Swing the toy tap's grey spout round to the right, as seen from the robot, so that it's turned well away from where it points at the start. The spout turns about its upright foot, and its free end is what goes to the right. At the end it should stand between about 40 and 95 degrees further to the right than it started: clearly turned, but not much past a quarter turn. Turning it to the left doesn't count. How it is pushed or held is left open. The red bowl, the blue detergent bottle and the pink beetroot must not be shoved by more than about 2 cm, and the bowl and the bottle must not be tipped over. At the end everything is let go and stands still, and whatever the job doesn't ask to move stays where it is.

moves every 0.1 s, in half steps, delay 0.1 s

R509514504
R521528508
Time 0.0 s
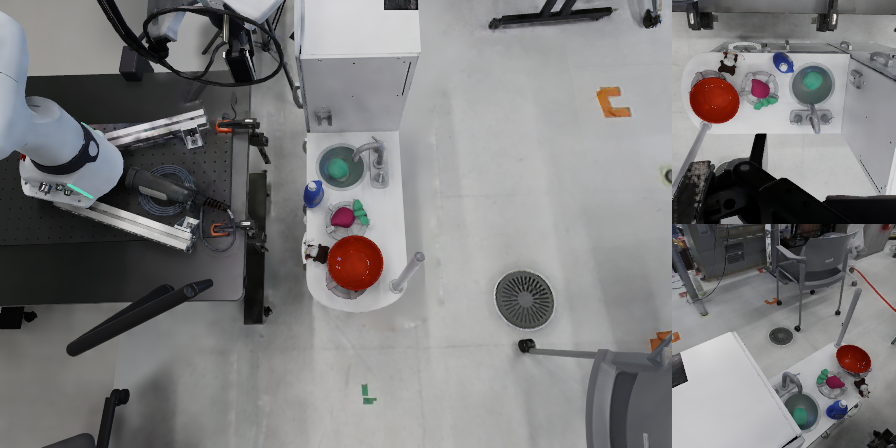C573 R468663369503600506495494600088e348575354

R546564520
R568594529
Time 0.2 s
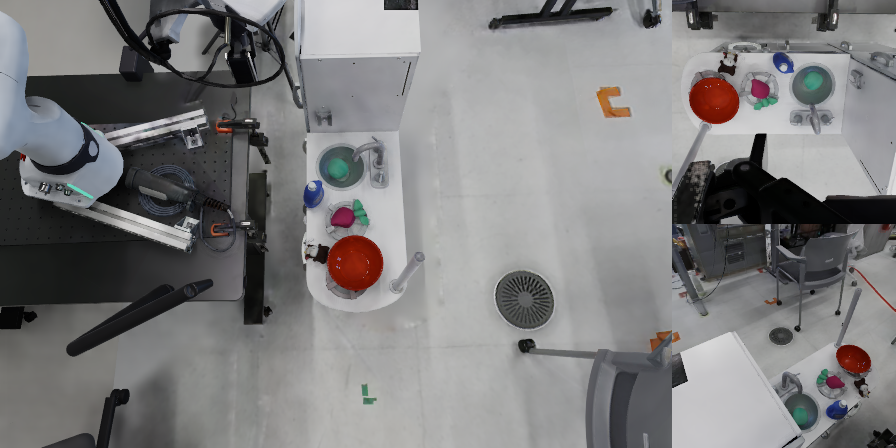C573 R469664370503600506495495600088e349575354

R586622539501498498500
R594640545503496499500
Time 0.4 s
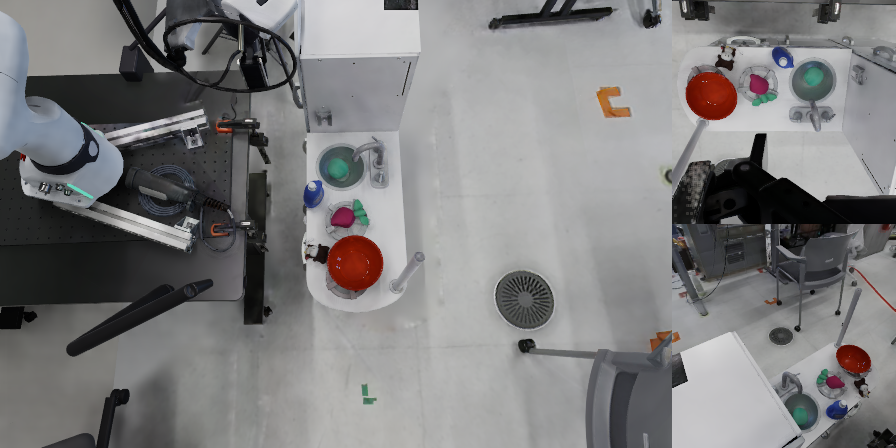C573 R474673372504600505494495600088e357574355

R597648547504496497492
R599650548504494497492
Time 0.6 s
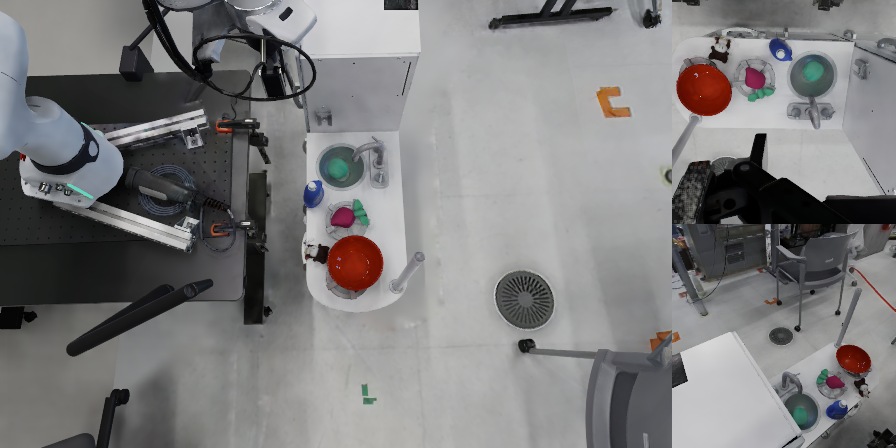C573 R479681374505600505493495600086e364574356

R601648549504494495490
R604646548507492495500
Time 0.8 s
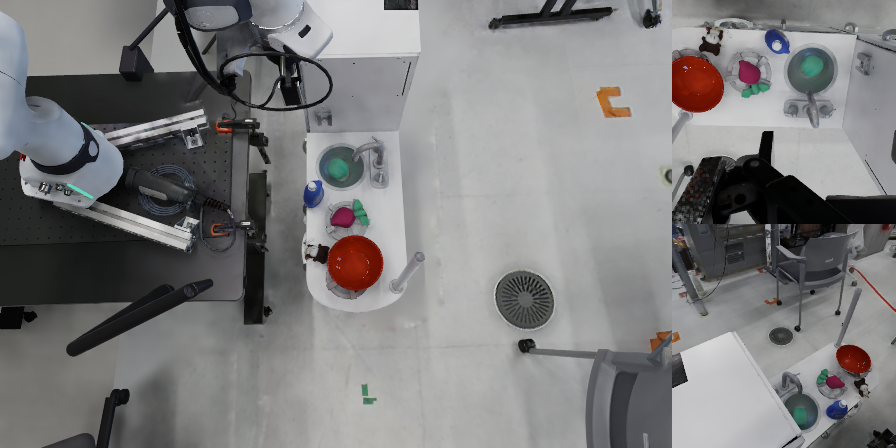C573 R486695377506600506492494599079e378575357

R602646547507490495491
R600650546507490495500
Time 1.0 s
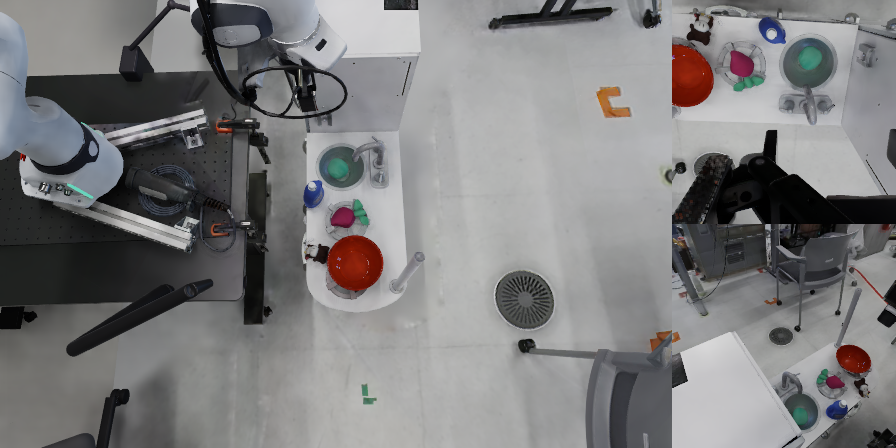C573 R492706380508599507490494599074e389578358

R598652545505490494493
R596656544506490492500
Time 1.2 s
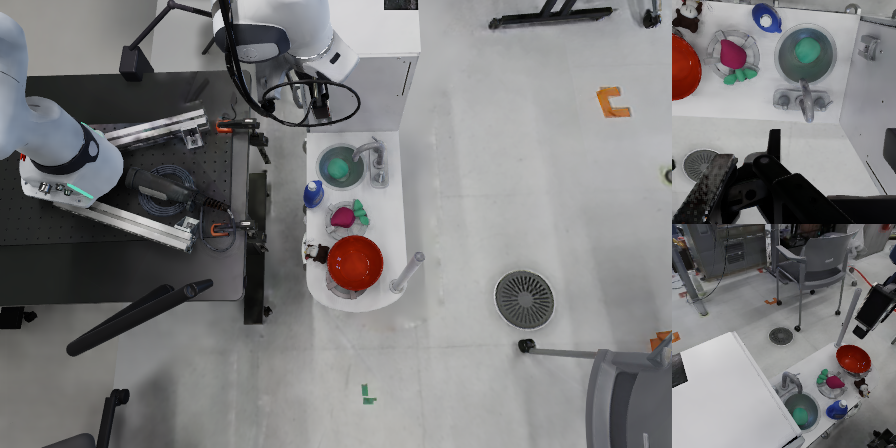C573 R498717382509599508487493599070e400582359

R593660543506490492494
R589662541506490492500
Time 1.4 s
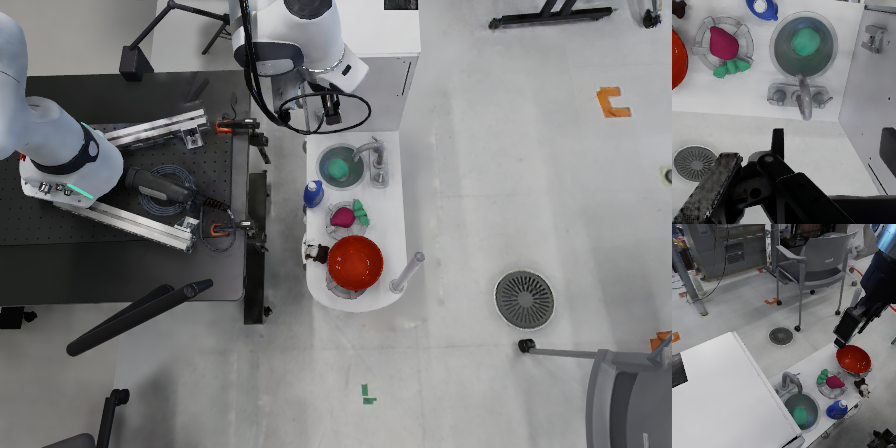C573 R503728385510599510485492599066e410589360

R586666539506490492500
R584666538506490492500
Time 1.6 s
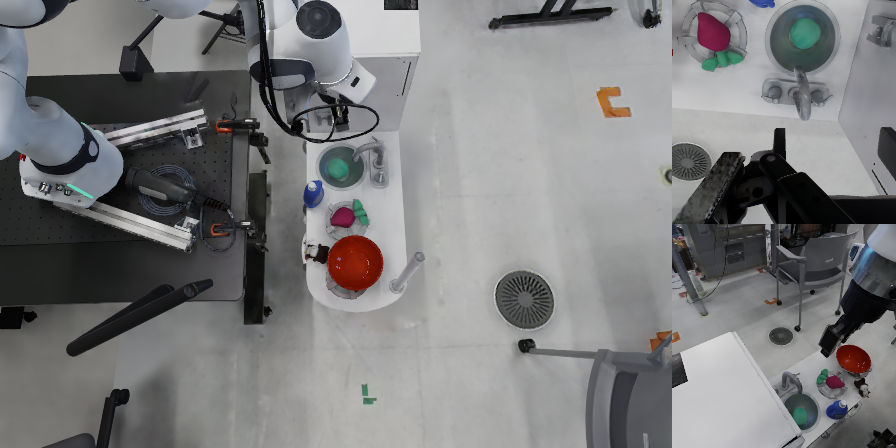C573 R506737387511599510483491598064e417594361

R580668536505490494500
R577670535505492494500
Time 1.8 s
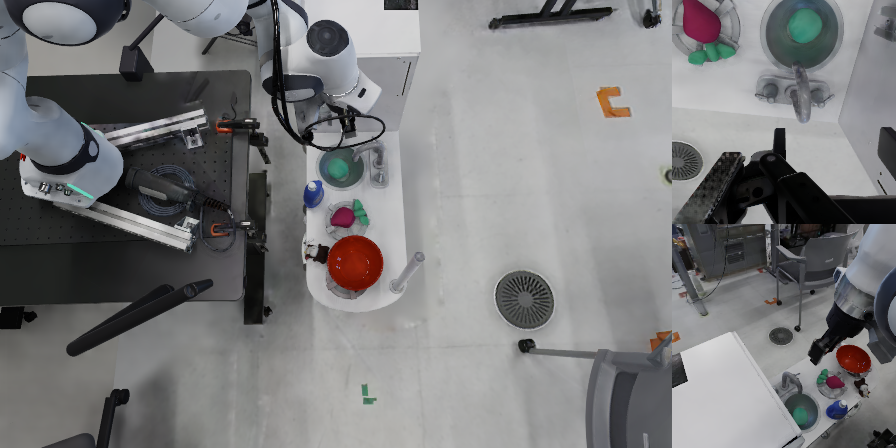C573 R510749389512599512481491598064e425603362

R571666532503494493500
R568662530503494493500
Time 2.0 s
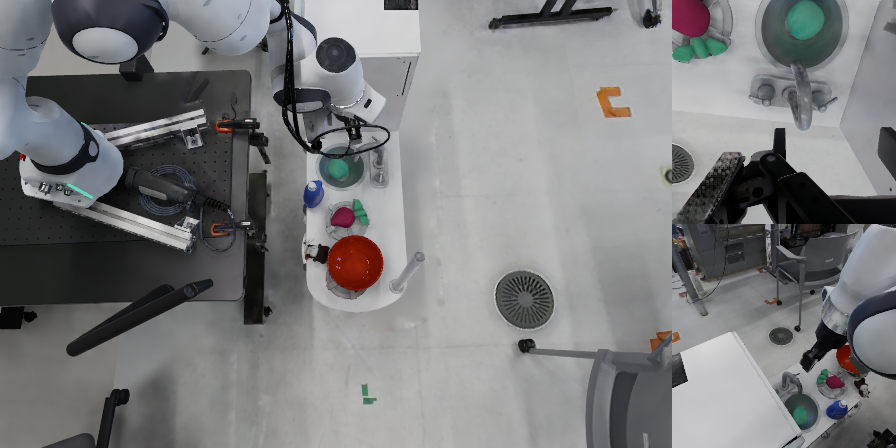C573 R514761391512598513479490597064e432613363

R560648527501496494500
R555636524501496494500
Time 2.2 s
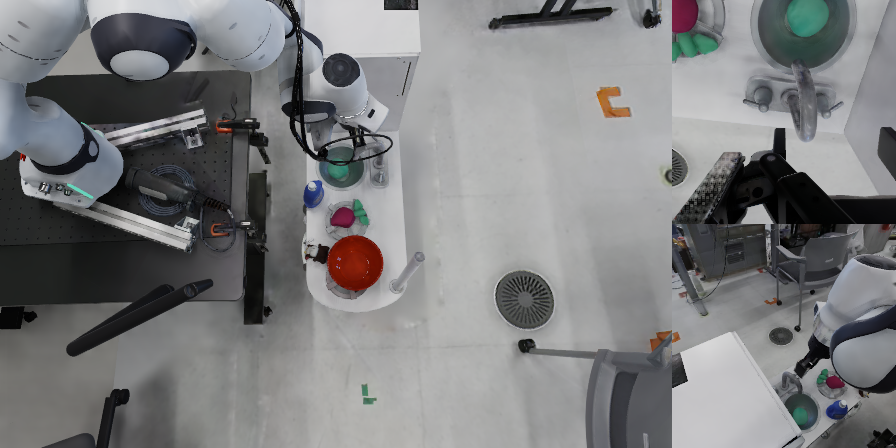C573 R517775393513598514479489597064e438625364

R549618519500496496500
R544604515500496496500
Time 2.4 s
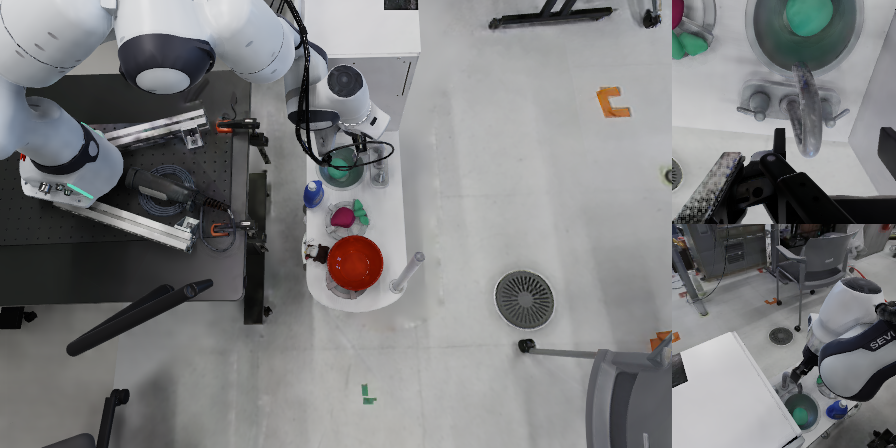C573 R518782394513598514479489597064e441632365

R539584510498496495500
R536572508498498495500
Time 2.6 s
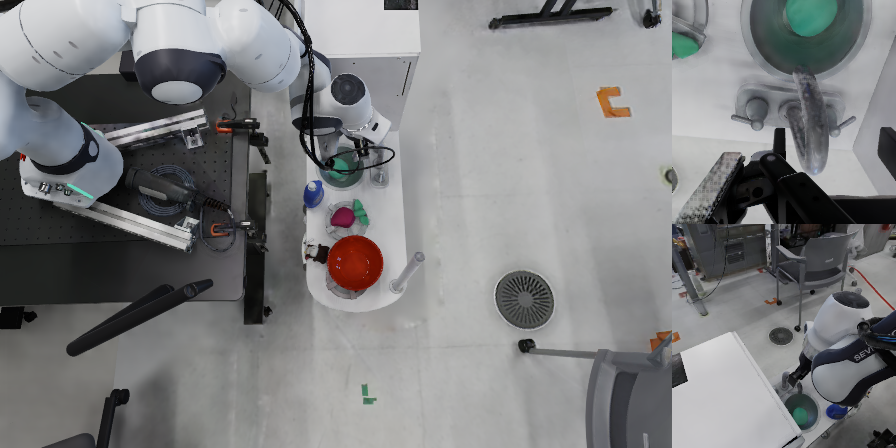C573 R520789395513598515478488597064e443639365

R531552509498498495500
R528540507498496495500
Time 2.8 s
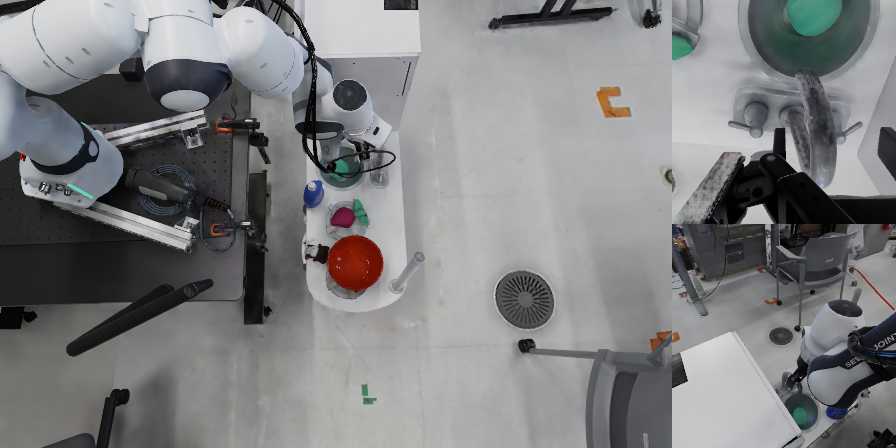C573 R521795395513598515479488597064e443644366

R523524502498496495500
R520512501498496495500
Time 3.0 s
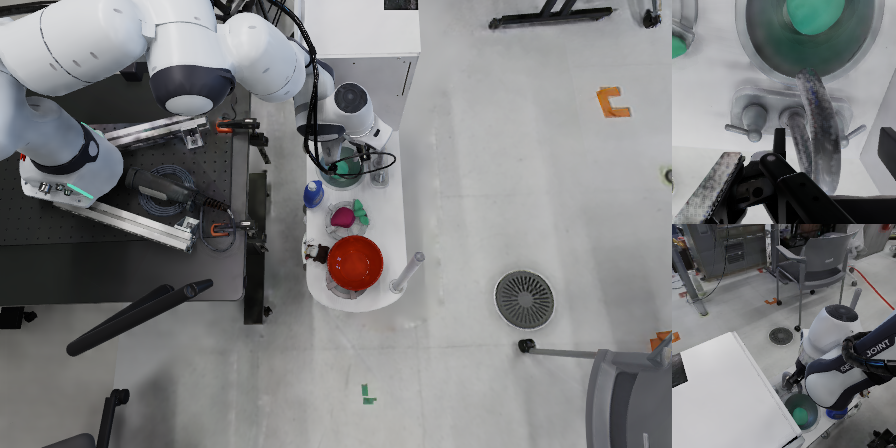C573 R522797396513598515479488597064e444647366

R518504500497496496500
R516502499497496496500
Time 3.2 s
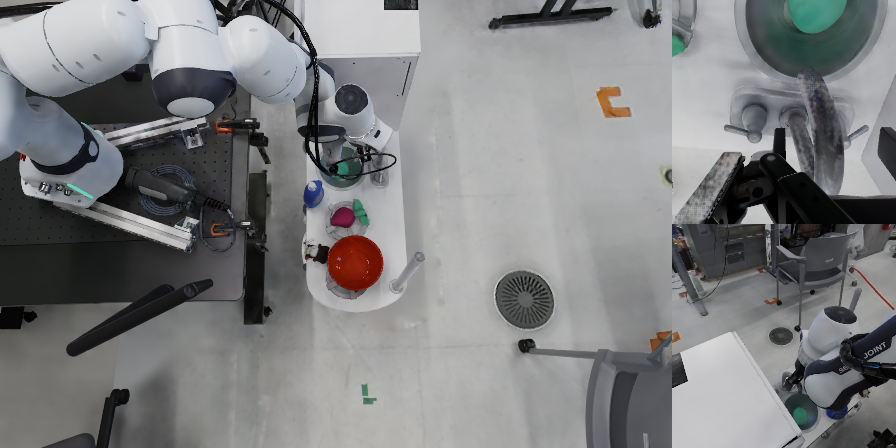C573 R522798396513598515478488597064e444649366

R513500500
R512502499
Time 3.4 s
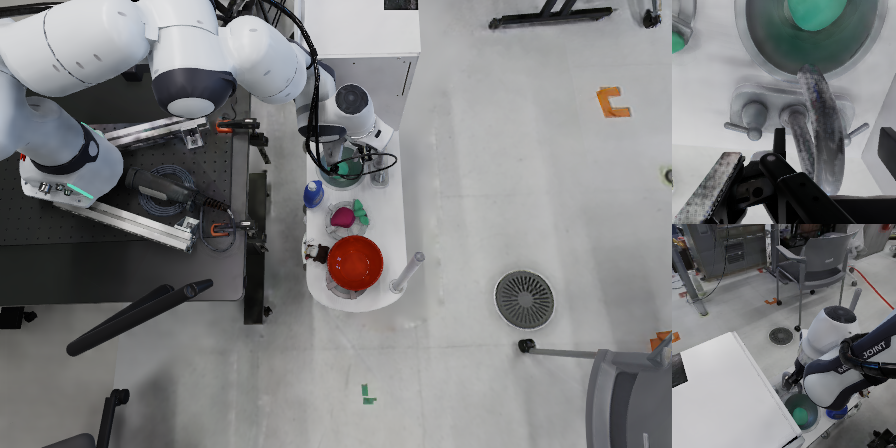C573 R523798396514598515478488597064e444649366

R509504500
R505504498
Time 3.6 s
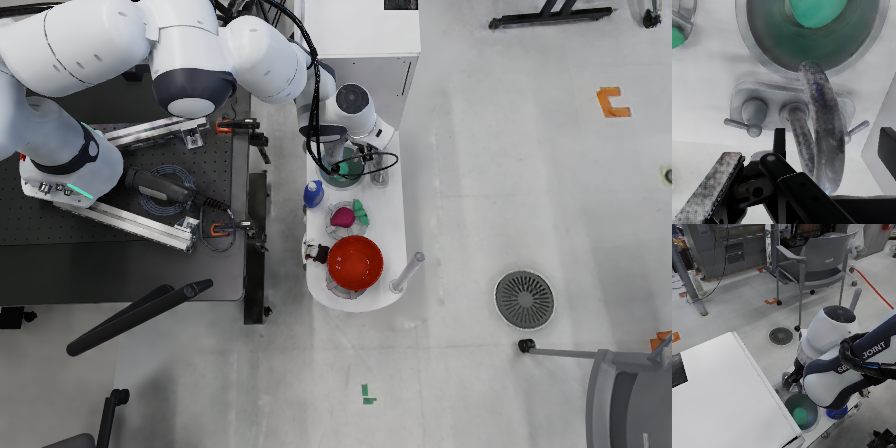C573 R524798396514598515477488597064e444649366

R503502499
hold
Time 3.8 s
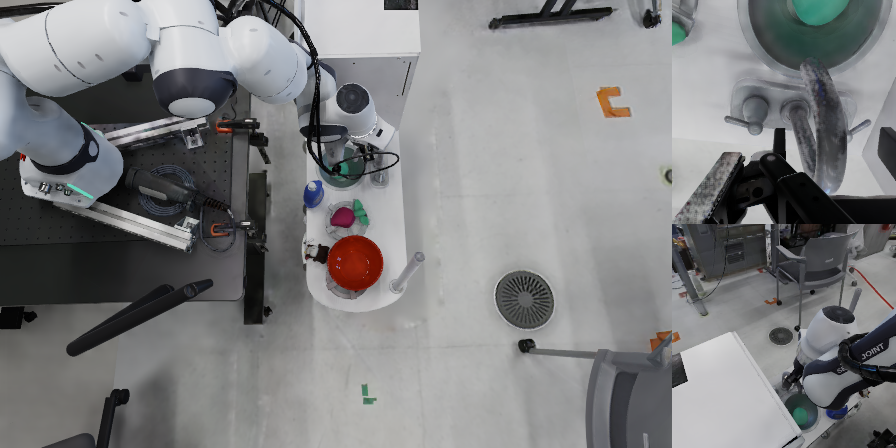C573 R524798396515598515477489597064e444650367

hold
hold
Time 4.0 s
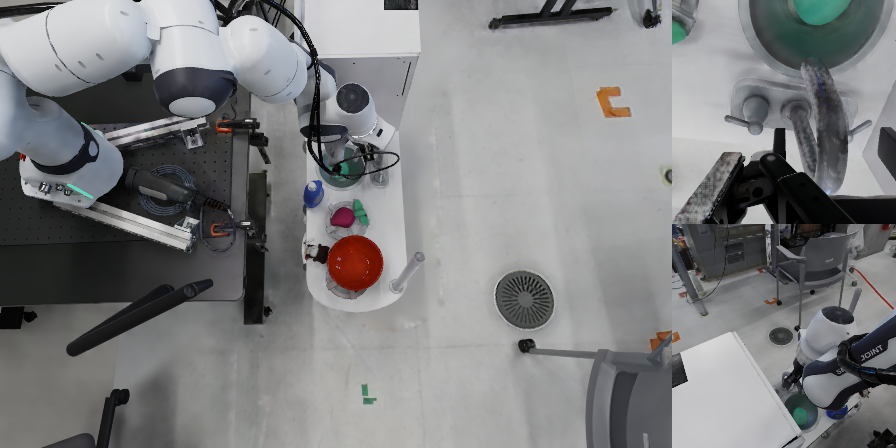C573 R524799396515598514476489597064e444650367

hold
hold
R501500498500500500460
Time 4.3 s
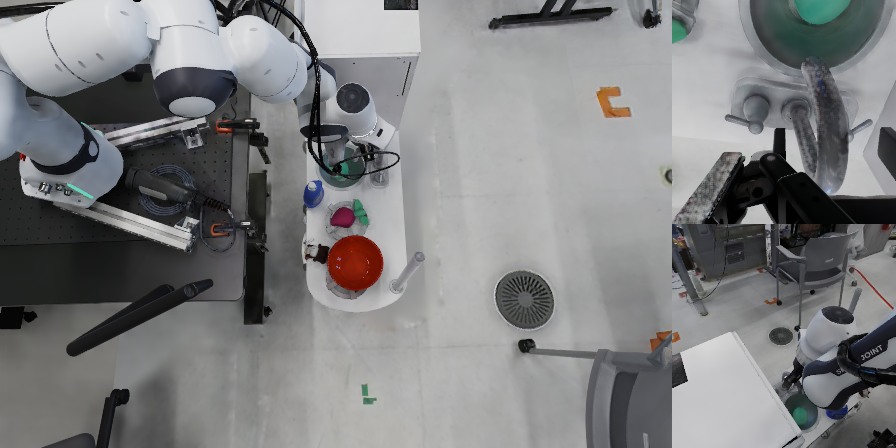C573 R524799396515598514476489597064e444650367

R501500498500496500460
R504500497498496499460
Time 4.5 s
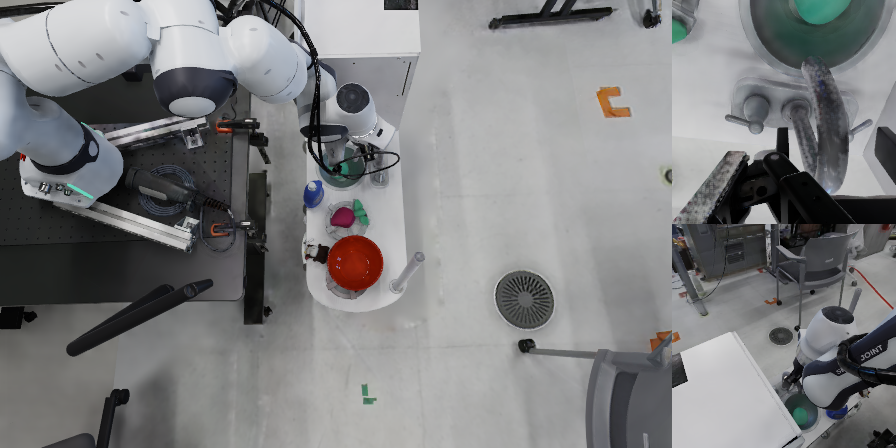C573 R524799396515598514476490597050e444650367

R504500495498494499460
R504500495500494500460
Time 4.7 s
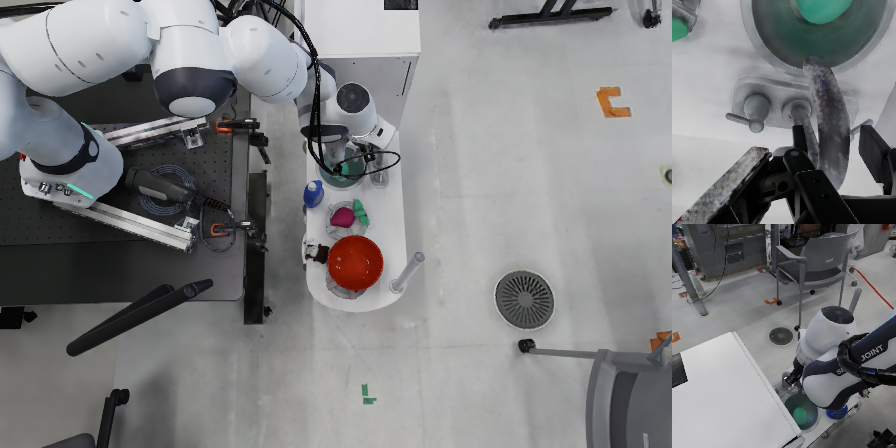C573 R525798396515598514475490596031e444650367

R504500495500494500470
R504502495498488499480
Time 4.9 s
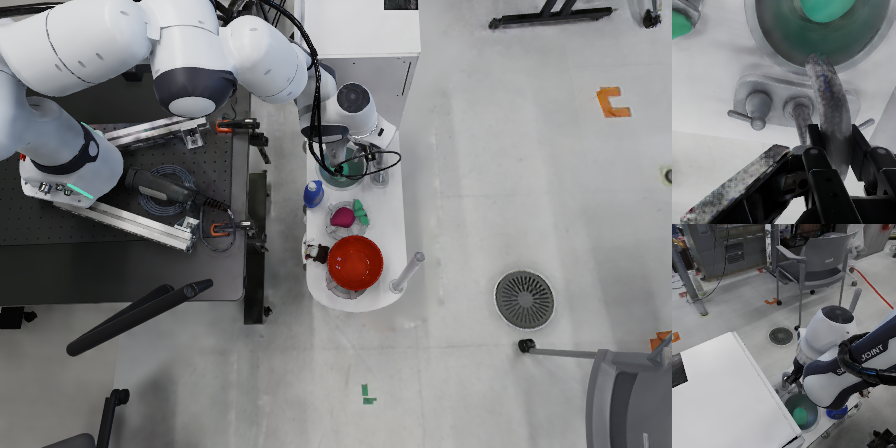C573 R525798395515598514474490596021e444650367

R504502491499480497480
R510502485495460496480
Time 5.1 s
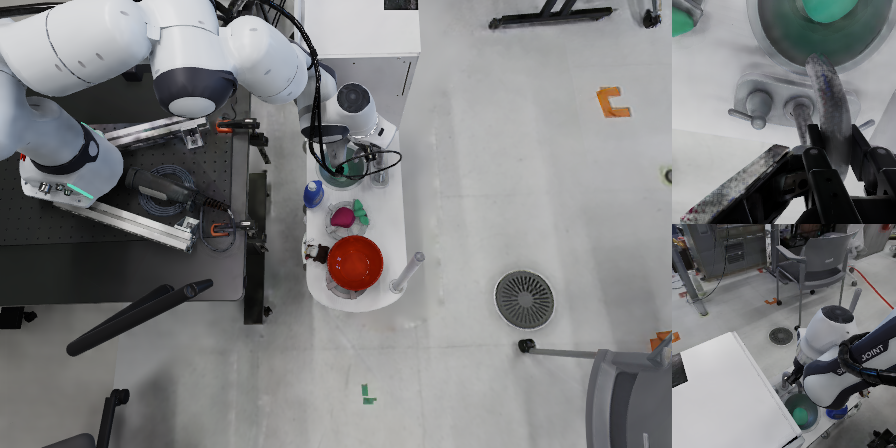C573 R525798395515598513471491595021e444650367

R512502479495444493490
R517502475493432492490
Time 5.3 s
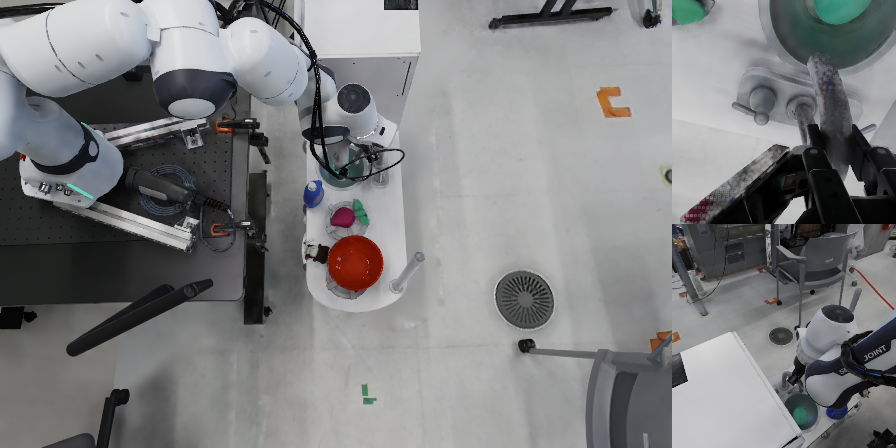C573 R526798393515598512458495591021e444650365

R521502475494428490490
R523502476494424490490
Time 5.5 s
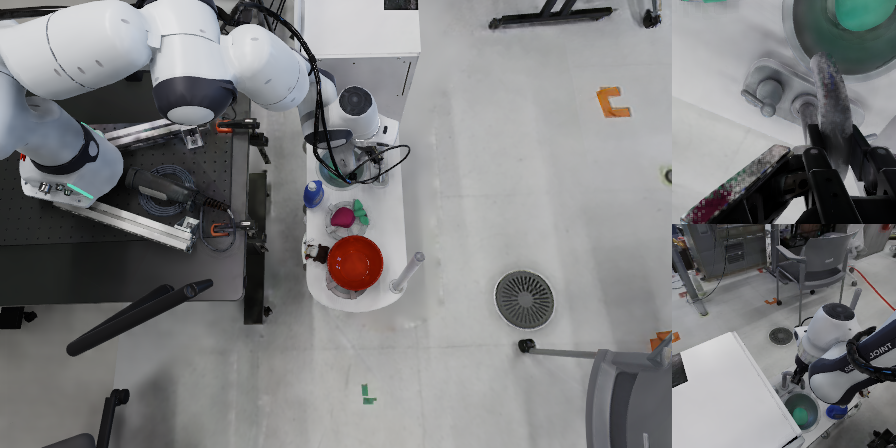C573 R526798392515598512446498584021e444651363

R526502479492424489490
R528502483492422489490
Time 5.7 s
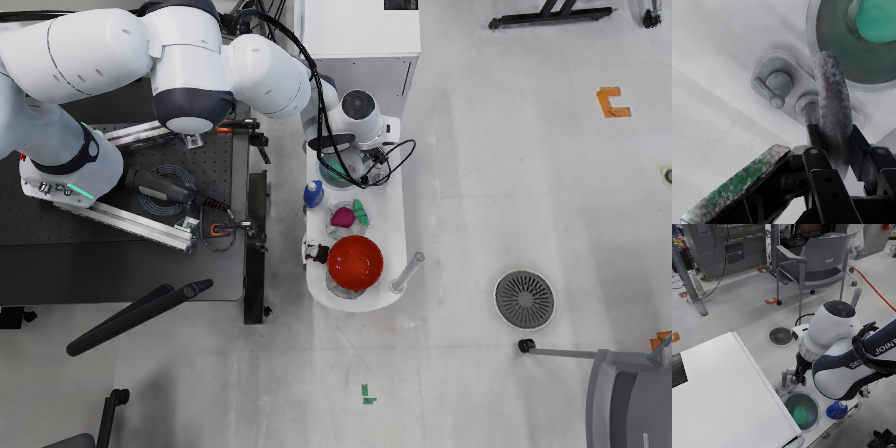C573 R528798390515598513431501572021e445652360

R530502483491422491490
R530502488493426492490
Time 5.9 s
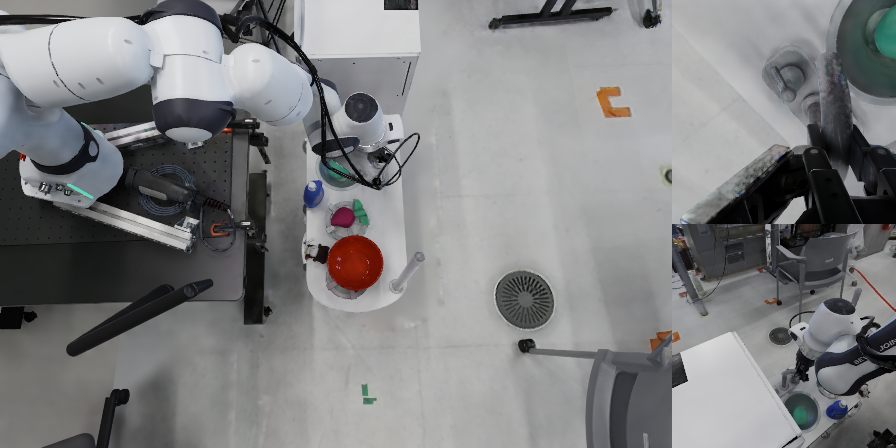C573 R530798388515598513415507553020e445653356

R530502492493432492490
R524502496496446494490
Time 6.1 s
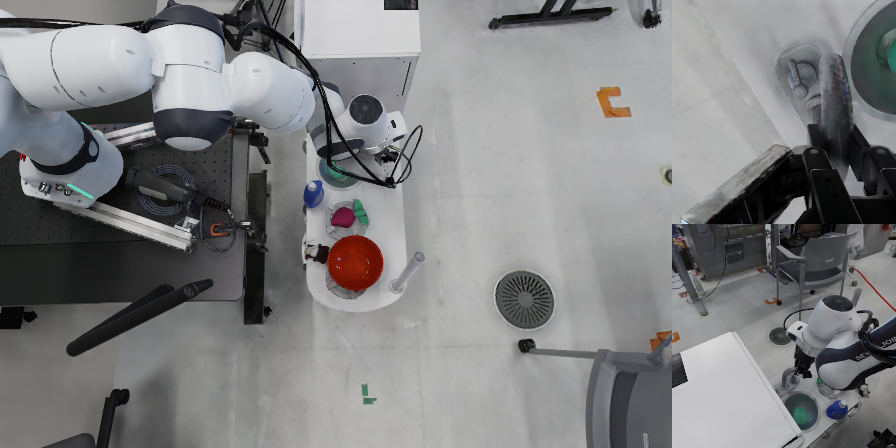C573 R532798387515598513409509541020e445654355

R518502500498460495490
R513502502501476498490
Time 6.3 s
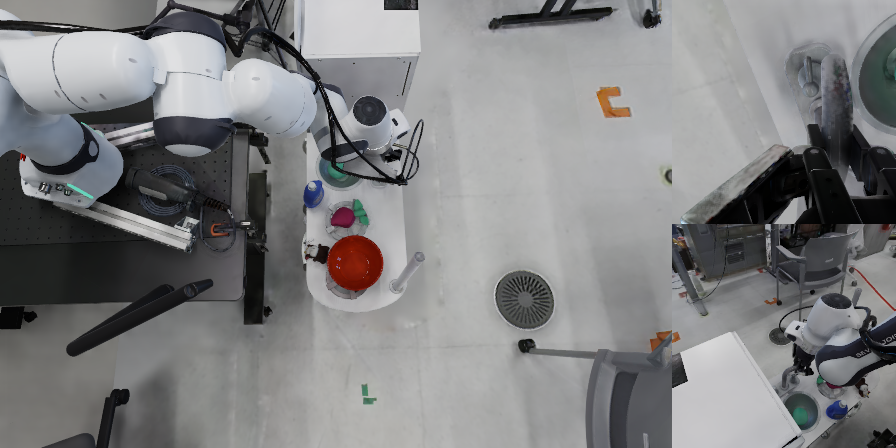C573 R533798386515598513405511528020e445656353

R507502503503486499490
R505502504503494499490
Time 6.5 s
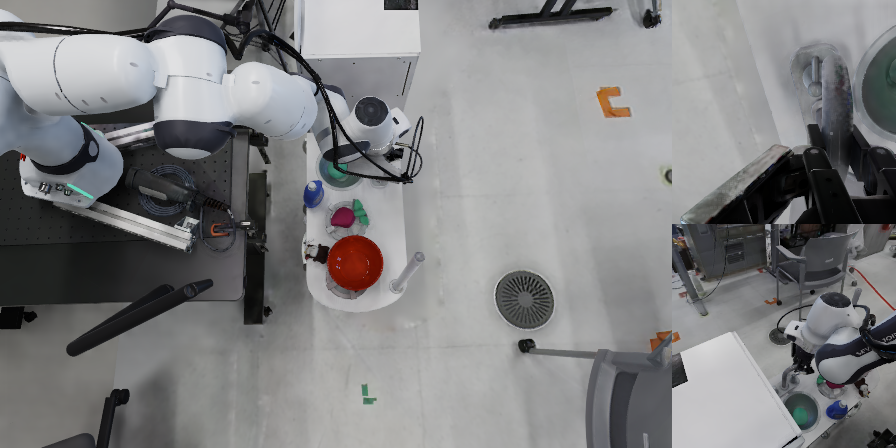C573 R534798386515598513403512522020e445657353

R502502505
R502502505
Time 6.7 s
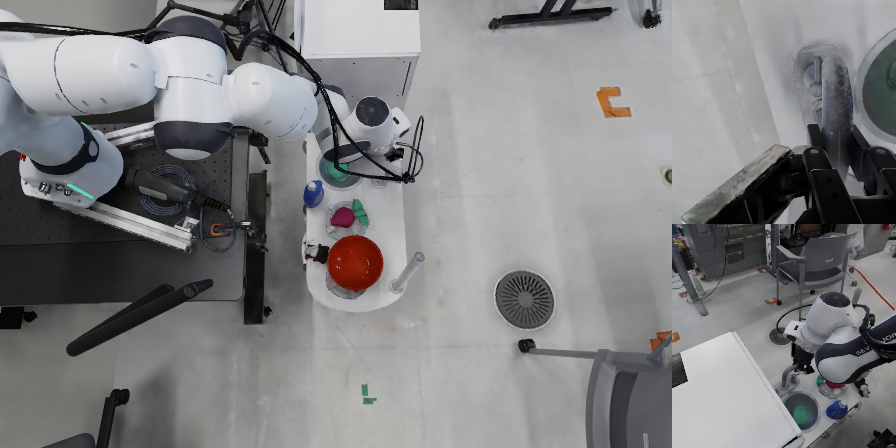C573 R534798386515598513403512520020e445657353

R502502505
R502502505
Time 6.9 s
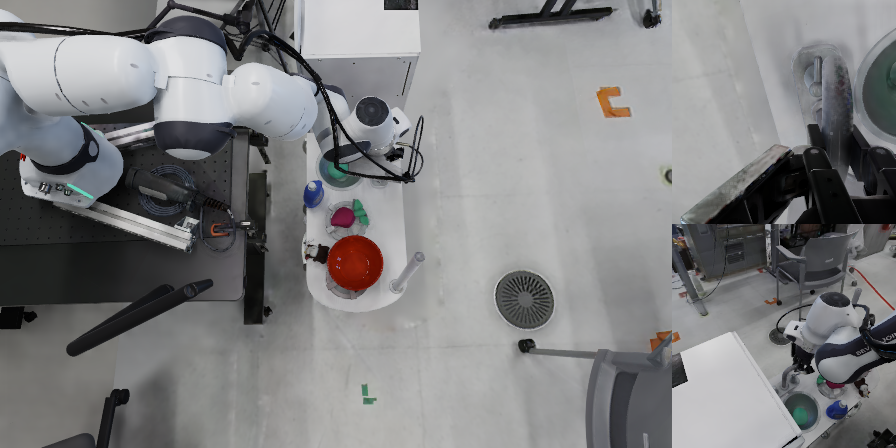C573 R534798386515598513403512520020e445657352

R502502505
R502502505
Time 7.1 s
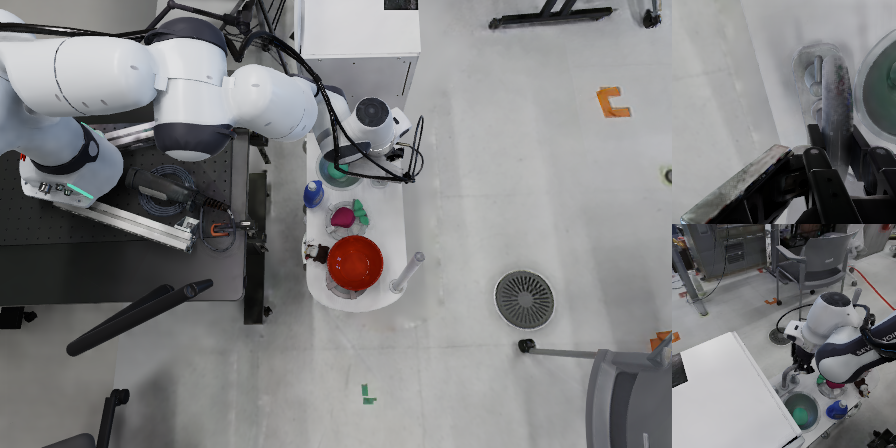C573 R535798386515598513403512519020e445657352

R502502505
R502502505
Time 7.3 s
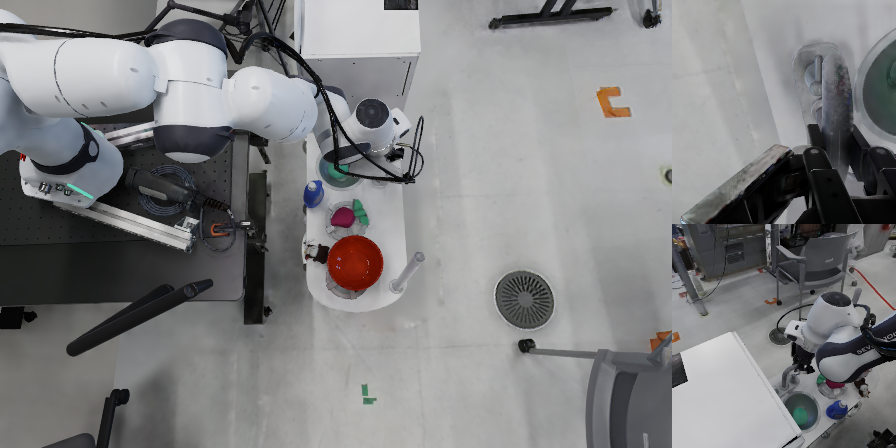C573 R535798386515598514403512519020e445657351

R502502505
R502502505
R501498503500500500540
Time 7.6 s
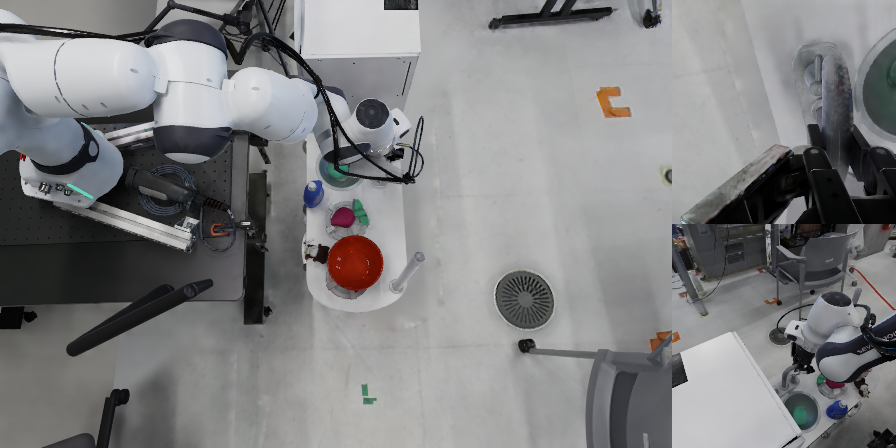C573 R535798386515598514403512519020e445657351

R499496502500500500540
R499494502500500500540
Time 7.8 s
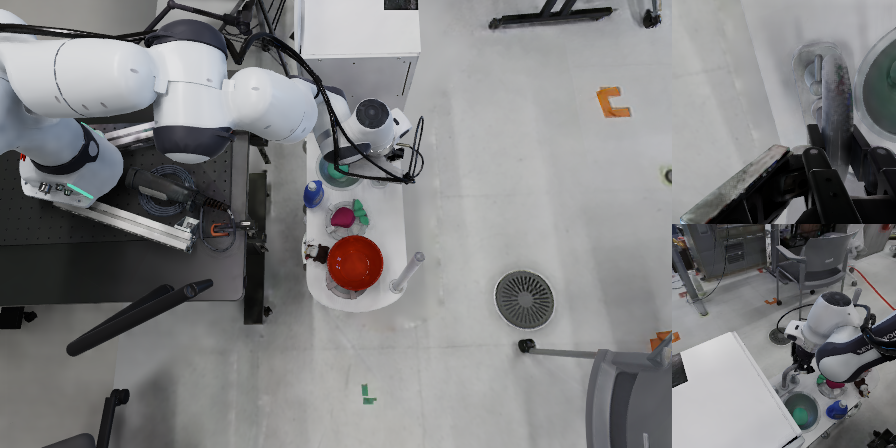C573 R534798386515598514403512519026e445657351

R499490497500500500533
R499478493500500500523
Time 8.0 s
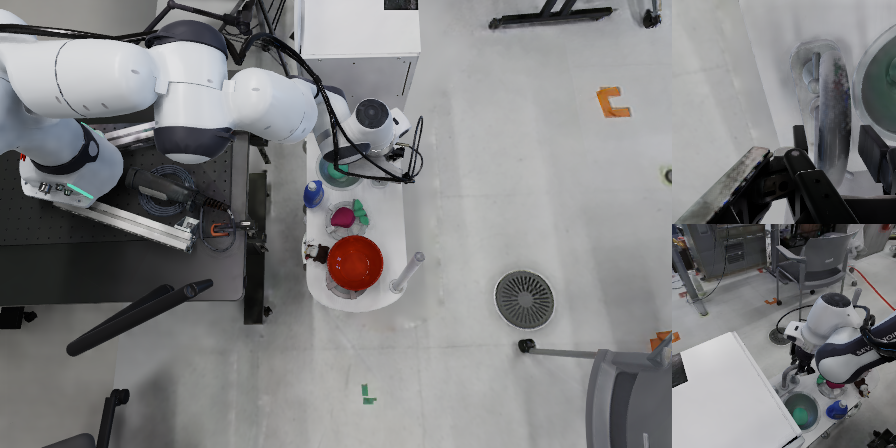C573 R534799387515598515403512519049e445658351

R498468490500500500514
R494442486
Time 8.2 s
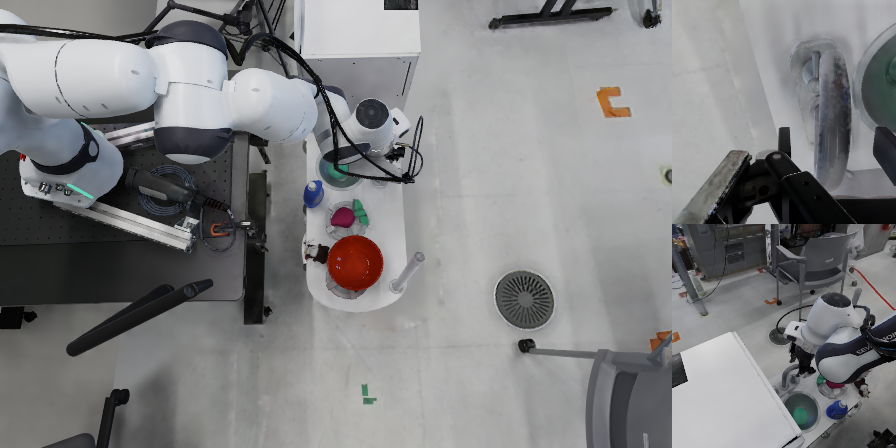C573 R534799387515598515403512520063e445658351

R488416483
R479390479
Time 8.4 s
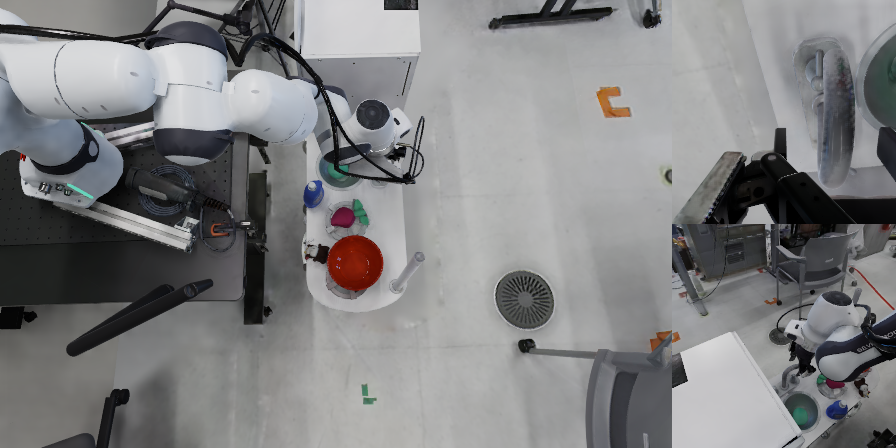C573 R535797387515598516403512520063e445657350

R469374476
R462386477
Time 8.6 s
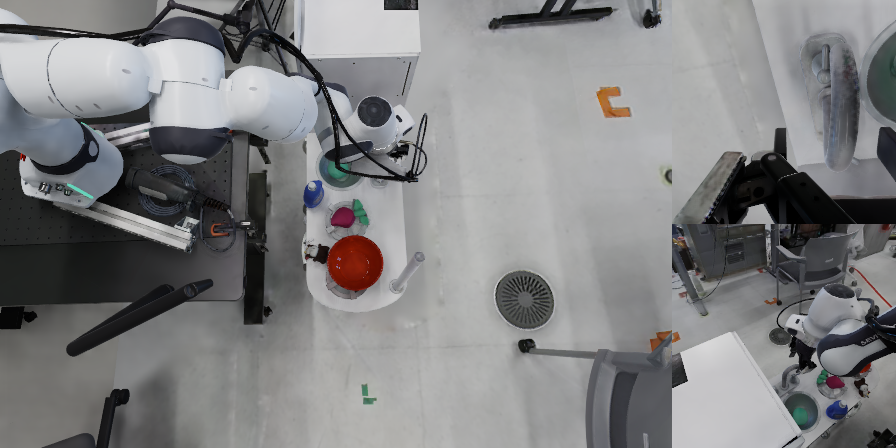C573 R537790386517597516403513520063e445651349

R458404477
R456434481496500505500
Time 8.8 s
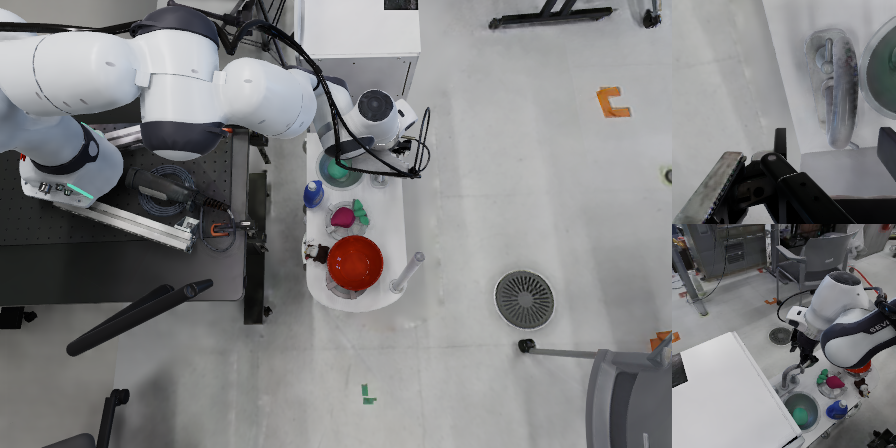C573 R537783385517597516403514520063e444645347

R459458484496500505500
R464472487496502505500
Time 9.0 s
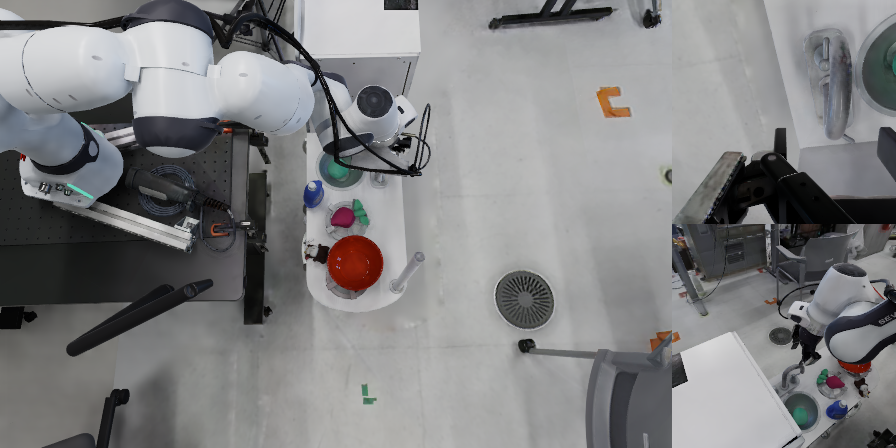C573 R536781385517597516403513519063e444642347

R469478490
R475478488
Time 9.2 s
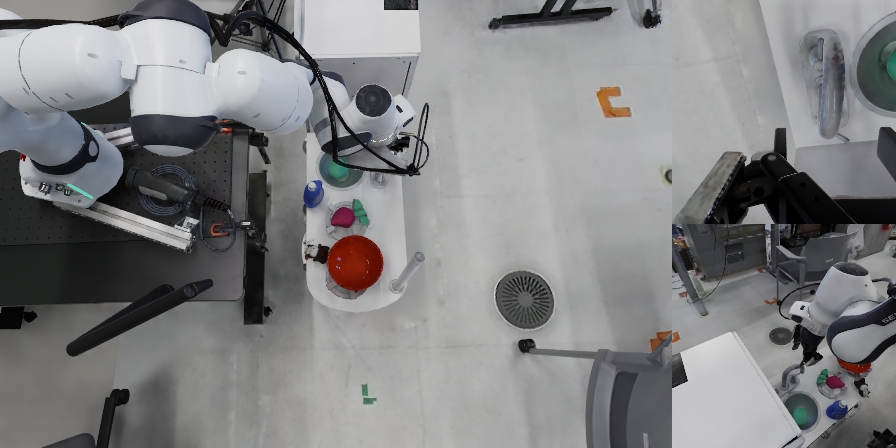C573 R534780385516597516403513519063e443641347

R477478487
R480478486
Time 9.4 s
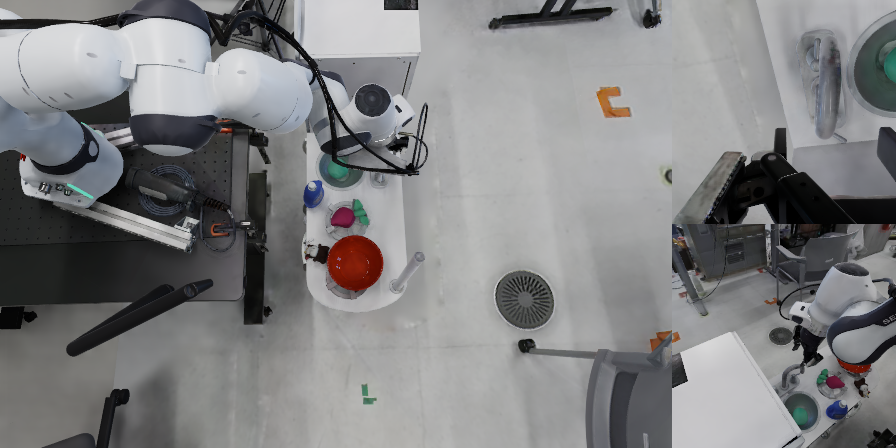C573 R534780385516597516403513519063e443640347

R483484490
R486492493
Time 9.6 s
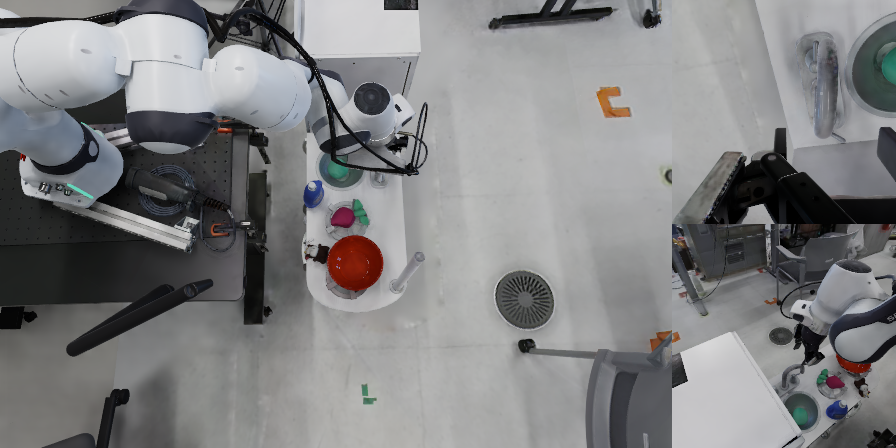C573 R533778384516598515403512520063e443638347

R489500499
R495504502
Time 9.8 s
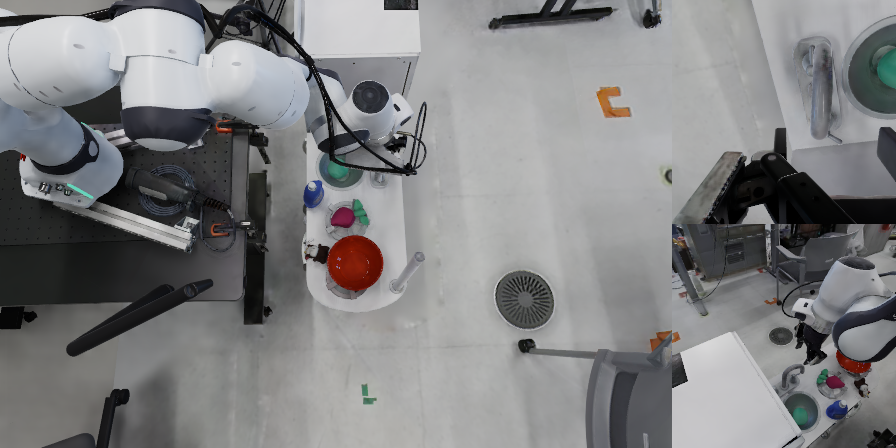C573 R531777383515598514403512520063e442636347

R500506504
R505506504
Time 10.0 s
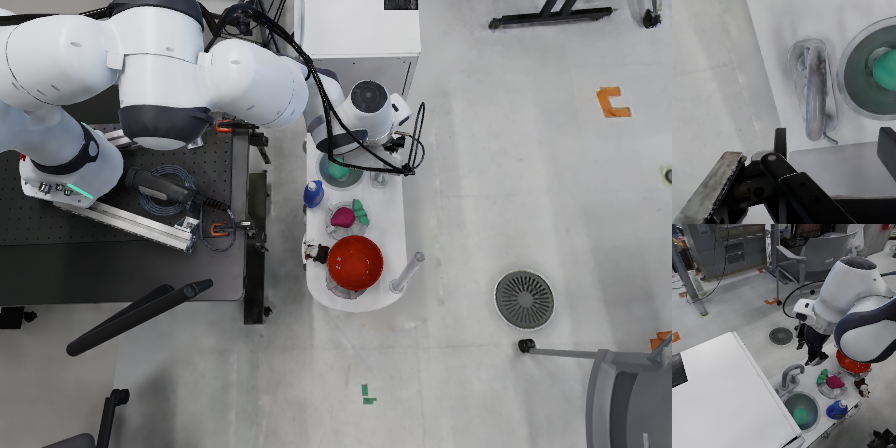C573 R531777383514598514403511520063e442635347

R507504503
R507504503
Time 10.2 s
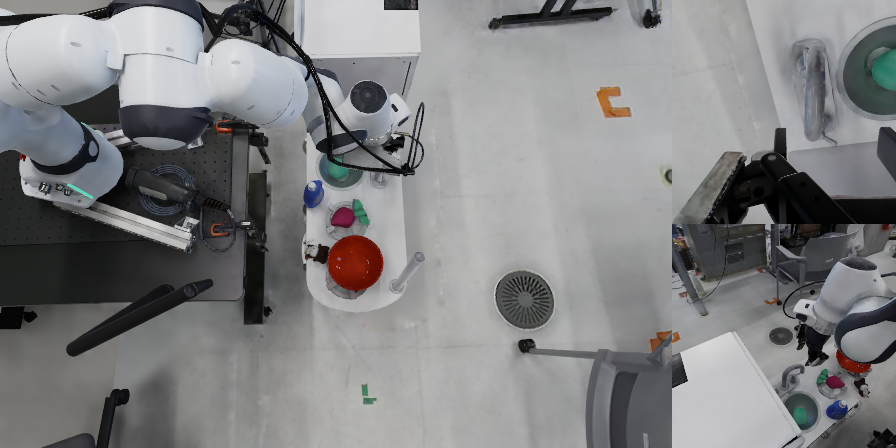C573 R531777383515598514403512520063e442635347

R507504503
R507504503
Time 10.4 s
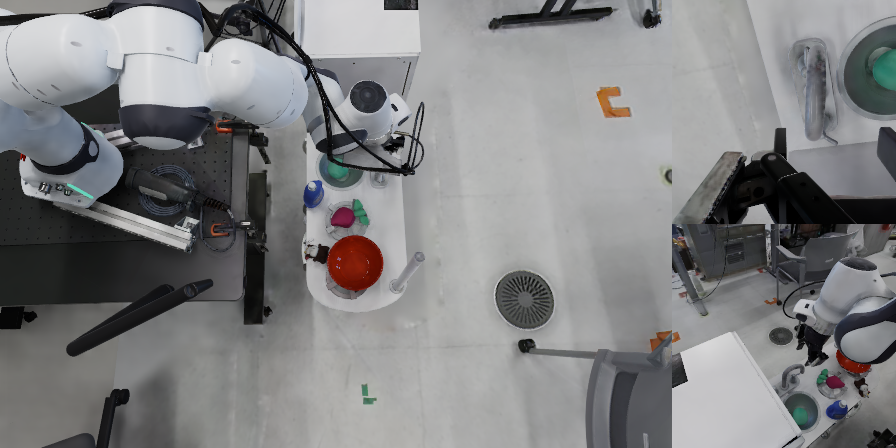C573 R531777383515598514403512520063e442635347

R505504503
R506504501
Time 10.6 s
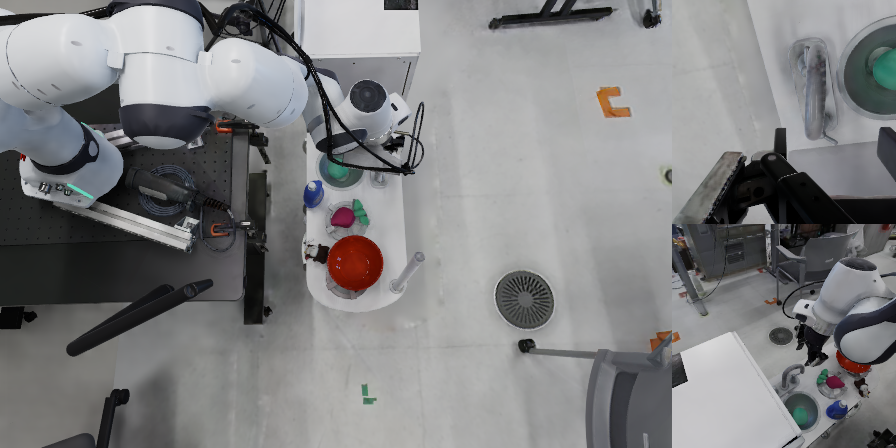C573 R531777383515598514403512520063e442636347

R506504501
R506504501
R504504502
R502506501
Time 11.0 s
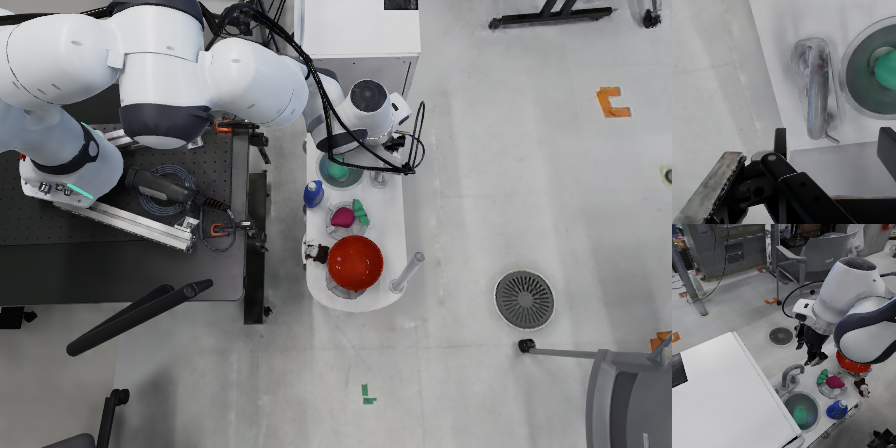C573 R531777383515598514403512520063e442636347

R501504503
hold
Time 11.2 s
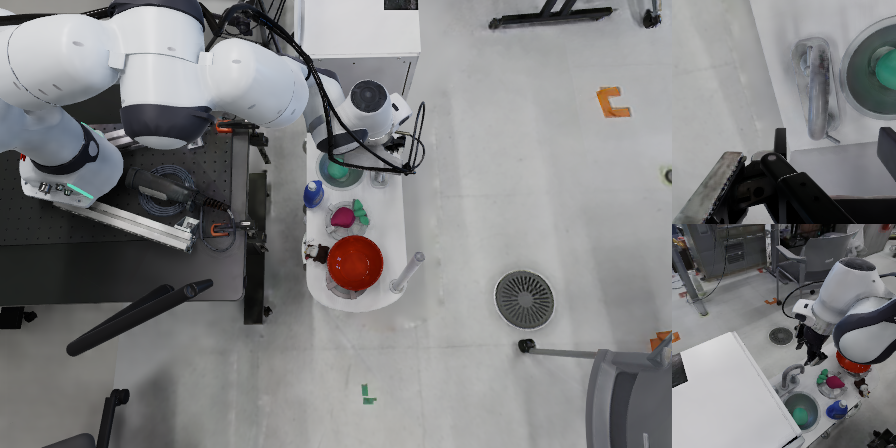C573 R531778383515598514403512520063e442636347

hold
hold
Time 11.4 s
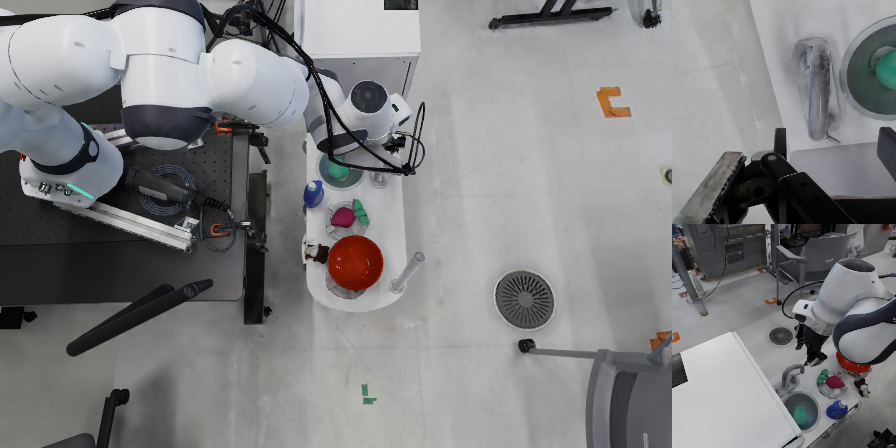C573 R531778383515598514403512520063e442636347

hold
hold
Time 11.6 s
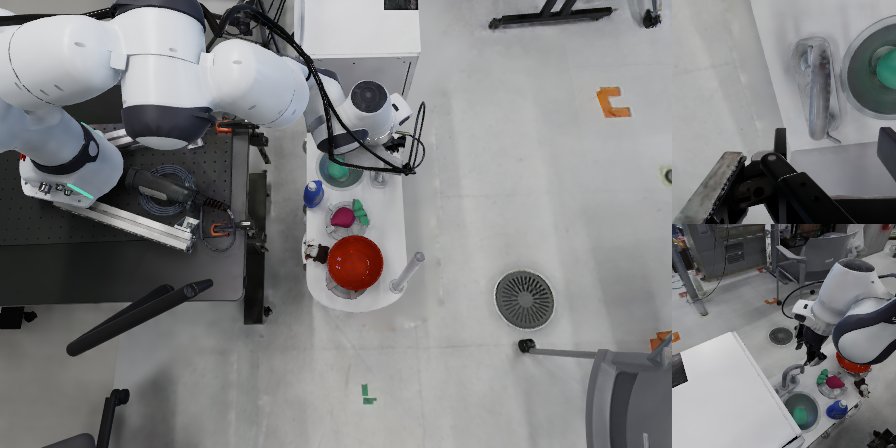C573 R532778383515598514403512520063e443637347

hold
hold
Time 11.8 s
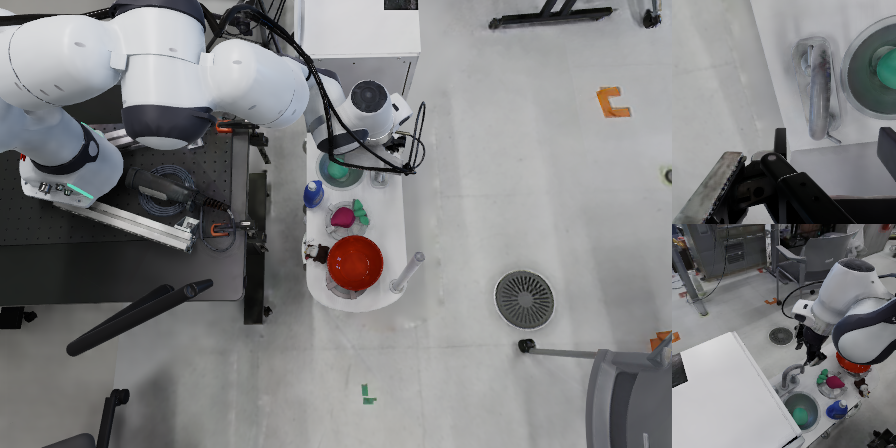C573 R532778383515598514403512520063e443637347

hold
hold
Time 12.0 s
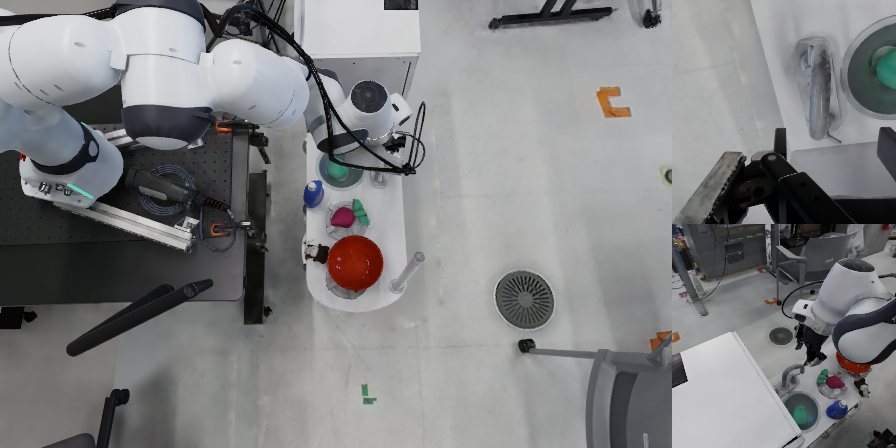C573 R532778383515598514403512520063e443637347

hold
hold
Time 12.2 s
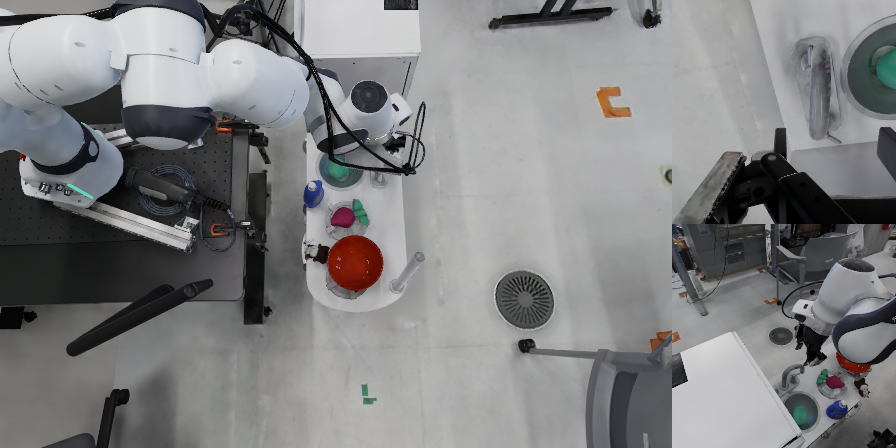C573 R532778383515598514403512520063e443637347

hold
hold
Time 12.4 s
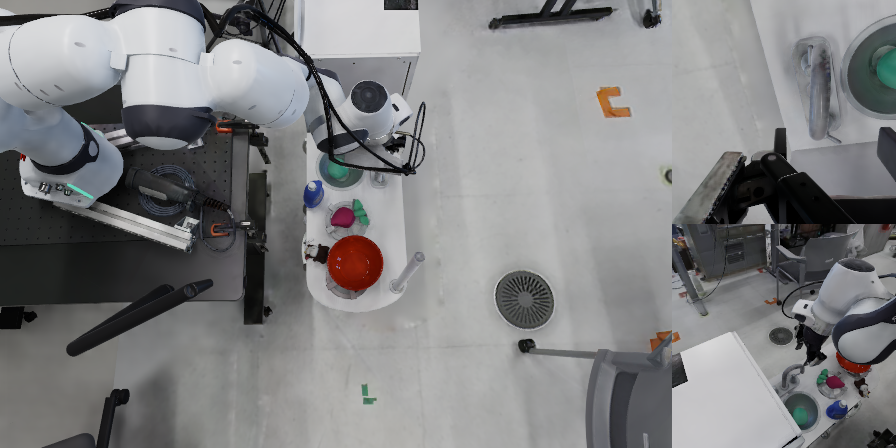C573 R532778383515598514403512520063e443637347

hold
hold
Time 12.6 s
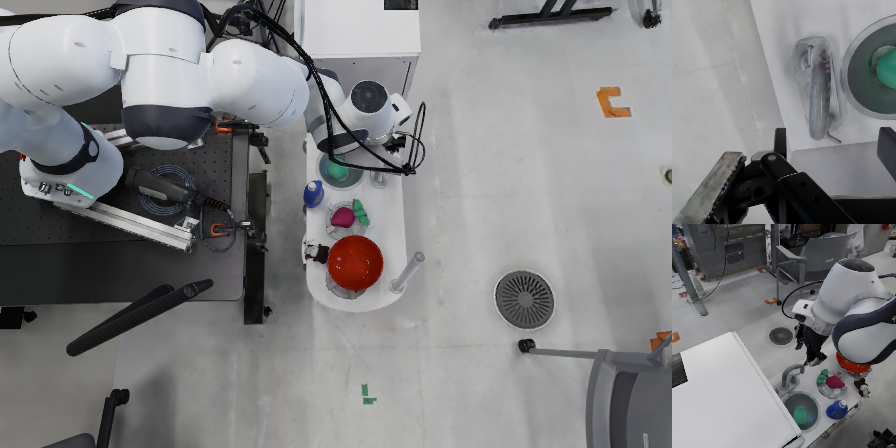C573 R532778383515598514403512520063e443637347

done
